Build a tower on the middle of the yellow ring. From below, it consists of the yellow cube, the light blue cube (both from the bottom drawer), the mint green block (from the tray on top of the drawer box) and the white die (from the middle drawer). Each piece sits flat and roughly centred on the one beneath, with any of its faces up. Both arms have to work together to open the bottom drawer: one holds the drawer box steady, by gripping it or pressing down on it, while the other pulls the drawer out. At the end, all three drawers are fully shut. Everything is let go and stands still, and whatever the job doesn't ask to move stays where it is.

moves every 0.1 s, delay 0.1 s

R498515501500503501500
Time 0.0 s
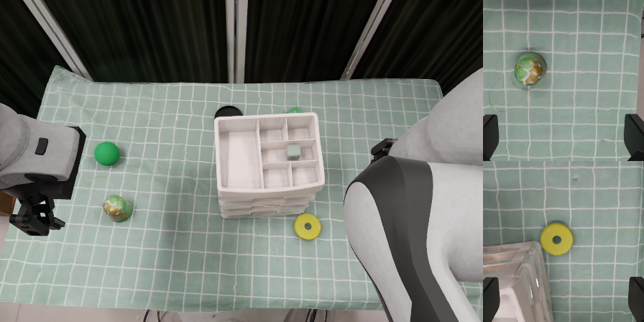C567 R557634290499600501494501400085e552552170 L431638292500600497497497400085e428552175

R496530502501507503500
R496537503501507503500
R496534503501507503500
R495531503501507503500
R495532503501506503500
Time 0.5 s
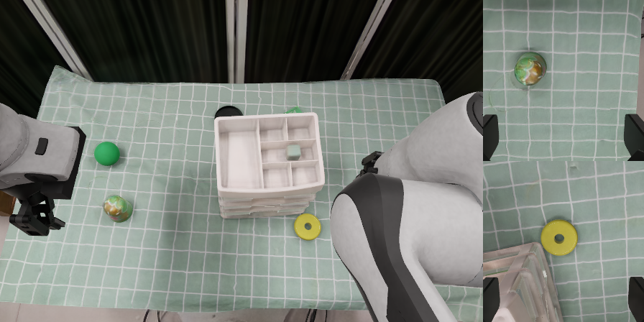C567 R556648290495600503483502401085e552550174 L431638292500600497497497400085e428552175

R496535503501507503500
R495534504501508503500
R495532503501507503500
R495533503501506503500
R494533503501507503500
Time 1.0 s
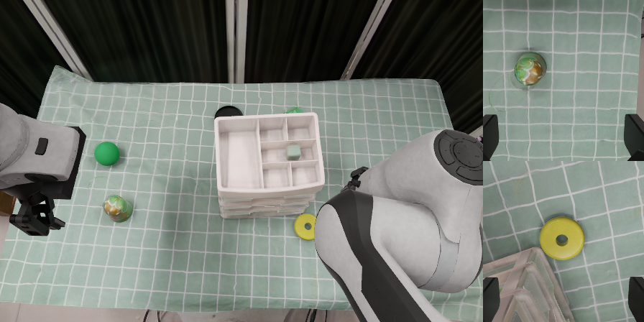C567 R554665291490599505471502404085e553547185 L431638292500600497497497400085e428552175

R495533503501507503500
R495534503501507503500
R495531503501507504500
R495530503501506503500
R497519503501504502500
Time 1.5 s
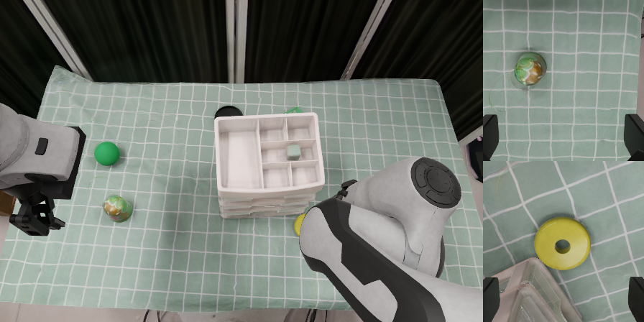C567 R551682292485599508459501409085e555544200 L431638292500600497497497400085e428552175

R497514502501503502500
R498513501500503502500
R498516501500503501500
R498515502500502501500
R498509503501502501500
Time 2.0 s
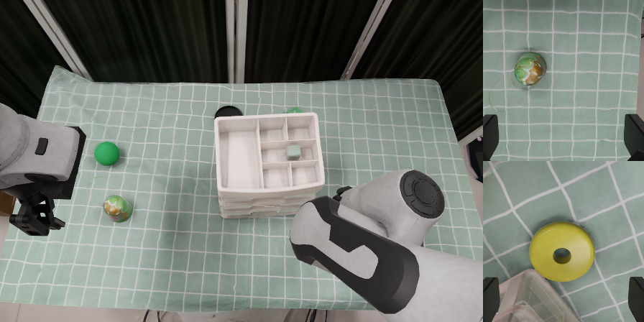C567 R550690293484598509453500412085e555544212 L431638292500600497497497400085e428552175

R499508502
R499508501500502501500
R498508501
R499507502
R499506502501501500500
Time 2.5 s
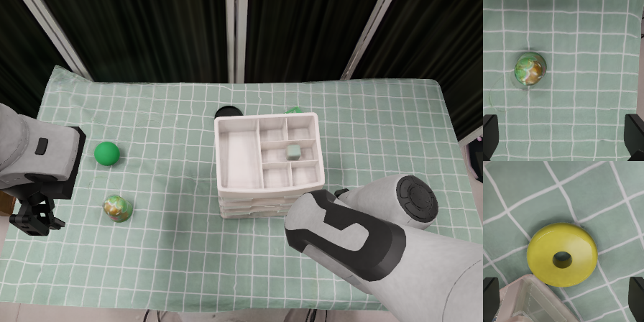C567 R550694293482598510451500413085e554544218 L431638292500600497497497400085e428552175

R499504501
R500501501
hold
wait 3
R499509500
R497518501
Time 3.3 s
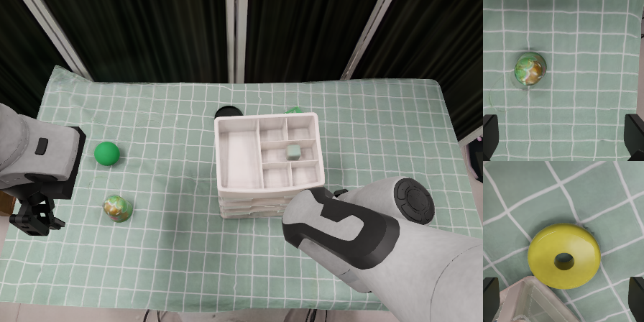C567 R549696293482598511450500413085e553545222 L431638292500600497497497400085e428552175

R497525502
R497524504
R497518504
R497516503
R498512502
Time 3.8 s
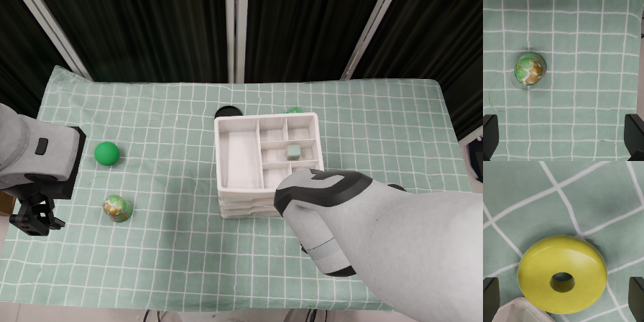C567 R548706294482598510450500413085e548549235 L431638292500600497497497400085e428552175

R499509501
R500505501
R500504500
R501503500499500500460
R501502500499500500460
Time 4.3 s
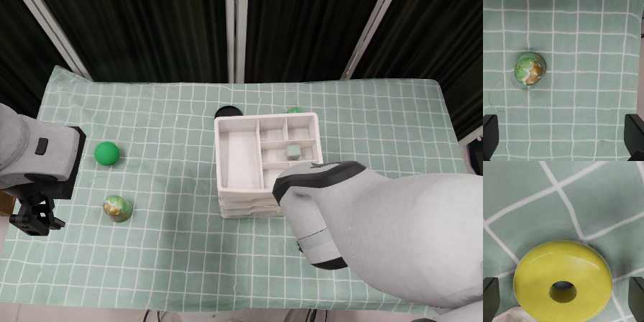C567 R547709294482598511450500413083e546551240 L431638292500600497497497400085e428552175

R500501500500500500460
R500501499500500500460
R503501499500500500460
R506501499500500500460
R508501499500500500460
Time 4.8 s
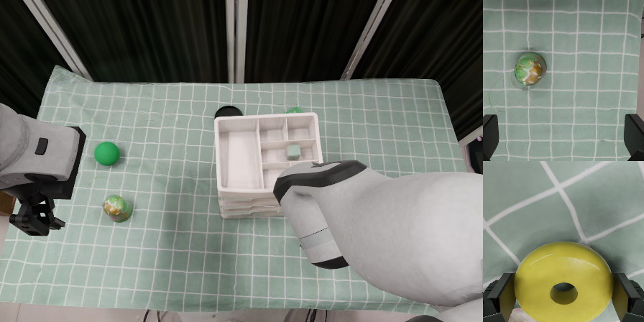C567 R548709295482598510450500413063e546551240 L431638292500600497497497400085e428552175

R509501499
R508501499
R509501499
R506501499
R503501499
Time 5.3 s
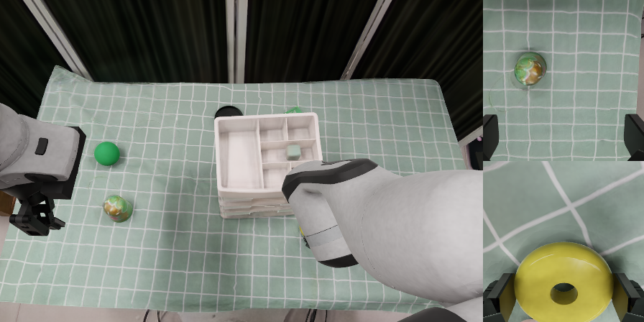C567 R551709295482598511450500413063e547551241 L431638292500600497497497400085e428552175

R501501498499500500522 L511507497501507503500
R501501498499500500522 L522514493501514507500
R501501498500500500522 L530520490502516509500
R500500500500500500514 L527519491503515509500
R500491502500500500505 L524517493503515508500
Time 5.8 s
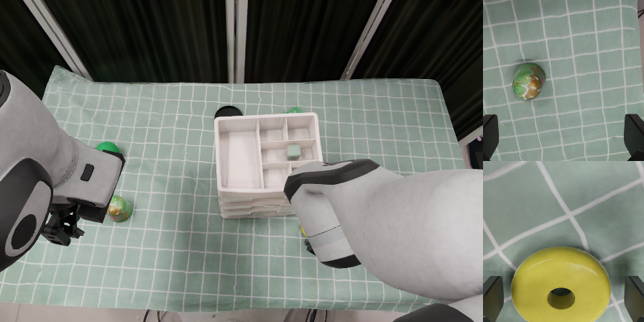C567 R552710294482598510450499413083e548551240 L440643289490600500478497402085e427552174

R500483501 L526517492502516508500
R502471499 L525516492502515507500
R504465496500498501500 L523516493502514507500
R504473497 L515511496501509505500
R505473497499495501500 L514510497501507504500
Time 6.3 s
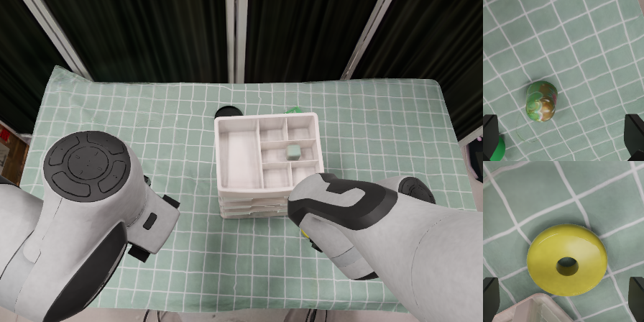C567 R553698295481598510451500413085e553546226 L452651285478597508454496411085e425553173

R506472497498491501500 L514509498501508505500
R507462497498490502500 L518512495501510506500
R505473496499493502500 L513509496501507504500
R505477497498493501500 L511507499501507503500
R504474498498491501500 L512509498501509504500
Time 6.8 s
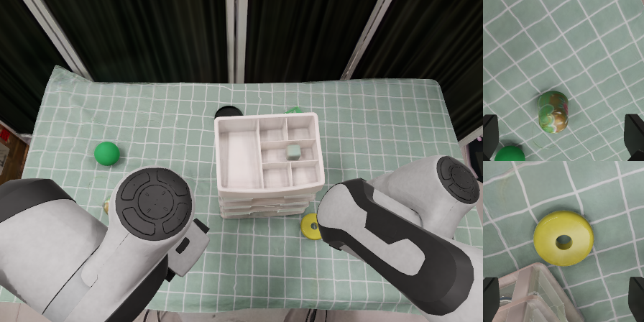C567 R555684294478597506464497407085e559544205 L459655283472595513442493419085e426551176

R507461499499490502500 L518513495501510505500
R505471497499493502500 L513509497501506503500
R504478496498493502500 L511507499501506503500
R505475498498491502500 L513508499501508504500
R507461499499490502500 L519512497501510506500
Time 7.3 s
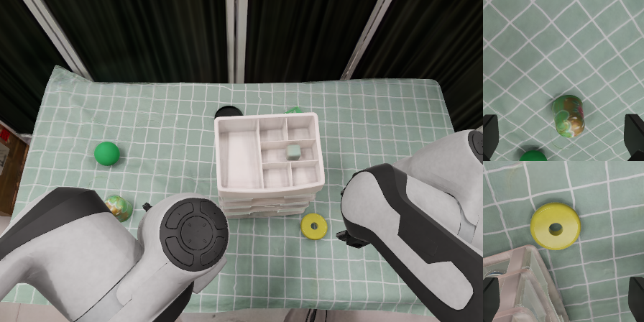C567 R557670293475597500479494402085e559545195 L465660282468593519431490428085e427550179

R505471498499493501500 L513508499501507504500
R502476498499492502500 L512507500501507503500
R501474501498490502500 L514509500501509504500
R502461502498488503500 L520513498501510506500
R501474501499493502500 L513509500501505503500
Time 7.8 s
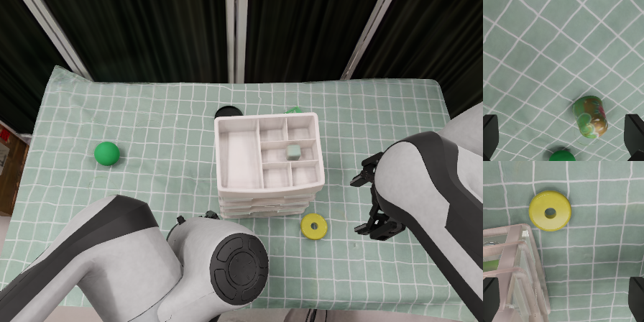C567 R559656293472596494494492400085e560546189 L472663281464590525422486439085e430548183

R493483506499492502500 L516509502502507502500
R486483512498487502500 L522513503504511502500
R485477515498488502500 L525516499504510502500
R483483518498490503500 L524516502504508500486
R478494518498489503500 L525515507504509498486
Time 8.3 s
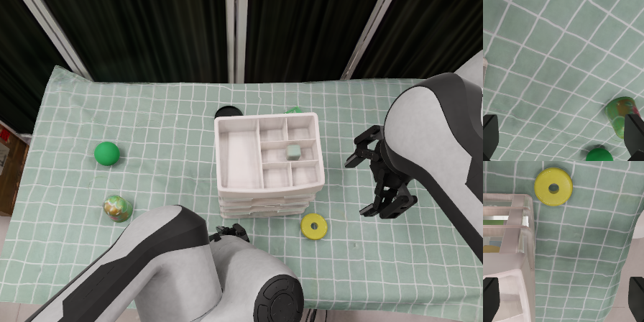C567 R555643298471595486515490402085e561545194 L483670280465587536414485452083e436546192

R470495523498488503500 L531520506505511497489
R481495517499493502500 L519514503503506499500
R485496514499494502500 L518510506504506499491
R481498515499491503500 L523511508505508499491
R469498524498489503500 L531519507505510497493
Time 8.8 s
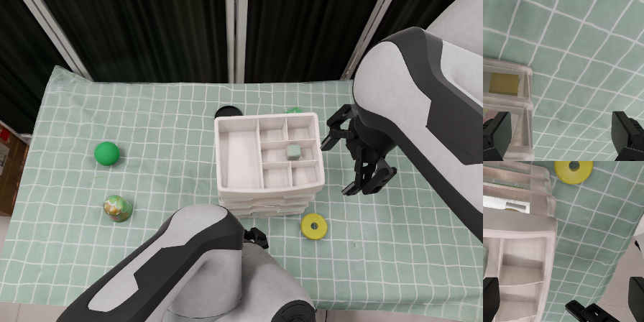C567 R546641306471593480529489405085e560544204 L493676283472585545408489463068e442545200

R478499519498493501500 L520515506502506498500
R483497516499494502500 L520512509503506498490
R480495517499492503500 L524512508505508498490
R472497522498490503500 L530517507506509497493
R478501519498493501500 L520514508503506499500
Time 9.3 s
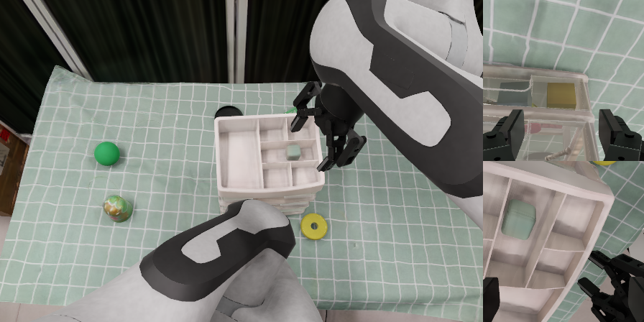C567 R532640317471592472546488412085e555544219 L508684286484581556402496479052e446546220

R485498514499494502500 L516509508503505499491
R488495510500494502500 L515507505503505499491
R486497511499495502500 L515508503503505499493
R487500510499496501500 L511509503502504499500
R491499507499497501500 L510506504502503499500
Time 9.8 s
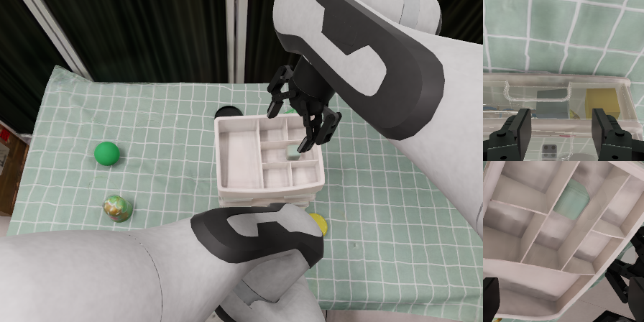C567 R524640324473591468555487418085e551547229 L516689289491579561401498488043e447550237

R493497505500498501500 L508505503502503499500
R493498504500498501500 L507504502e506504505
R494500505499497501500 L506504502501502499500e505503504
R494500505 L506504502
R493499506499498501500 L507504501501502499500
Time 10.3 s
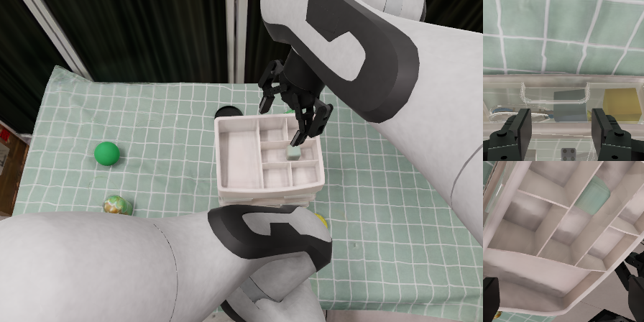C567 R521640327474590466559487420085e550548233 L519691290495577563400500492042e449552241

R495498503 L504503502
R497498501 L503502501
hold
hold
hold
R500501500502495502460 L499508505
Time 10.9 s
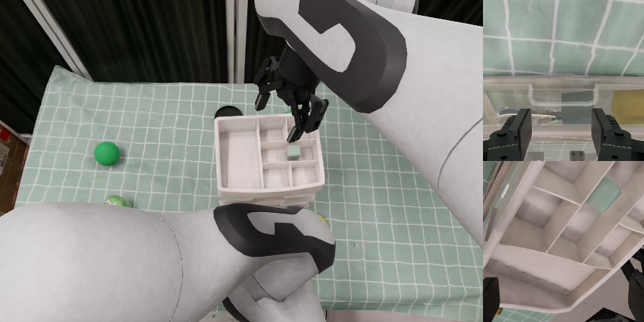C567 R519640328474590465560487421085e549549235 L521692290496577564400501493042e450554244

R500503500503491504460 L499515511499500500500
R500504500503489505460 L498521514498500500500
R499504499503489505460 L499520515497500500500
R499504500503489504460 L499516513
R499504500504490504460 L500515513
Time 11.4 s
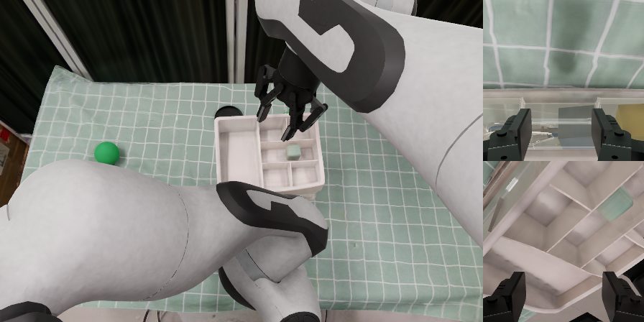C567 R519641328474590465573495432047e549549236 L520700296496578562400500493042e450558252

R500504501504490504460 L500514512
R501504500504489504468 L500513511
R500503499503489504478 L500508508
R500504500503489504487 L501505506
R500504501503489504500 L501503504
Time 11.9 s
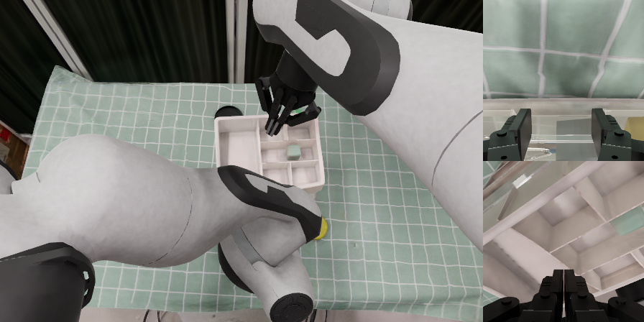C567 R519643328474590465585505448002e549549236 L519706301496579562400500493042e451563259

R500504501504489504500 L501503503
R500504500504489504500 L500502502499501500540
R500504500503490504500 L500501501499501500540
R501504499503490504499 L500500501500500500540
R500503501504489505499 L500500501500500500532
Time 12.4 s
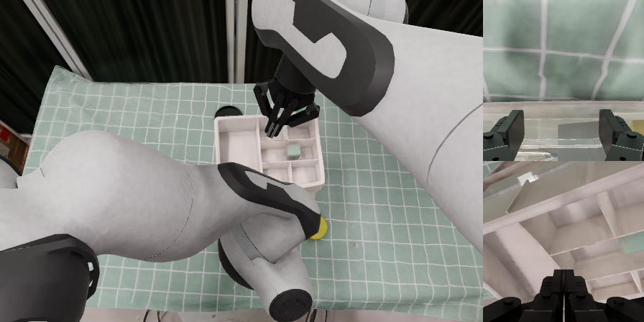C567 R519644328474590465593513464001e549549236 L519707302496579561400500494053e451564260

R499504500504489505499 L501498501500500500531
R499504500503490504499 L501498501500500500531
R500504500503489504499 L499498501500501500531
R500504501503489504499 L496499500500502500531
R500504501504489504499 L494499500500503500531
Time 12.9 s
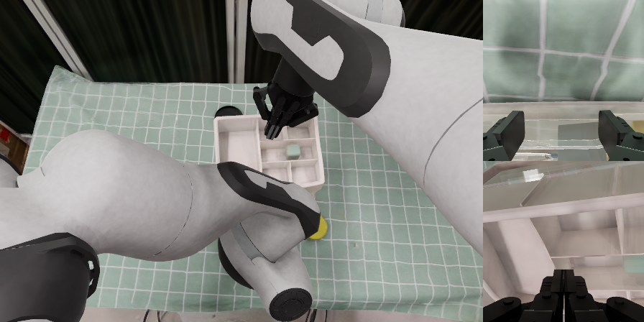C567 R518646328474590465596523487001e549549237 L519707302496579561400500494054e451564261

R500503501504489504499 L493500499500504500531
R500502500502494502499 L493500500500503500531
L494499500500503500531
L495499500500502500531
L495499500500502500531
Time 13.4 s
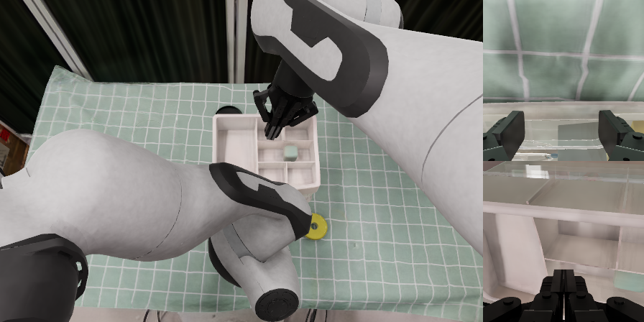C567 R518647328474590466596528498001e549549237 L517707302499579561400500499054e449563260

L497500500500501500531
L498500500500501500531
L499500500500500500531
L499500500500500500531
L500499500500500499531
R500506500 L500499500500500499531
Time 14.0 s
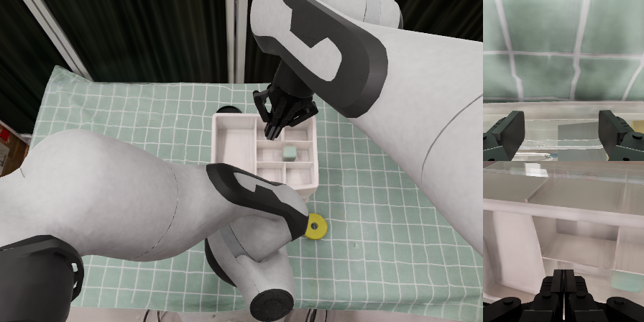C567 R518647328474590466596527499001e549549237 L516707302501579561400500501054e449563259

R500512501 L499500500500500500531
R500513502 L499501499500500500531
R500508502 L499501499500500500531
R499502501 L500500500500500500531
R499503500 L500500500500500500531
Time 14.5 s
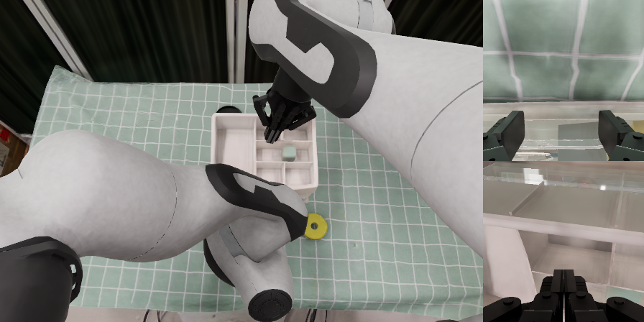C567 R519651328474590465596527499001e548550239 L516707302501579561400500502054e449562259

R499504500 L500500500500500500531
R499505500 L500500500500500500531
R499505500 L500500496500499500531
R499505500 L500500492500499500531
R499505501 L500499485500499500531
R499505501 L499499480500500500531
R499505501 L499498475498500500531
R499505501 L499498473497500500531
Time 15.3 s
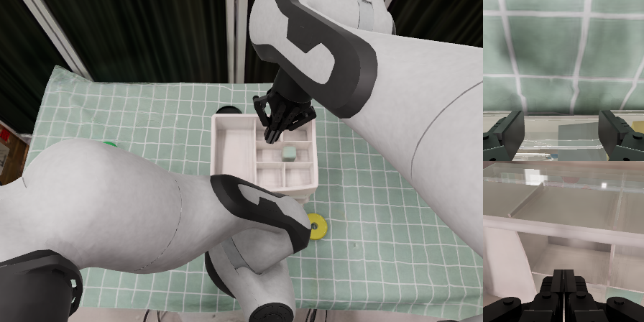C567 R519652328474590465596527499001e548550239 L516707296501580561400500501054e449561257

R499505501 L499498471494500500531
R499505501 L499498470491500500531
R499505500 L499498471490500501531
R499505500 L499498477492500501531
R499505500 L499499482494500500531
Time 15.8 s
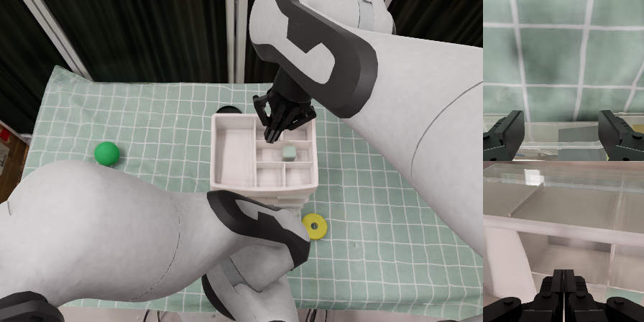C567 R519652328474590466596527499001e548550239 L516706281501587550400500501053e449558253

R499505500 L499499484495500500531
R499505500 L499499487495500500531
R499505500 L499499489496500500531
R499505500 L499499491497500500531
R499505500 L499499495498500500531
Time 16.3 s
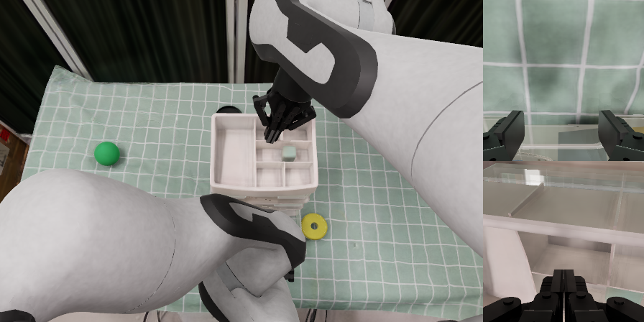C567 R519652328474590466596527499001e548550239 L516706274501590543400501501053e448557251

R499505500 L499499494498500501531
R499505500 L499499493498500500531
R499505500 L499499492498500500531
R499505500 L499499495499500500531
R500505500 L500499497500500500531
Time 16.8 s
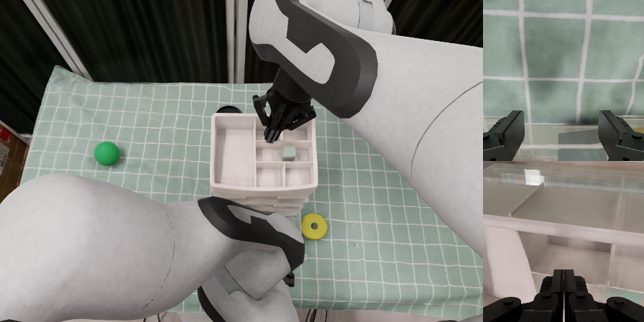C567 R519652328474590466596527499001e548550239 L516706271501591541400501501053e448556250

R500505500 L500499498500500500489
R500505500 L500499498500500500489
R500505500 L500499499500500500489
R500505500
R500505500
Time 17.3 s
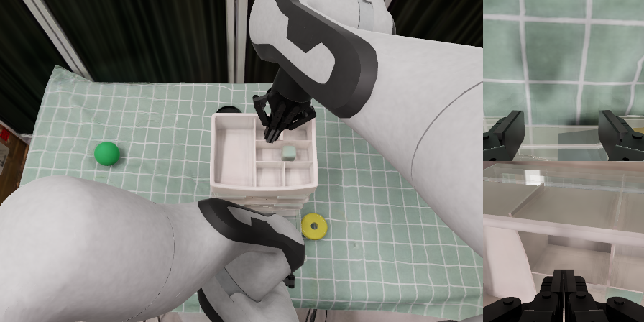C567 R519652328474590466596527499001e548550239 L516706271501591541400501501053e448556249

R500505500 L500499499500500500490
R500500500 L500500500
L500500500
hold
hold
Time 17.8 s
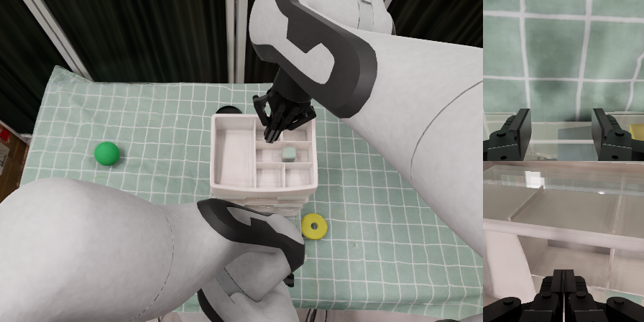C567 R519652328474590466596527499001e548550239 L515706271501591541400501500042e448555248

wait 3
L500493494494500502500
L499485488488500504500
L489471494484500506500
L478465501484499507500
L478474503487493504500e497480439
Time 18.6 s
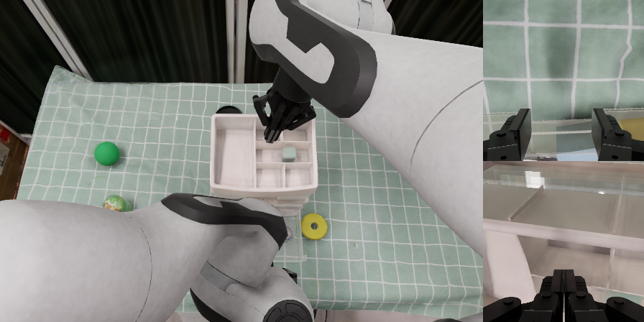C567 R519652328474590466596527499001e548550239 L514699269496596526400495501042e445551241

L484483503491487501500e505488449
L489492502494482500493e508494466
L493496502497481499493
L496499500498483498492
L494499503498483499500
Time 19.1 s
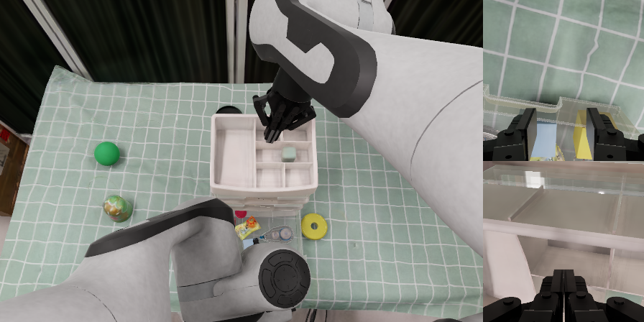C567 R519652328474590466596527499001e548550239 L508693270491599513403494475035e446546223

L493499504498482499494
L495499503498482499500
L495499503498482499494
L494499503498483499500
L495498503498483499494
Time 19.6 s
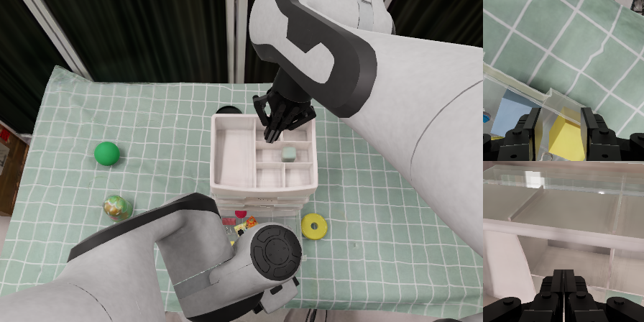C567 R519652328474590466596527499001e548550239 L505692272490599507415495448028e446546222

L495498504499482499500
L495498503499482499494
L495499503498483499500
L494499503498483499493
L494499503498482499500e503500494
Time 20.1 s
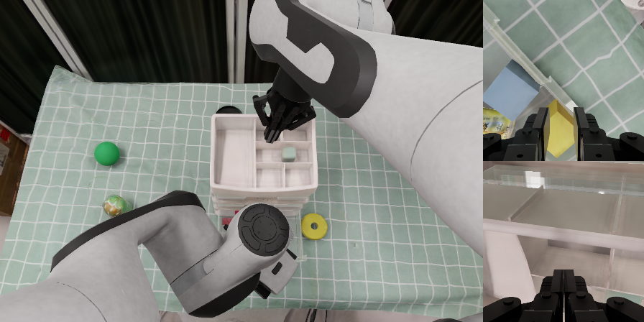C567 R519652328474590466596527499001e548550239 L503691274492600501439496421018e446546221

L495499503498482498493e503500493
L494498503499482499500
L495499502498483499493
L495499502498483499500
L495499502498482499494
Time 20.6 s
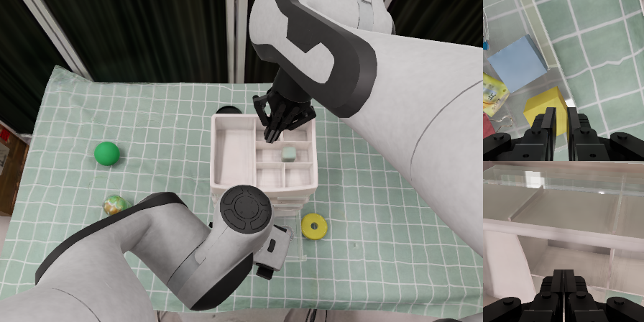C567 R519652328474590466596527499001e548550239 L500691276496600496468494406008e447546219

L495499503498482499500
L495499502498483499493
L494499503498483498500
L496499501499490499500
hold
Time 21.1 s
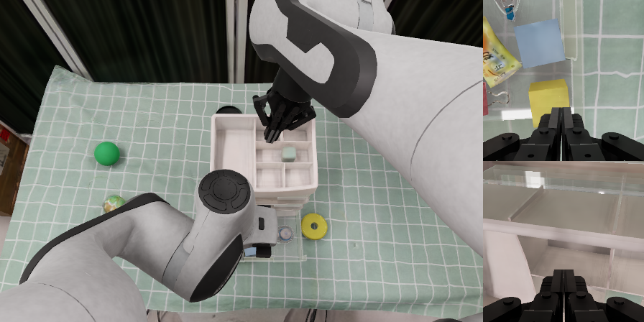C567 R519652328474590466596527499001e548550239 L497690279501600492498492400001e446546218

L501500498
hold
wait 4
L500509499
L500518499
L500521500
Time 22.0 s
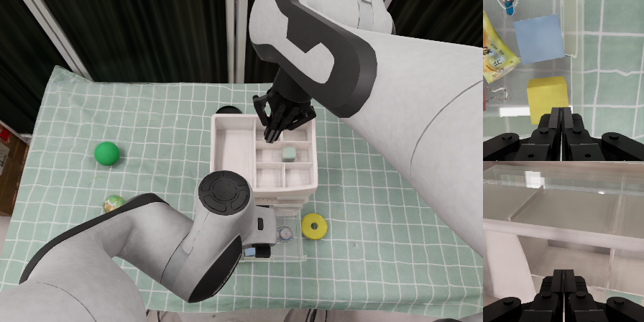C567 R519652328474590466596527499001e548550239 L497692278500600492499492400001e446546220

L500518501
L500511502
L503507499
L502504500
L500503501
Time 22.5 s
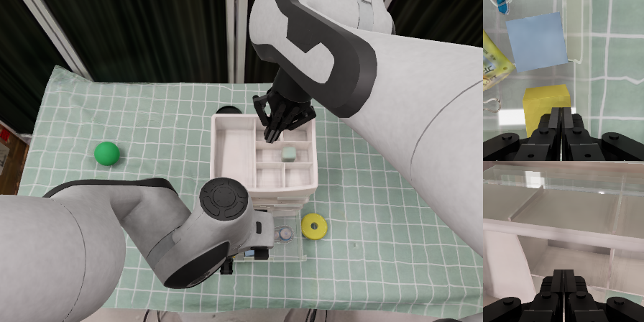C567 R519652328474590466596527499001e548550239 L497699278500600492499492400001e438549237

L501502500
hold
L502500500500500500514
L501500501500500500506
L501500503500500500511
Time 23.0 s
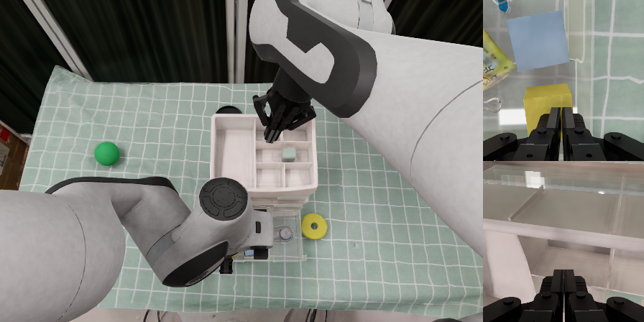C567 R519652328474590466596527499001e548550239 L497699278500600492499492400004e438549238

L500501502
L500501503500500500512
L500501501499500500507
L500497502499500500506
L500493501
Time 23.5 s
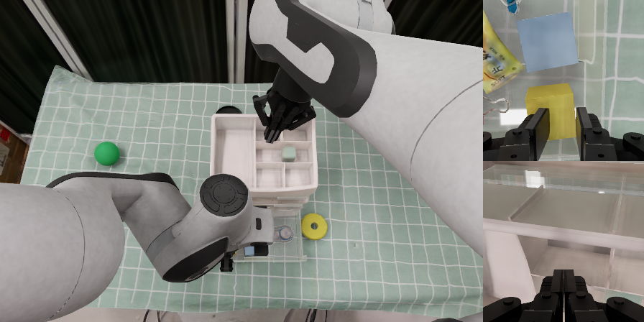C567 R519652328474590465596527499001e548550239 L497699280500600492499492400022e438549239

L500492504502499506507
L499495505504499512506
L502497505504499515512
L502499506503498514507
L499499507503498514512
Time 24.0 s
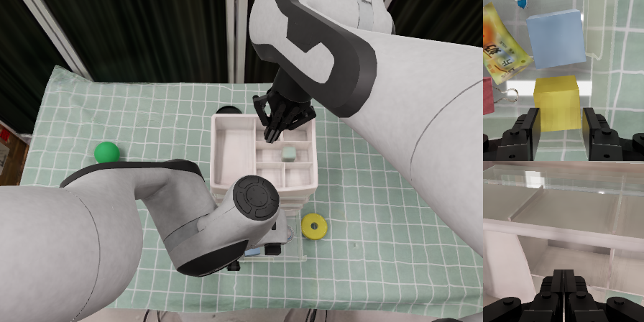C567 R519652328474590466596527499001e548550239 L497697281485599496502496400033e440549239

L501499507504499514507
L502498504503499508505
L501500502
L498501500
hold
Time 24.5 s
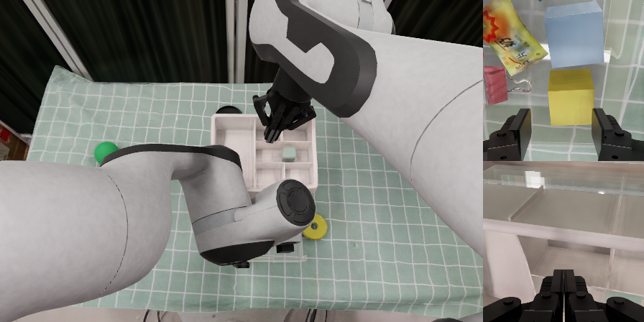C567 R519652328474590466596527499001e548550239 L498696284471596499504501400042e442552244

hold
hold
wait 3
L500502498497498500500
L500504496495496500500
L501505496494497500500
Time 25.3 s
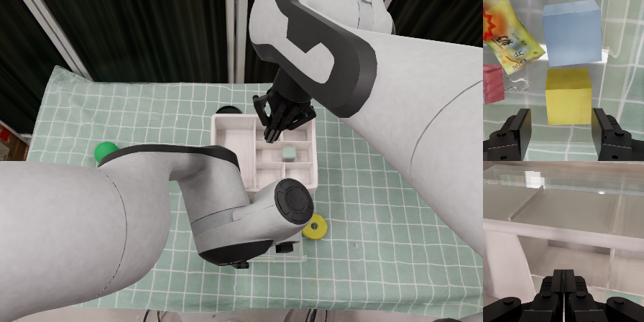C567 R519652328474590466596527499001e548550239 L497697283471596497506499400042e442552245

L501506499497499500500
L501506500
L500506501
L501506501
L501504501
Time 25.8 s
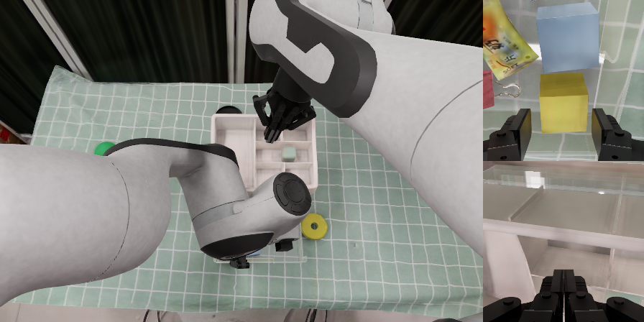C567 R519652328474590466596527499001e548550239 L497699282471595493508495400042e442554248

L501503501
hold
hold
hold
hold
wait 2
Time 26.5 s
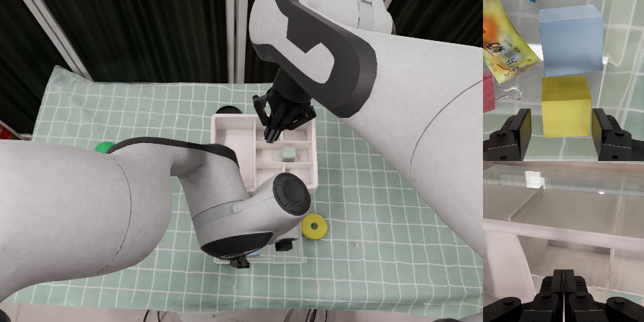C567 R519652328474590466596527499001e548550239 L497700282471595493508495400042e442555250

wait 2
L500503500
L501506500
L501508500503500500500
L500507500506500500500
L500504499505500500460
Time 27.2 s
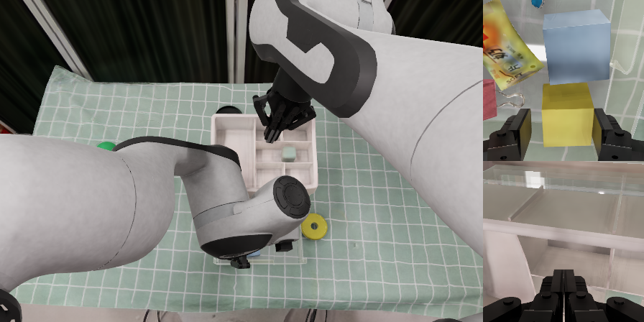C567 R519652328474590466596527499001e548550239 L498702282471596495508497400042e442556251

L499502499502500500460
L499501500500500500461
L498501500500500500467
L498501499500500500467
L498501499500500500467
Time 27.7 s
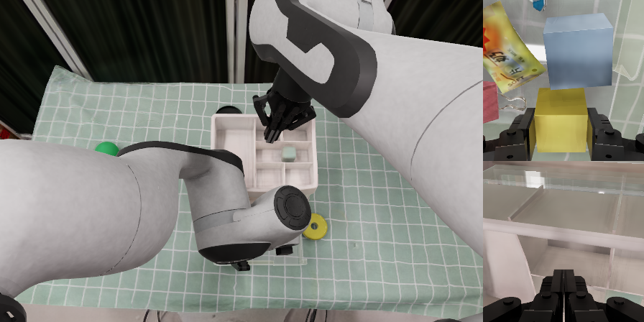C567 R519652328474590466596527499001e548550239 L498703282471596498508501400033e443555250

L500495500
L501489501
L502477501
L501469501
L503467500499503501490
L506470499499506501490
L515482499499512500490
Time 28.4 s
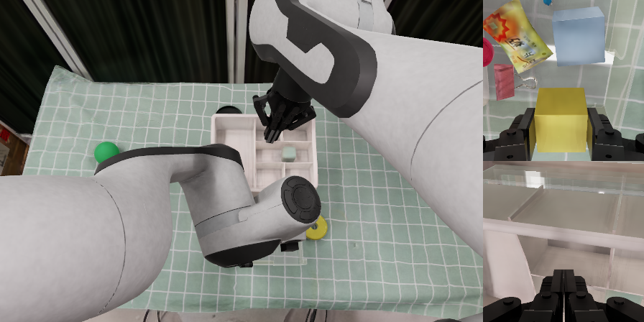C567 R519652328474590466596527499001e548550239 L500691283471596499505501400033e443551240

L520491499500517500490
L523498499500519500490
L523498500500518501490
L523496502500518501490
L522496502500518501490
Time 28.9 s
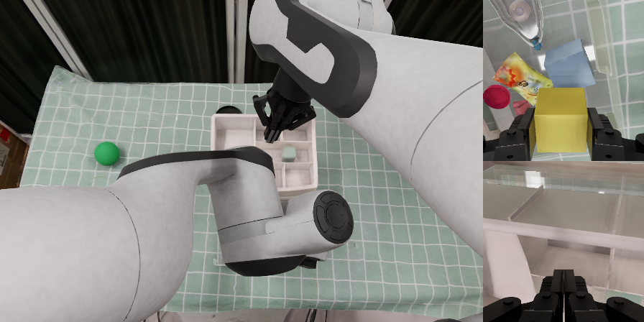C567 R519652328474590466596527499001e548550239 L511687283472596508474501403033e445551240

L522497502499518500490
L522497503499519500490
L523498504500519500490
L522498504501518501490
L522498505500518501490
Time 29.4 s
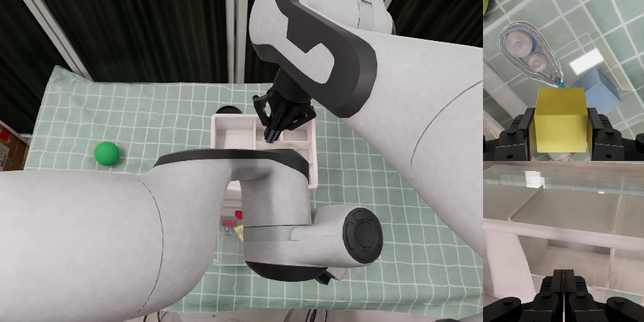C567 R519652328474590466596527499001e548550239 L522686284477596517442501418033e447553245

L522498507500518501490e508506507
L522499509500519500490e507506507
L522500507500519500490
L522500508500518500490
L522500510500518500490
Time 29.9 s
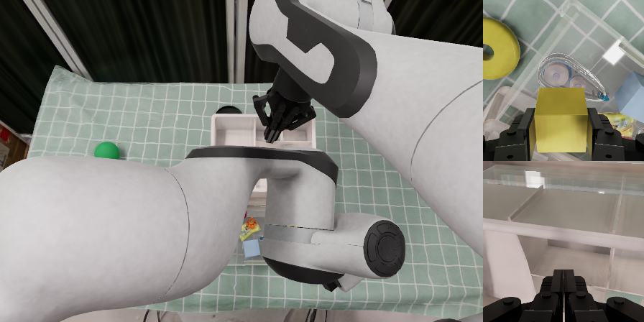C567 R519652328474590466596527499001e548550239 L533686287483596524420500440033e450556249

L523500510500519500490
L523501508500519500490
L513501506500510500490
L511502505500509500490
L511502505500511500490
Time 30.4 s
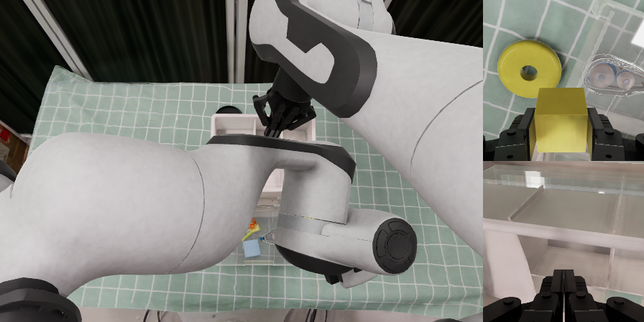C567 R519652328474590466596527499001e548550239 L543687291491596528405500468033e452561256

L515503505500511500490
L508503504500506500490
L506502504500505500490
L506501503500506500490
L507502503500506500490
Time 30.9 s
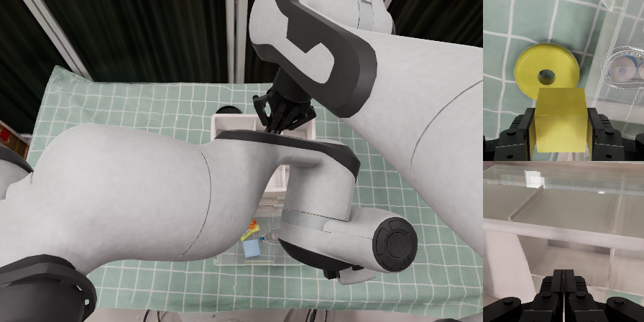C567 R519652328474590466596527499001e548550239 L548689293495596529402500482033e453564258

L507503503500506500490
L507502503500506500490
L507502503500506500490
L505501503500504500490
L502500502
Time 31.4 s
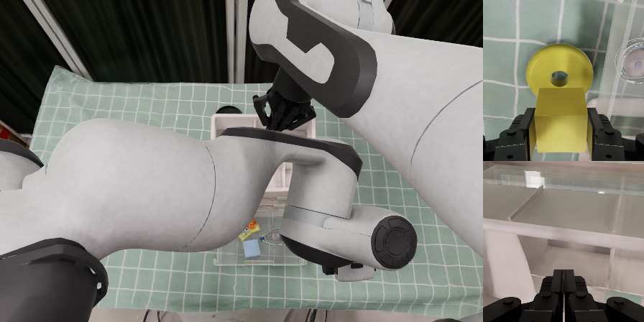C567 R519652328474590466596527499001e548550239 L551690294498596529400500493033e454566261

L501498501
L501498500
L501498500
L501498501
hold
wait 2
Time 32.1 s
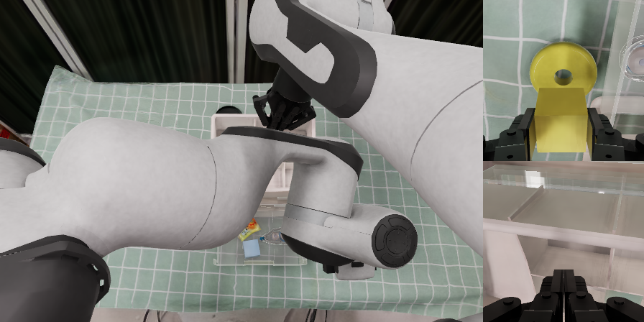C567 R519652328474590466596527499001e548550239 L551690294498596529400500494033e455567261

hold
L499510499
L498522499
L500527500
L502524501
L503511503
L502507501
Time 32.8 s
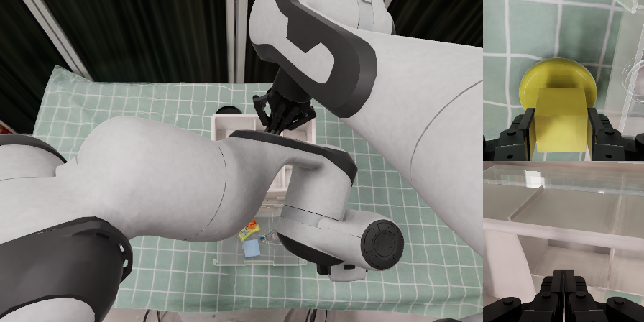C567 R519652328474590466596527499001e548550239 L550699294498596529400499494033e457571265

L502505500
L502505500
L502504501500500499514
L502503501500500499513
L502502501500500499513
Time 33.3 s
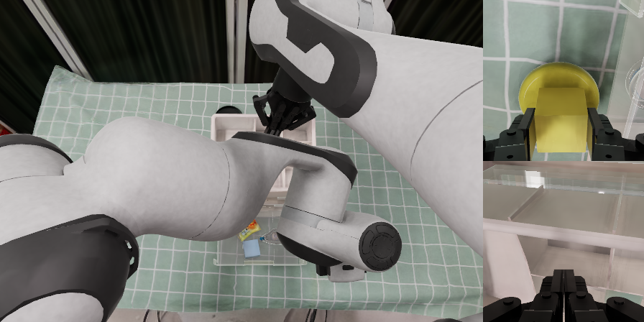C567 R519652328474590466596527499001e548550239 L550701294498596529400500494036e458571265

L501502500500500500507
L501496500
L501490500
L501479500
L499472500
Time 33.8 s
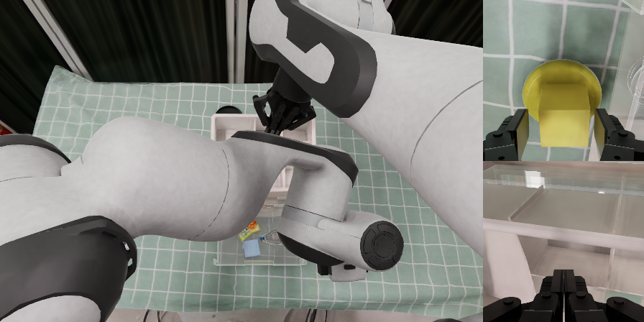C567 R519652328474590466596527499001e548550239 L551699294498596529400500494046e457570264

L484477494499499500500
L471485489499497500500
L470493489
L472496489499498499500
L471500488498498499500
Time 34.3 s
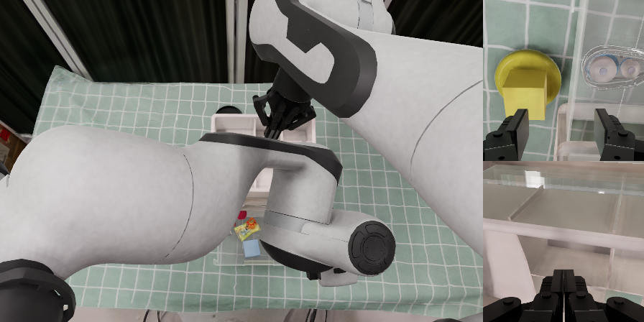C567 R519652328474590466596527499001e548550239 L542690291497596528400500491046e450561256

L464502486498497500500
L465501487498497499500e491481471
L468500486499497499500e494482468
L470500487
L479501492499499500500
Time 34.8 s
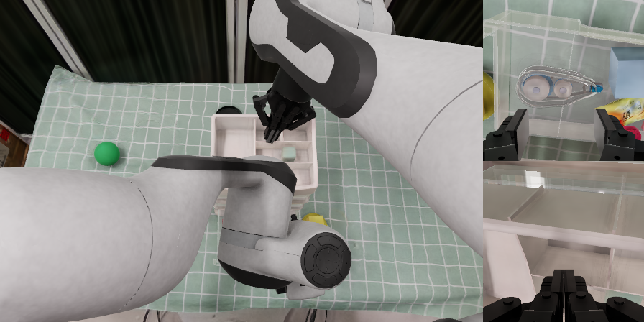C567 R519652328474590466596527499001e548550239 L525690285497597526401500486046e445553245

L485500494498499500500
L486500495499498500500
L484500494
L487500494
L491500495499499499500
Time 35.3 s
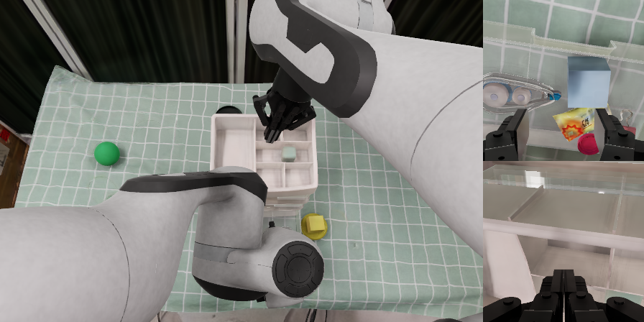C567 R519652328474590466596527499001e548550239 L516691282496597525401500483046e443549236

L492500497
L493500497
L493500497
L493499497
L493500497
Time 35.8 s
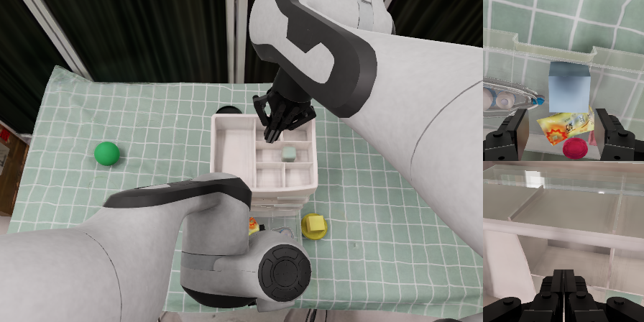C567 R519652328474590466596527499001e548550239 L512691280496597524402500482046e443548232

L497500498
hold
hold
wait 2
L500511502
L500522503
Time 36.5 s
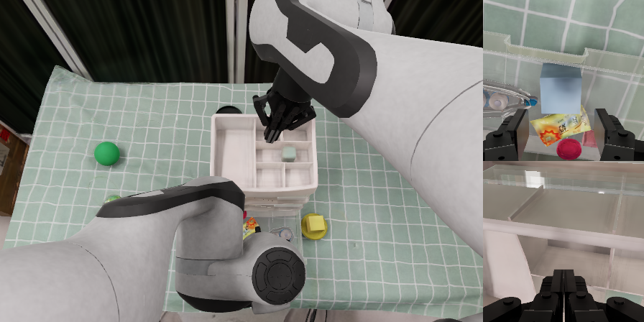C567 R519652328474590466596527499001e548550239 L511691280496597524402500483046e444548231

L500529503
L501525504
L502513502
L501507500
L500504501
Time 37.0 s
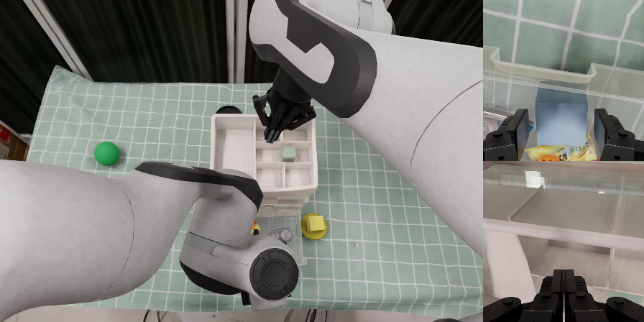C567 R519652328474590466596527499001e548550239 L511702280496597524402501483046e442554248

L499504502
L500504500499500500460
L500502500500500500460
L500500501500500500460
L500500501500500501467
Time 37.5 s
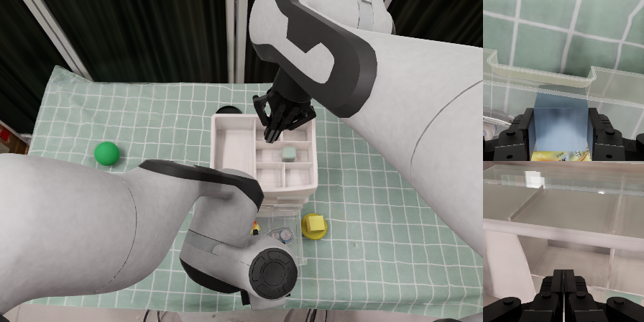C567 R519652328474590466596527499001e548550239 L511703280497597523402501482033e443554249

L500501500500500501467
L500501500500500500467
L500495500
L499490500
L500481500
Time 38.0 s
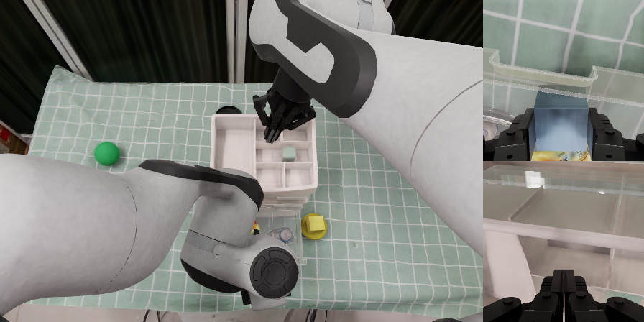C567 R519652328474590466596527499001e548550239 L511703280496597523402501482033e443554249

L501476499
L504469500
L505465502
L517473506500501501490
L527485508500503501490
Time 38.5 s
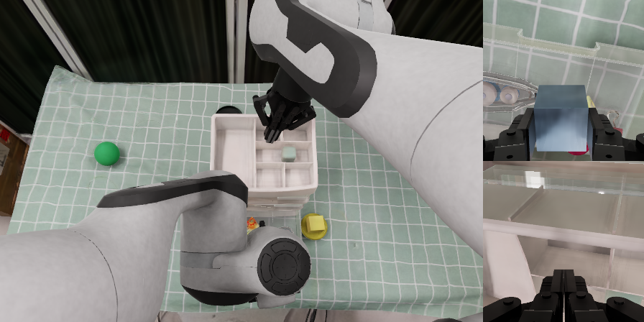C567 R519652328474590466596527499001e548550239 L513690281497597523402501482033e443547231

L528495508
L526498514499502500490
L528497512
L534497509501502501490e510513526
L532498512500503501490e512514525
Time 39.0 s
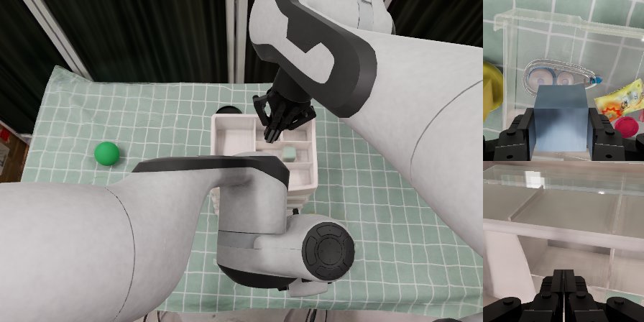C567 R519652328474590466596527499001e548550239 L529685286498597523401501487033e444552243

L529499514
L528499512500502500490
L518500508
L514500506
L513500506501501501490
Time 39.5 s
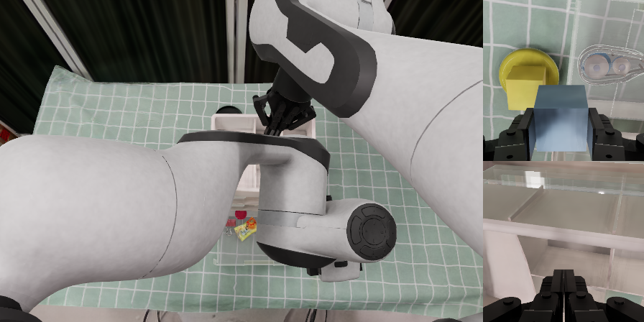C567 R519652328474590466596527499001e548550239 L542684291499597523400501490033e448558253

L516500507
L512501506500501501490
L508501505
L507500504
L508500503500501500490
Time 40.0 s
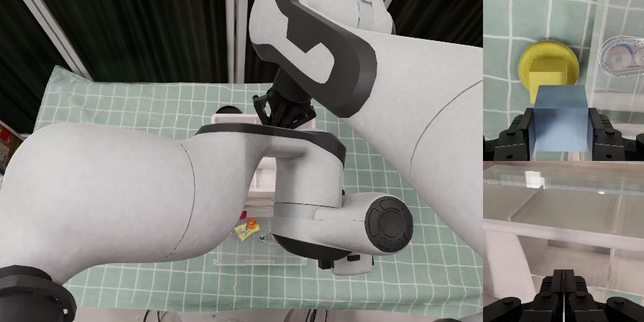C567 R519652328474590466596527499001e548550239 L548685294498597524400500492033e451561256

L507500503
L507500504
L505500503
L504500501
hold
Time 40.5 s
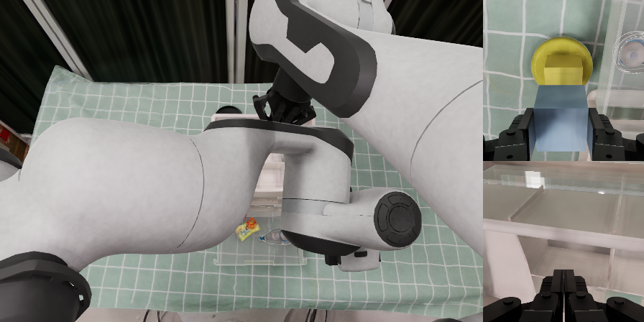C567 R519652328474590466596527499001e548550239 L551685295499597523400500493033e453563258

hold
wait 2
L500507500500501500490
L499514500
L499518500
L500515500
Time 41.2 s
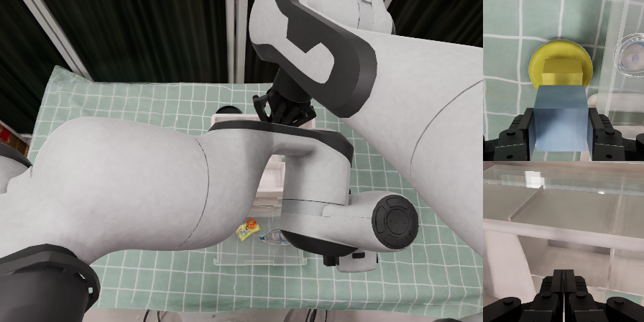C567 R519652328474590466596527499001e548550239 L550688295498597523400500494033e453565260

L501508500
L502506500
L501504501
L501504501
L500502500500500500514
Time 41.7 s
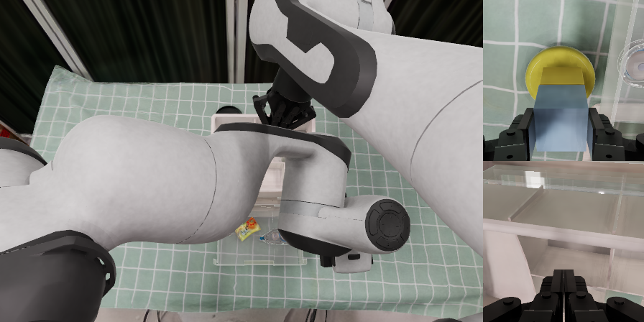C567 R519652328474590466596527499001e548550239 L551693295499597523400500494033e455567262

L500502499500500500513
L500502499500500500513
L500501500500500500508
L500493500
L500487500
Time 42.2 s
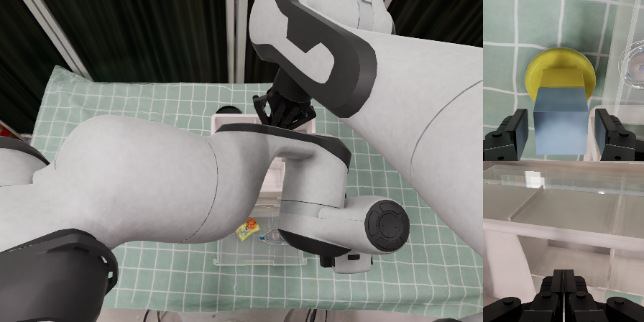C567 R519652328474590466596527499001e548550239 L551693295498597524400500494046e455567261

L497477497
L493471494
L483482483499501500500
L475496475498502500500
R500501500 L471507469496502500500
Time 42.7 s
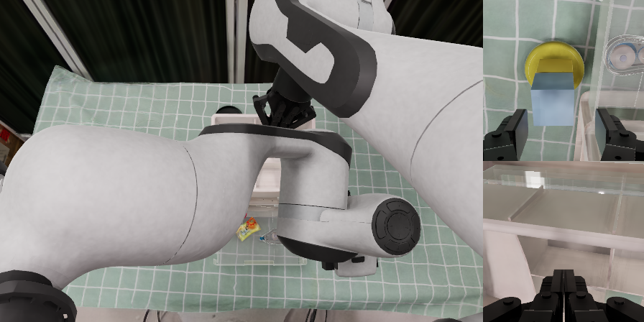C567 R519652328474590466596527499001e548550239 L547684291499597524400500494047e451560255

L482503482
L484500484498501500500
L481502478
R500502500 L472505470497502499500e493482468
L480501482e496486474
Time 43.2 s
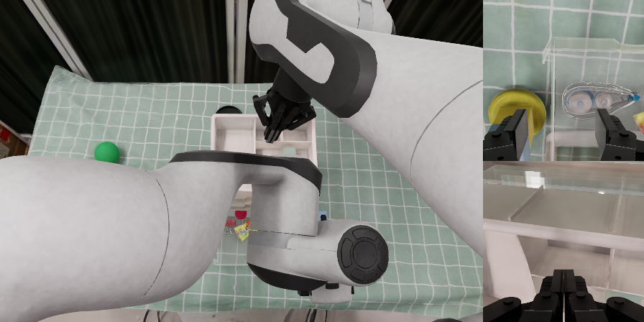C567 R519652328474590466596527499001e548550239 L537686280499598519400500497047e446555247

R500502500 L482500483
R500502500 L480503479498501500500
R501503500 L472505471497502500500
R501503500 L480502481
R501503500 L483507487499501500500
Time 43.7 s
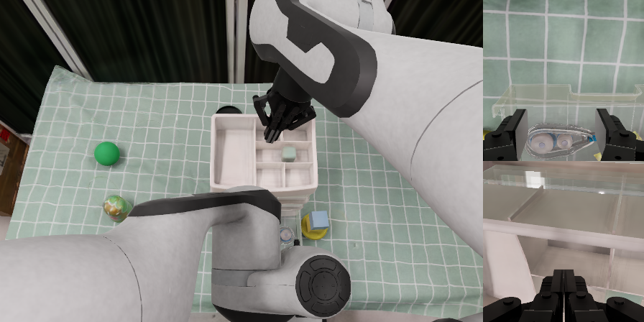C567 R519652328474590466596527498001e548550239 L526688269500599516400500499047e444548234

R501503500 L481515485
R500503500 L473521482497501500500
R501503500 L478523495501501499500
R501503500 L487523509504500500500
R501503500 L495517514504499500500
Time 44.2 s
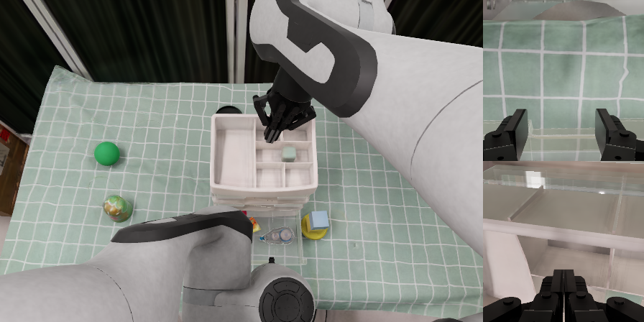C567 R519652328474590466596527498001e548550239 L516696263500599516400500501047e445548230

R500503500 L498508513502500500500
R500503500 L501497514505500500500
R501503500 L499498511505500500500
R501503500 L499502519509500500500
R501503500 L499502529512500500500
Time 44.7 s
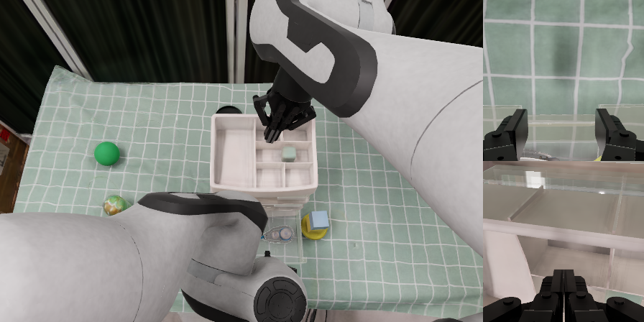C567 R519652328474590466596527498001e548550239 L515699270500597523400500501047e445551239

R500503500 L501503534515500500500
R500503500 L501504533515500500500
R501503500 L501503535516500499500
R501503500 L500503534516500499500
R501503500 L500503534516500500500
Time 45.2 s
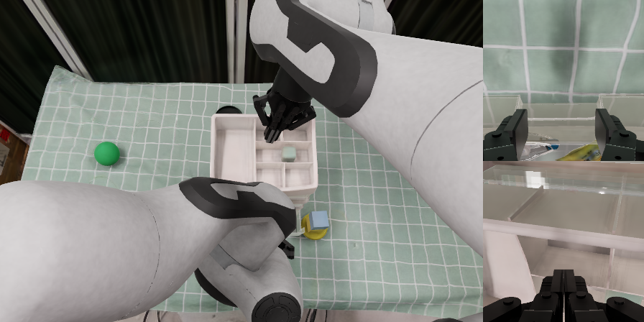C567 R519652328474590466596527498001e548550239 L515699287500588548400500501047e448554245

R500503500 L500503534516500500500
R500503500 L501502524509500500500
R501503500 L501502514
R501503500 L500500508
R501503500 L499500506
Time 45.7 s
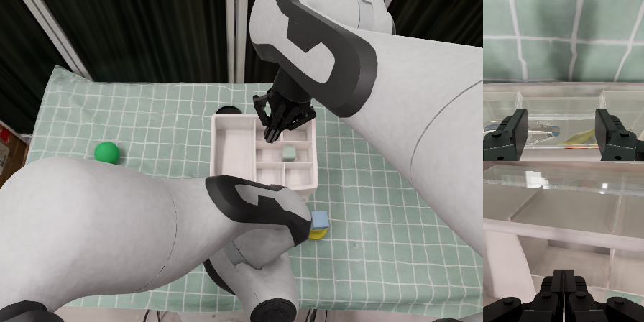C567 R519652328474590466596527498001e548550239 L516700299500578562400500501047e450557250

R500503500 L499500503
R500503500 L499500503
R500503500 L499492493501500500500
R500503500 L499485482503500500500
R500503500 L499472478
R500503500 L498468483
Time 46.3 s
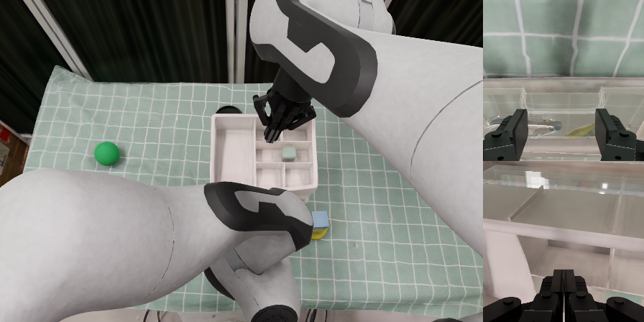C567 R519652328474590466596528498001e548550239 L516696296501577563400500501047e449555246

R500503500 L498472493
R500503500 L497479496
R500503500 L497485494
R500503500 L498484495
R500503500 L498487496
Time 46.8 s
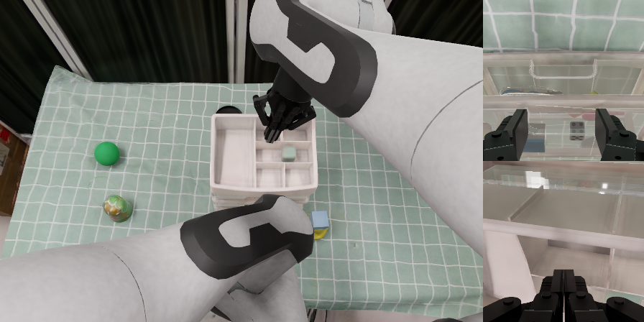C567 R519652328474590466596528498001e548550239 L516684293501577564400500501047e447548229

R500503500 L497491497
R500503500 L498493497
R500503500 L498493497
R500503500 L498493497
R500503500 L498493498
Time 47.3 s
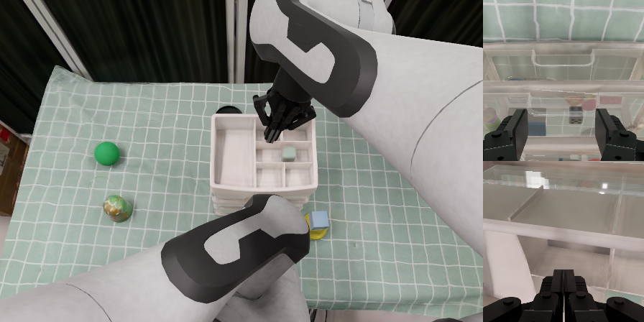C567 R519652328474590466596528498001e548550239 L516680292501577564400500501047e446546222

R500503500 L498494498
R500503500 L498497498
R500503500 L498500498
R500503500 L499501499
R500503500
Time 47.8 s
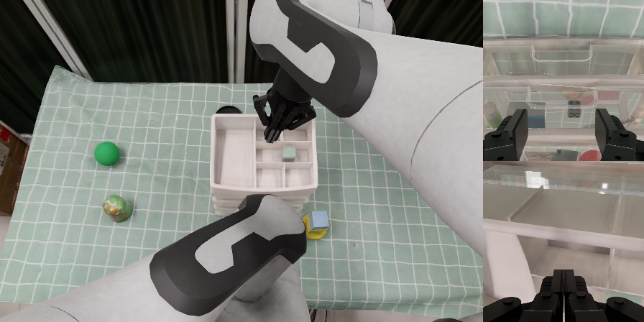C567 R519652328474590466596528498001e548550239 L516677291501577564400500501047e445546218

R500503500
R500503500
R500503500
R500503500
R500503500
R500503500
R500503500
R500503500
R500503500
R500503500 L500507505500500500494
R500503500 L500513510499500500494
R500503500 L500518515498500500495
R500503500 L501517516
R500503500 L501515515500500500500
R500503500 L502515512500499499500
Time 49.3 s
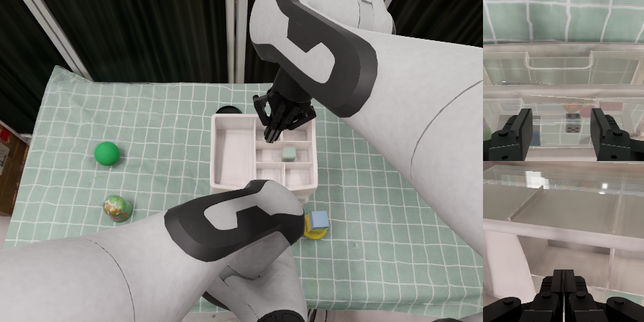C567 R519652328474590466596528498001e548550239 L515684296500579562400500501041e446548231

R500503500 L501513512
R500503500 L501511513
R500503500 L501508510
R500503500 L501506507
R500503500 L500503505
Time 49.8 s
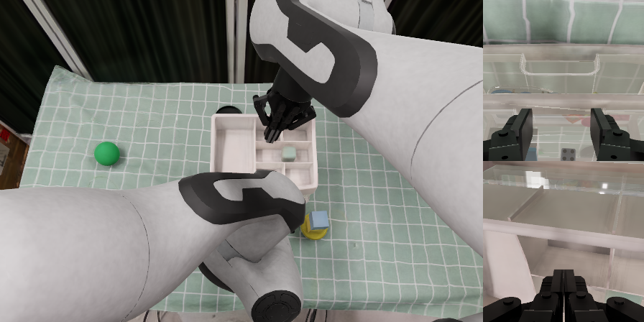C567 R519652328474590466596528498001e548550239 L515690301500579561400501500041e446551241

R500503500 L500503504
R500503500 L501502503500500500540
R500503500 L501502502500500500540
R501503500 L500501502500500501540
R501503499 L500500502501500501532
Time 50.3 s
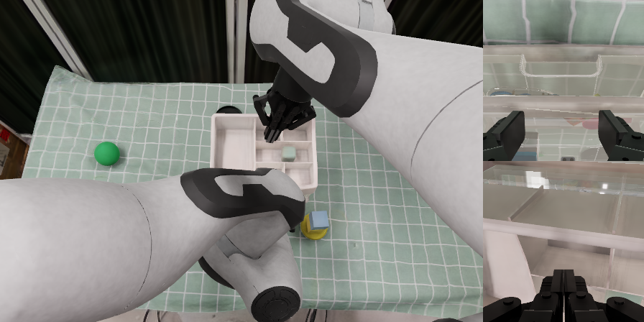C567 R519652329474590466596528498001e548550239 L515691302500579561400501500053e447552243

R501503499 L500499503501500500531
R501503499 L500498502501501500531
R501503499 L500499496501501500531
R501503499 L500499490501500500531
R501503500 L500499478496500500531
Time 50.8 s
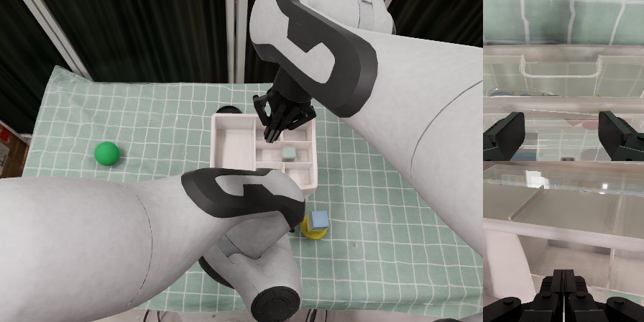C567 R519652329474590466596528498001e548550239 L515691302500579561400500500054e447552242

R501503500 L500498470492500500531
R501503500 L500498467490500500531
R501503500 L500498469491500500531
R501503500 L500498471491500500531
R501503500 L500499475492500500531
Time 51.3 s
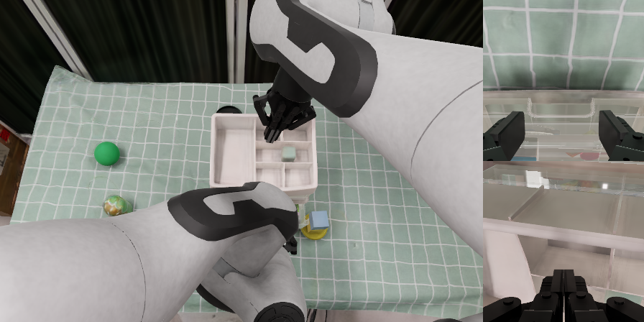C567 R519652328474590466596528498001e548550239 L515691287500587550400500500054e446549234

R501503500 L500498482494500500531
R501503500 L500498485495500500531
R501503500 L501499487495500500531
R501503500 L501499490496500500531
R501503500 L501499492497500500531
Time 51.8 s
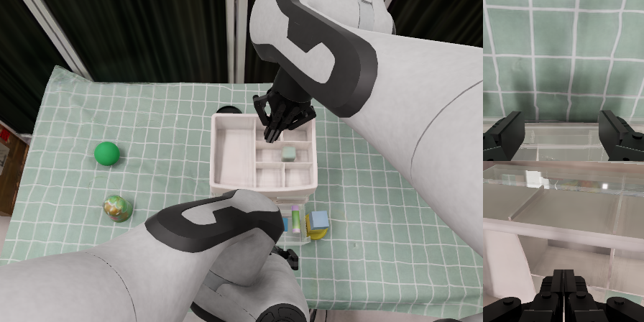C567 R519652329474590466596528498001e548550239 L515691278500591541400500500054e446547228

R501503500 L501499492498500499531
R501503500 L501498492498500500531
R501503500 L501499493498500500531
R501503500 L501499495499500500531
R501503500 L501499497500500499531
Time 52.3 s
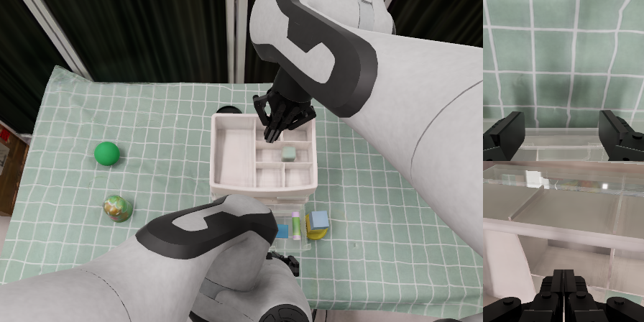C567 R519652329474590466596528498001e548550239 L515691275500593537400500500054e446547226

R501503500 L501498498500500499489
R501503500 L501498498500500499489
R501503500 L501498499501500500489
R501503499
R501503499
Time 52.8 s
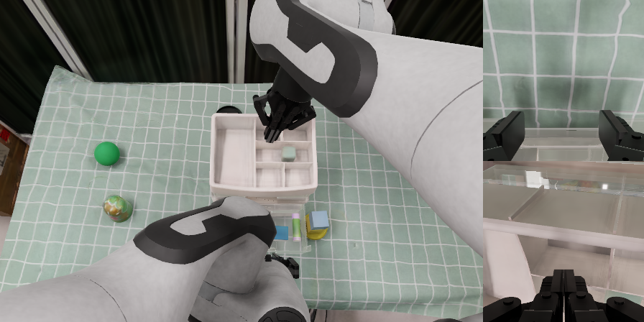C567 R519652329474590466596528498001e548550239 L515691274500593537400500500053e446547225

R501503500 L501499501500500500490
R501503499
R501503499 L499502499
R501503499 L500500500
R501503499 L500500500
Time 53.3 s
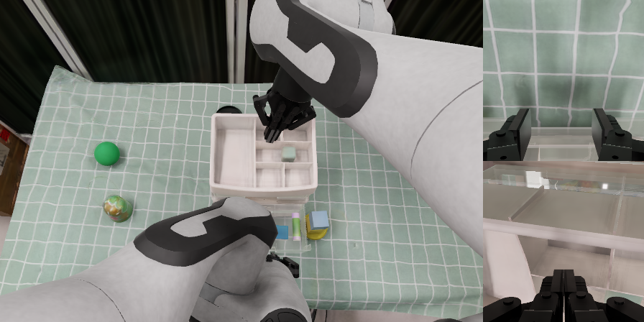C567 R519652329474590466596528498001e548550239 L515690274500593537400500500043e446547224

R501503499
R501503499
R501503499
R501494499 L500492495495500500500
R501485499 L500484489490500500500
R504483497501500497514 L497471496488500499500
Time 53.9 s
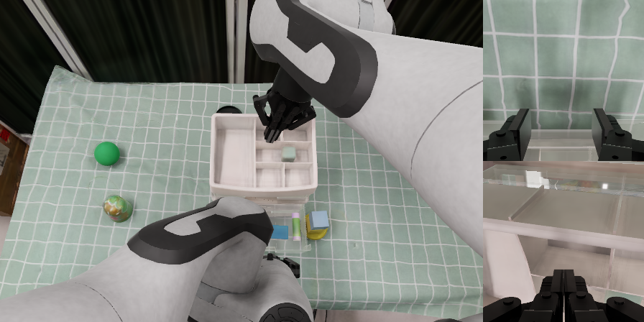C567 R519651328474590466596528498001e548550238 L516689273500594533400500500043e445546222

R507485497503501494508 L494464503488501499500e485495452
R507493496503500494505 L495466507488501499500e483497468
R507496496503500494512 L495473517491502499484e487498487
R509495496503501493516 L497484521496503500484
R509495496504501493512 L496495522499503500487
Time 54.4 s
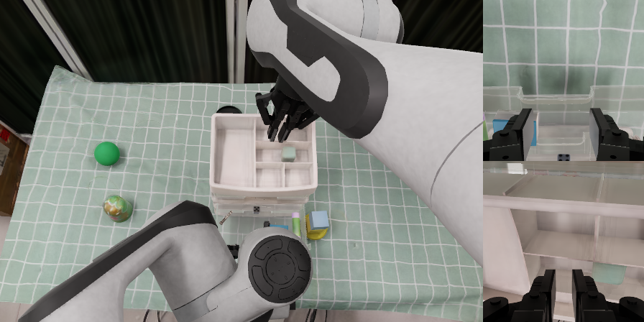C567 R522647327482593469598519499018e549548233 L513675277501598519400501502035e441544207

R506495495503500494500 L498496518
R505497497502500496500 L498494514499502500500
R504497499502500497500 L499497508
R506496499503501496516 L500499504
R507495497503501495516
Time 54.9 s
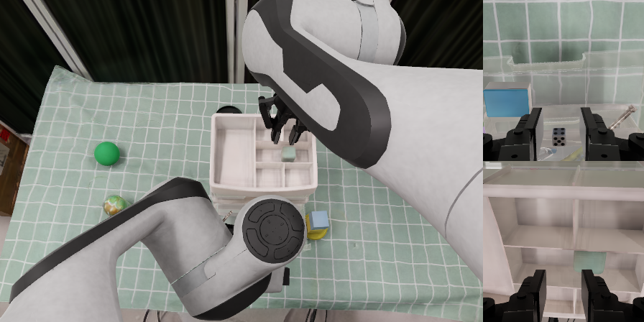C567 R525646325489596474599511499027e550547229 L512674284501599517400500505027e441544210

R507495496503500494512
R506496497502500494500
R506497497503501495500
R506496497503501495500
R505496498502500497500
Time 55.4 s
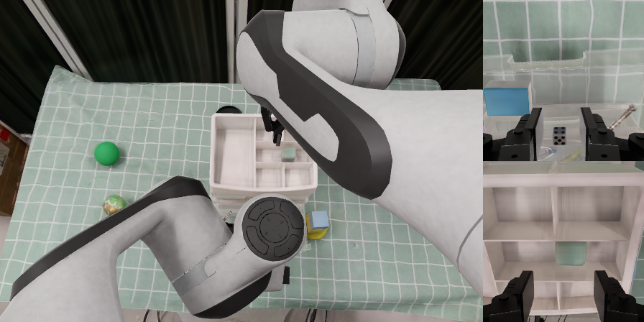C567 R528645323498597478600502498041e551546225 L512674285501599517400500505027e441544211

R501497500
R500498502
R500498502
R500497502
R500497502
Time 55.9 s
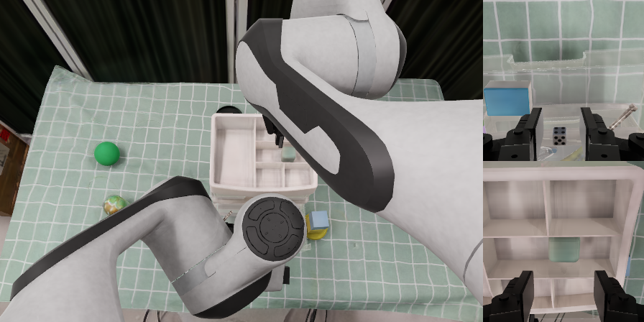C567 R529645322500598479600500498041e551545223 L512674285501599517400500505027e441544211

R500498501
hold
hold
hold
L501506508507500499500
L502513516514500499500
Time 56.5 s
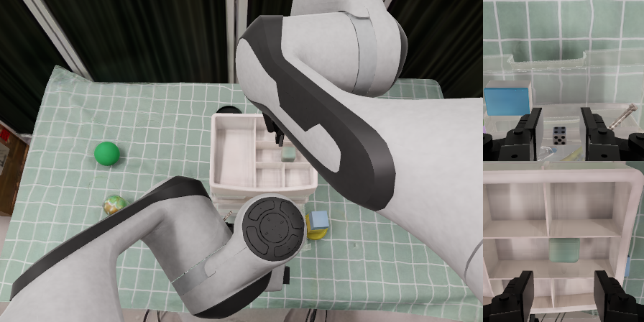C567 R529644323499598479600500498041e551545223 L512674285501598518400500505027e441545212

L502520520517500499500
L503521520515500499500
L504515521514501499500
L504514518514501499500e501506537
R500509499500501500500 L503516513509500499500
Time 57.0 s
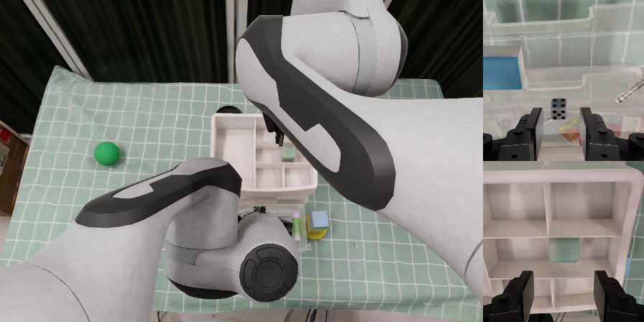C567 R529644323499598479600500498041e551545223 L513681294502591541400500506027e444546223

R500518499500502500500 L502516512505500499500
R500524500 L502516510
R500522501 L501515509
R500517500 L502511506
R500516500 L502508504
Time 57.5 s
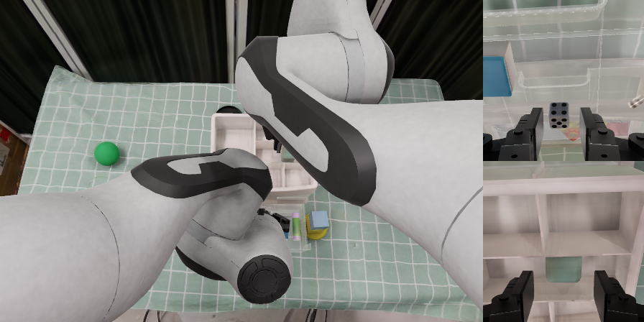C567 R529653323499598478600500496041e550546226 L513688298503588547400500506027e444549236

R500513500 L501504503
R500509500 L501503502
R500504500 L501503501499500500473
R500503500 L501502501499500500473
R500502500500501500460 L501501500500500500477
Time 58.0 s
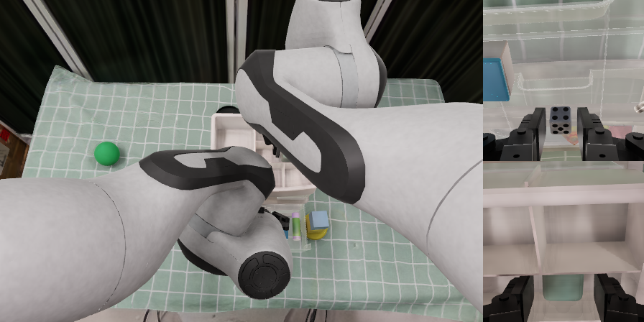C567 R529658322499598479600500496041e550546228 L514690300504588547400501506019e444550240

R500502500500501500460 L501501500500500500485
R500501500501500500463 L501501500500500500485
R499500500501500500473 L500501500499500500485
R500501500500500500475 L500496498
R500501499500500500475 L500492495
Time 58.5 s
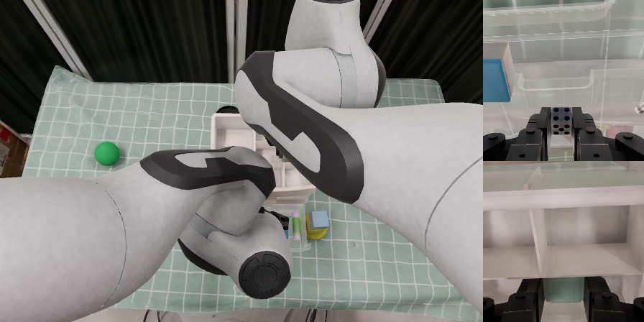C567 R529658323499598479600500496026e550546228 L514690300504588547400501506015e444550239

R500496499500500500475 L500483490
R500491500 L499478486
R500483500 L494474484
R500478500 L490473483
R501471500 L483473482
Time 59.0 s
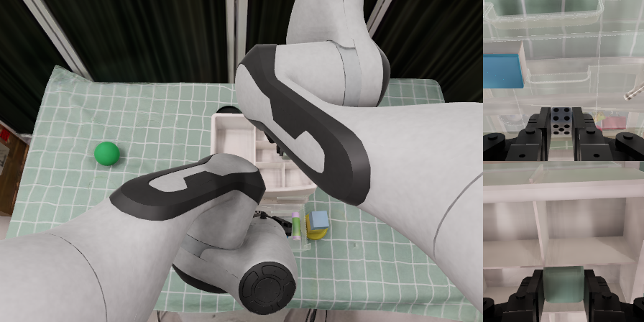C567 R529654323499598479600500496026e550546226 L513681294504588547400501507015e443546224

R501466500 L480473481
R501477500 L486484487
R500492499 L495495495
R501504500 L502503501
R500502501 L501501502
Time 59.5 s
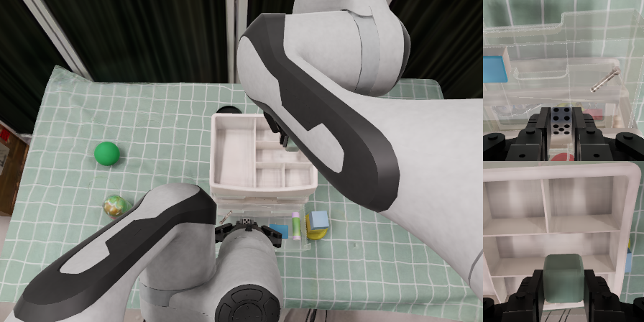C567 R529644322499598479600500496026e551545223 L507673288503588547400500507015e440545203

R500498501
hold
hold
hold
hold
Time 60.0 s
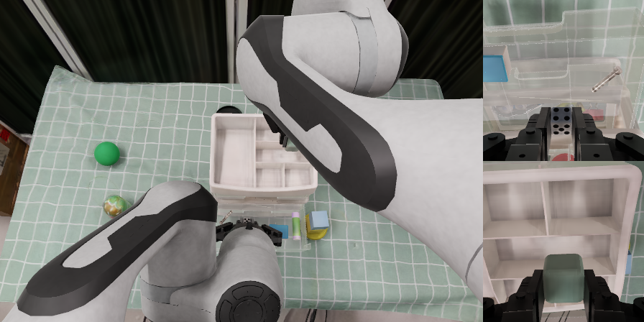C567 R529644322499598479600500496026e551545222 L507673289504588546400500507015e440545204

R509500492500507500490
R517500484500515500490
R523500478501518501490
R520500479501517501490
R518502480500517500490
R519502481500518501490
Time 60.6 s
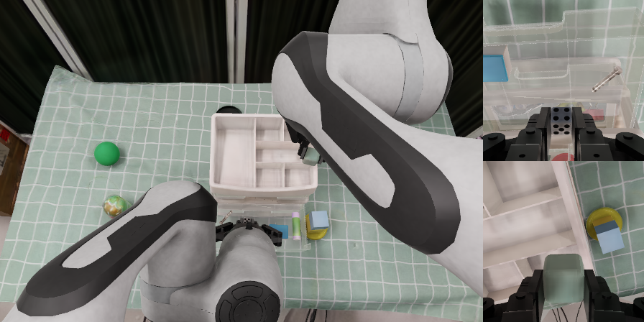C567 R537644315495598480596499472026e555544214 L507673289504588546400501507015e440545204

R519502481501518501490
R518503480501517501490
R515507481501517500490
R514510482501518500490
R513514482501518501490
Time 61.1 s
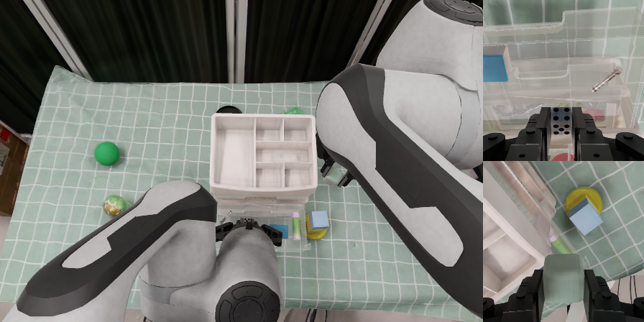C567 R548645304488598483580499440026e558544201 L507673289504588546400501507015e440545204

R511515481501517501490
R508519483500517501490
R506521484500518500490
R504523488501518500490
R503524490501517500490
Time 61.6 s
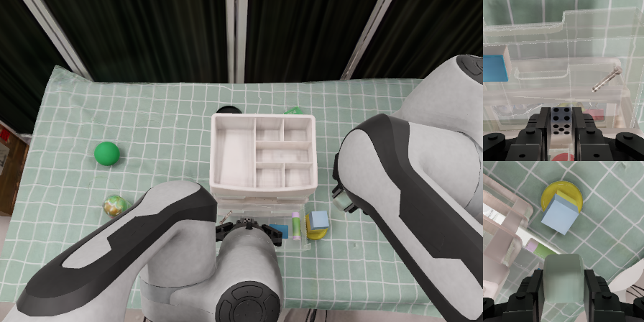C567 R553654295483598487556499417026e558545193 L507673289504588546400501507015e440545204

R500525494501517501490
R498526498501518500490
R497525502501516500490
R495522503500513500490
R496517505500511501490
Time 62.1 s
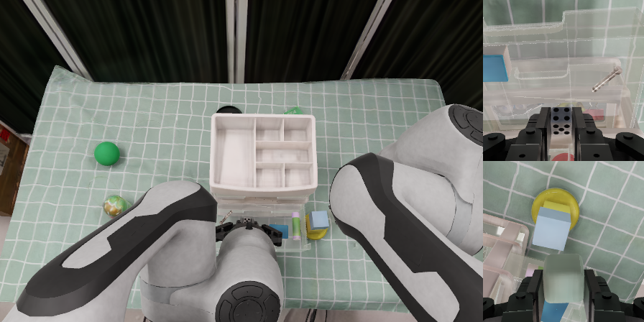C567 R553666293480598494528500404026e557545194 L507673289504588546400501507015e440545204

R498510503501506500490
R498508502501505500490
R497508502500506500490
R497509502500506500490
R498509503500505500490
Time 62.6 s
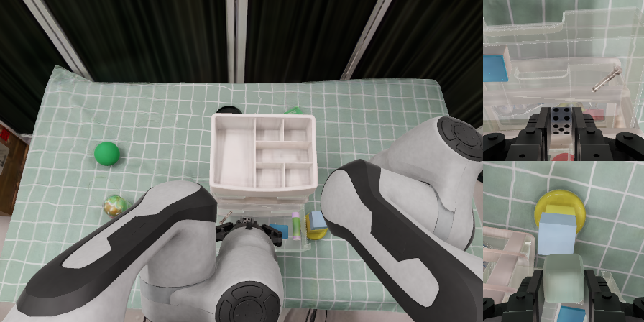C567 R552672294480598496516499401026e557544198 L507673289504588546400501507015e440545204

R498508502501504501490
R498508502501504501490
R498508502501505500490
R498505501500503500490
R498502501
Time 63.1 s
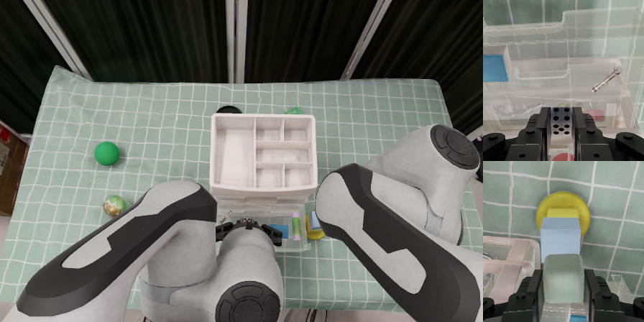C567 R552675295479598498508500400026e556544201 L507673289504588546400501507015e440545204

hold
hold
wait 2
R499510501
R498520502
R498524502
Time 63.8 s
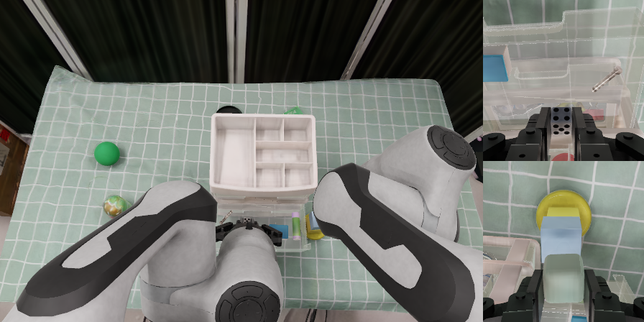C567 R551677295479598498508500400026e556544203 L507673289504588546400501507015e440545204

R499520501
R500510500
R500507500
R500505500
R500504500
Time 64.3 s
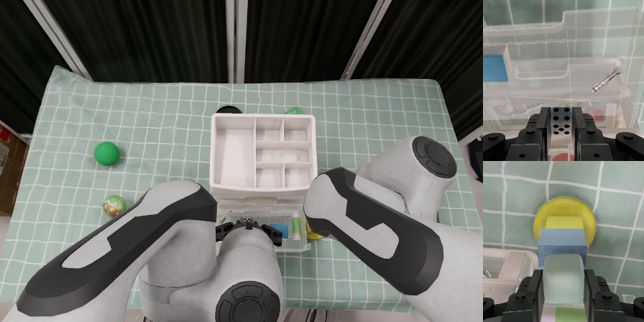C567 R551685295479598498508500400026e556544212 L507673289504588546400501507015e440545204

R500502500500500500514
R500502500500500500513
R500502500500500500513
R500501501501501500505
R500494500
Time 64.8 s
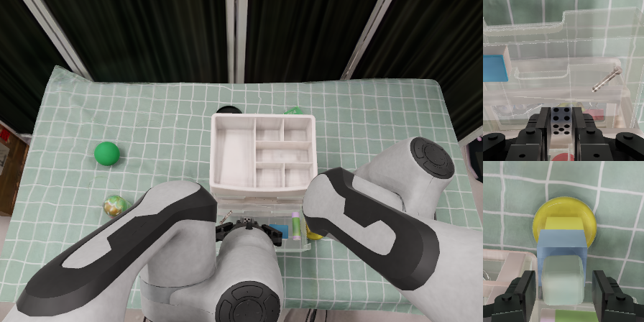C567 R551686295479598498508500400039e556544212 L507673289504588546400501507015e440545204

R500489499
R500479499
R502474499
R503467499499496500500
R503464498498492501500
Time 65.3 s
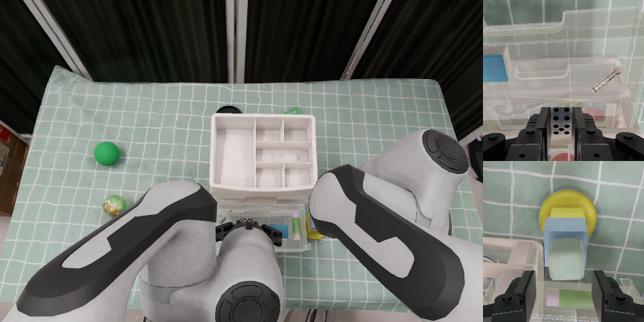C567 R550677296478598499508501400039e556544204 L507673289504588546400501507015e440545204

R503465499498492502500
R504466499498492502500
R505467499499491502500
R504464499498490502500
R499465504498489503500
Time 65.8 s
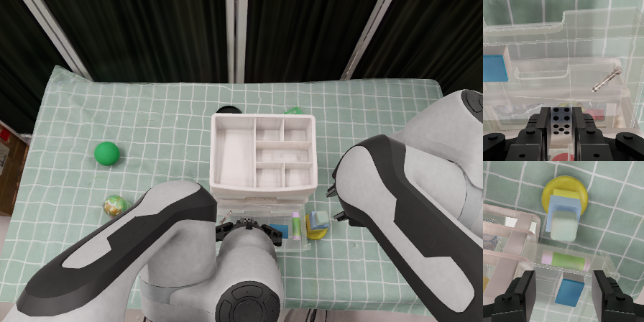C567 R551659296475597493524499403039e557545194 L507673289504588546400501507015e440545204

R494467509498487503500
R492475510498489503500
R486486515498490503500
R480493521498490503500
R476495524498490502500
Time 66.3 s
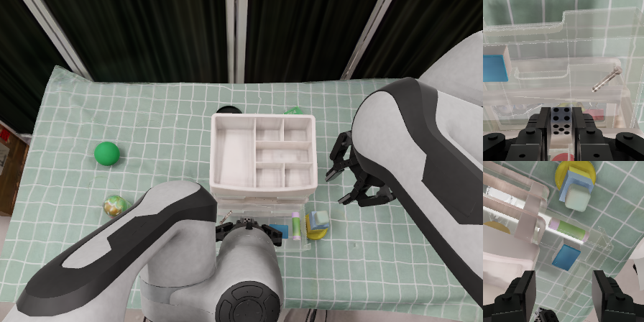C567 R548646300473595486542499409039e558544196 L507673289504588546400501507015e440545204

R476495524498490502500 L515501502500498500490
R477497523498491503500 L530501504
R475499524498491503500 L540502506500497501490
R475500525498490503500 L537502508500497501490
R475497525499490503500 L534502507501497500490
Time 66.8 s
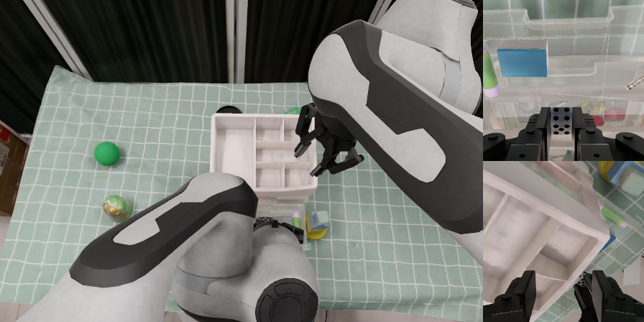C567 R534645313472593478560499420039e555544215 L519673290502589546400500504015e444545213

R475497524498491503500 L536502506501497500490
R475498525498491502500 L536502506500497500490
R475499525498490502500 L536502506500497500490
R477498523499491502500 L533501506500497500490
R486498514499495502500 L522501503
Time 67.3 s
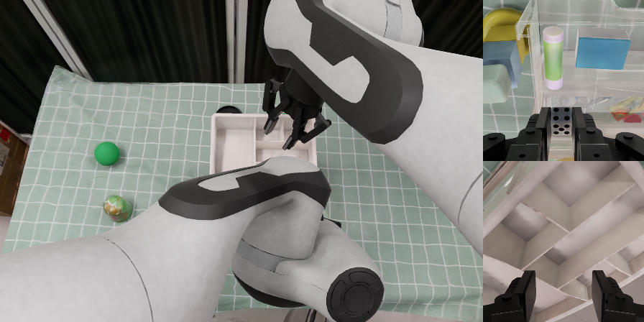C567 R521645326472591471573500432039e551547230 L536674292500589547400501499015e448549231

R496498505 L518500503e510507512
R502499499 L515500504501498500490e509506509
R501499499 L518500503
L516501503
L511501504
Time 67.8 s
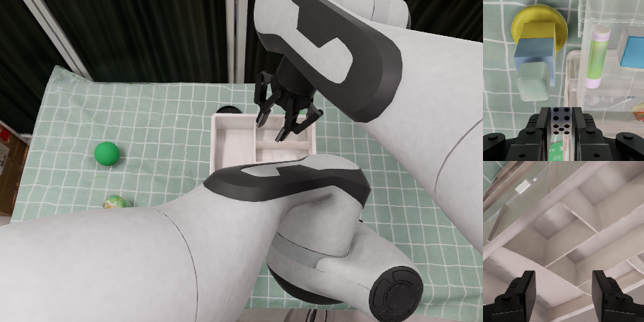C567 R518645328472591469575501434039e549548235 L545674293498588547400500496015e452552238

L508501503500499500490
L509501502
L509500502
L509500503501498499490
L507500502
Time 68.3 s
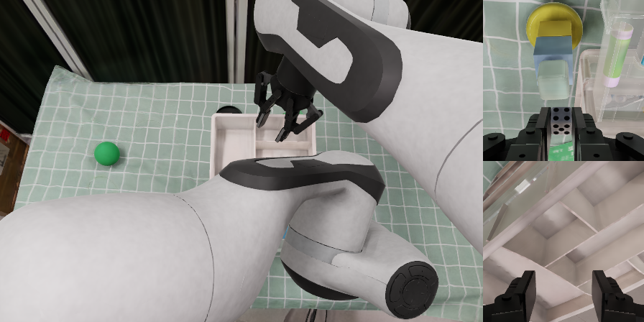C567 R518645328472591469575501434039e549548235 L549674294498588547400500495015e454554242

L505501502
L502501502
L501500502
hold
hold
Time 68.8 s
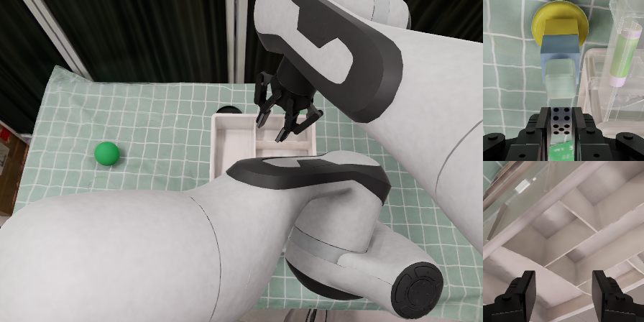C567 R518645328472591469575501434039e550548235 L550674294498588547400500494015e455555243

hold
hold
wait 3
L500509501
L500518501499500501490
L500519501
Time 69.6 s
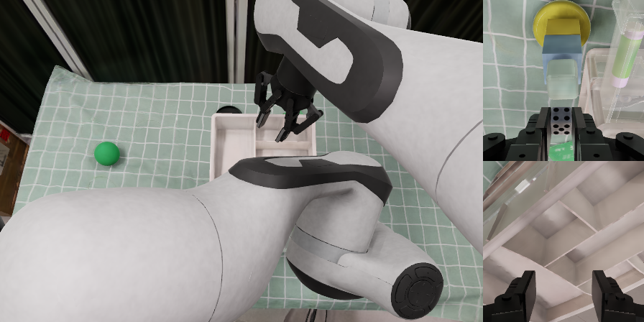C567 R518645328472591469575501434039e550548235 L551675295498588547400501494015e456555243

L501510502
L501501501
L499503499
L499503500500500500516
L500502500500500500516
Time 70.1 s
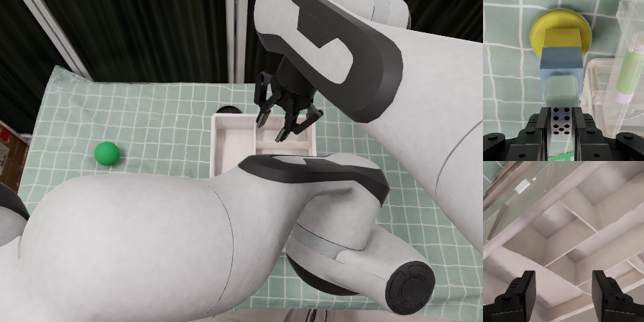C567 R518645328472591469575501434039e550548235 L551680295497588547400500494015e457558247

R500502500500500500461 L500502500500500500516
R500504500500500500461 L500501500500501499508
R500506500500500500466 L500494500
R500506500500500500475 L499489500
R500506501500500500485 L497478498
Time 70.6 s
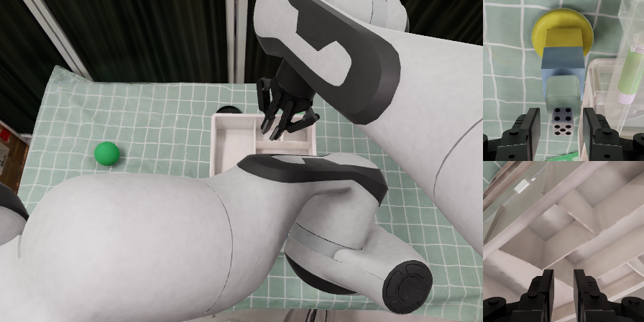C567 R518646328472591469575501434010e549548235 L551680295498588547400501495031e457557246

R500506501500500500495 L495472495
R500505501 L484481486497500501500
R500505501 L474495477495501501500
R499504501 L469505472493502500500
R499503501 L480501484496501499500
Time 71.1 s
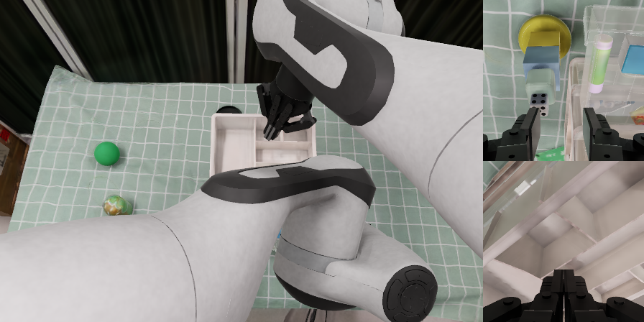C567 R518648328472591469575500434001e549549235 L544672289498590543400500496031e452551235

R500503501 L482498486497501500507
R500503501 L480501480495501500507
R500504501 L470504474494502500505
R500503501 L479500484497501499500
R500503501 L482500484497501499500
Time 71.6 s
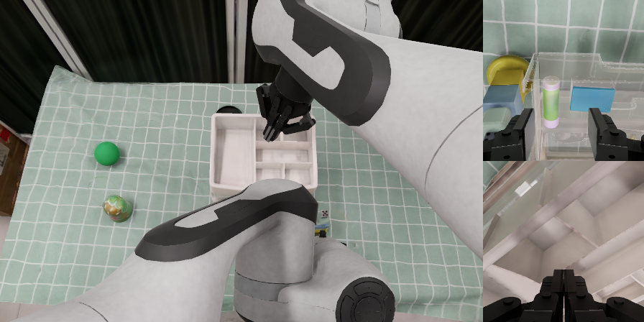C567 R518650328472591469575500434001e549549236 L533673279499593536400500498038e447546220

R500503501 L480502480495501500500
R500504501 L470502476494502500500
R499503501 L480499483497501499500
R499503501 L484511490498501499505
R500503501 L482523495498501500505
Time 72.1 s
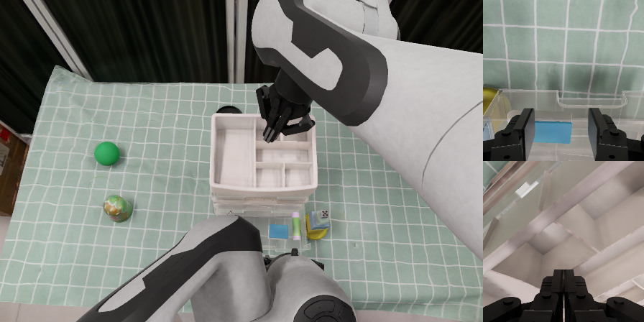C567 R518651328472591469575501434001e549549236 L523674270500595530400500499038e443545204

R500504501 L478529493497501500500
R500503501 L486519503501500499500
R500503501 L494512512504500499500
R500503501 L499507515505500500500
R500503501 L500505511503500500500
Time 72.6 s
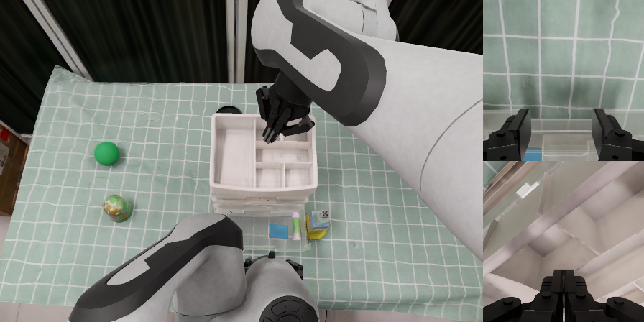C567 R518651328472591469575501434001e549549236 L515683272500595531400500500043e445545209

R500503501 L502500513504500500500
R500503501 L500500515505500500500
R500503501 L499502524509500500500
R500503500 L500502531512500500500
R500503500 L501502535514500500500
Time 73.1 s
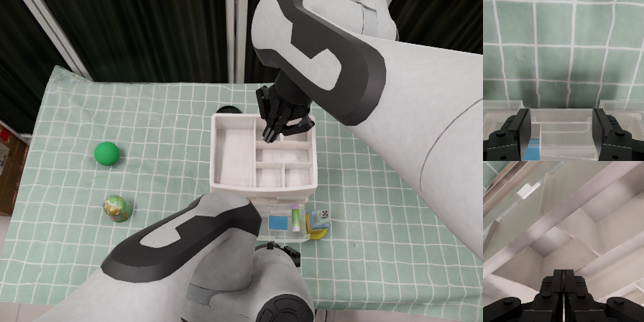C567 R518651328472591469575501434001e549549236 L515684281500591541400500500043e446546217

R500503500 L502503535513500500500
R500503500 L501502533513500499500
R500503500 L501502533513500499500
R500503500 L501501524508500500500
R500503500 L501501515
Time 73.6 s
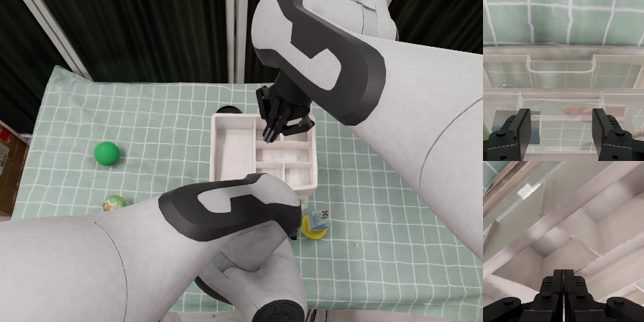C567 R518651328472591469575501434001e549549237 L515685298500580561400500500043e444548234

R500503500 L500500507
R500503500 L500500506
R500503499 L500500504
R500503499 L500500504
R500495499 L499491491496500500500
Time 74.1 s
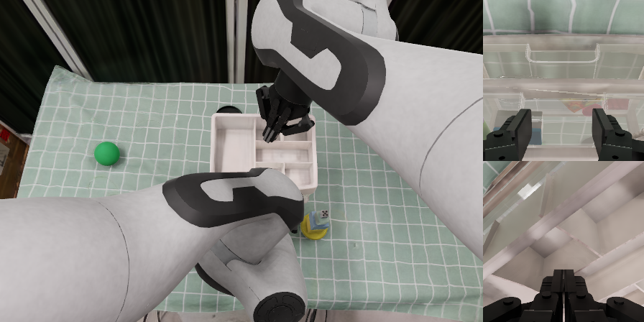C567 R518652328472591469575501434001e549549237 L516685300500579561400500500043e444550238

R500486499 L499483479492500500500
R500477499500500500516 L499472473494500500521
R500471499500500500516 L498470475500500501521
R502470499500500499540 L498471477501500501539
R502470500499500499537 L498472479499500500530
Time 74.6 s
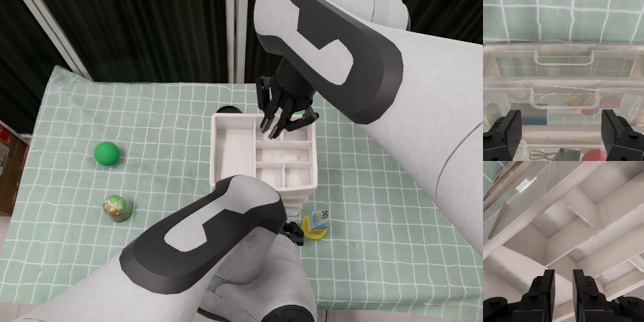C567 R518644328471591470575501434016e550548234 L516674291501582557400500500060e446545213

R501475500499500499540 L498483489499500500521e489500471
R501482499499500500540 L498496496499500500512
R501490499500500500540 L498504501
R501491498500500500540
R501489498500500500534
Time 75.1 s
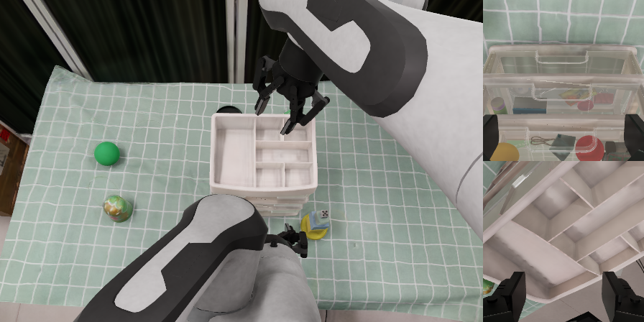C567 R518635329472591469575501434056e550548233 L516669287500583556400500500085e444546200

R501489498500500499524
R501489500500500499515
R501492499500500499506
R501495499
R501497498
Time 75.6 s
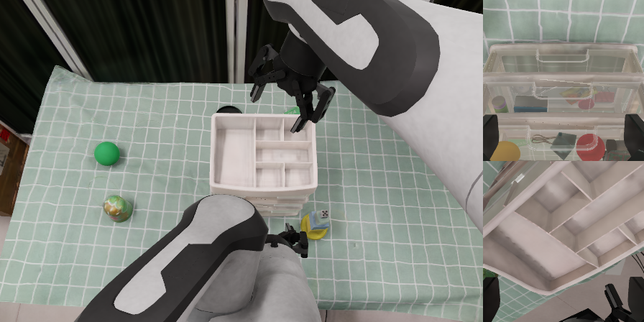C567 R518632329472591469575501434085e550547232 L516669287500583556400500500085e443546200

R501497499
R501497499
R501497499
R500497499
hold
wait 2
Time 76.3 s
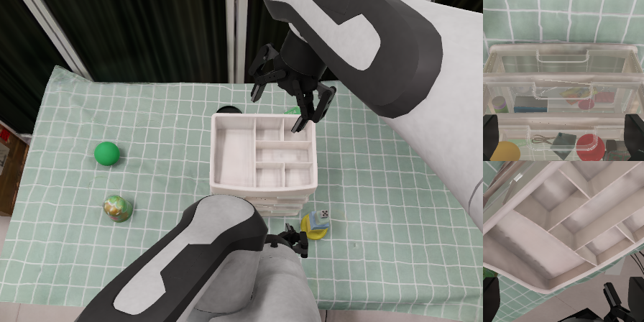C567 R518631328472591469575501434085e550547231 L516669287500583556400500500085e443546200

hold
hold
hold
hold
hold
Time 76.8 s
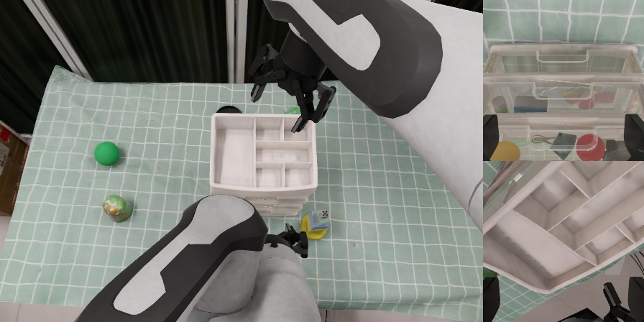C567 R518631328472591469575500434085e550547231 L516669287500583556400500500085e443546200

hold
hold
hold
hold
hold
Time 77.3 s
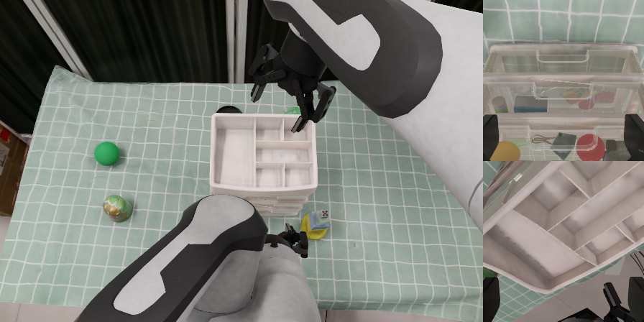C567 R518631328472591469575500434085e550547231 L516669287500583556400500500085e443546200

done
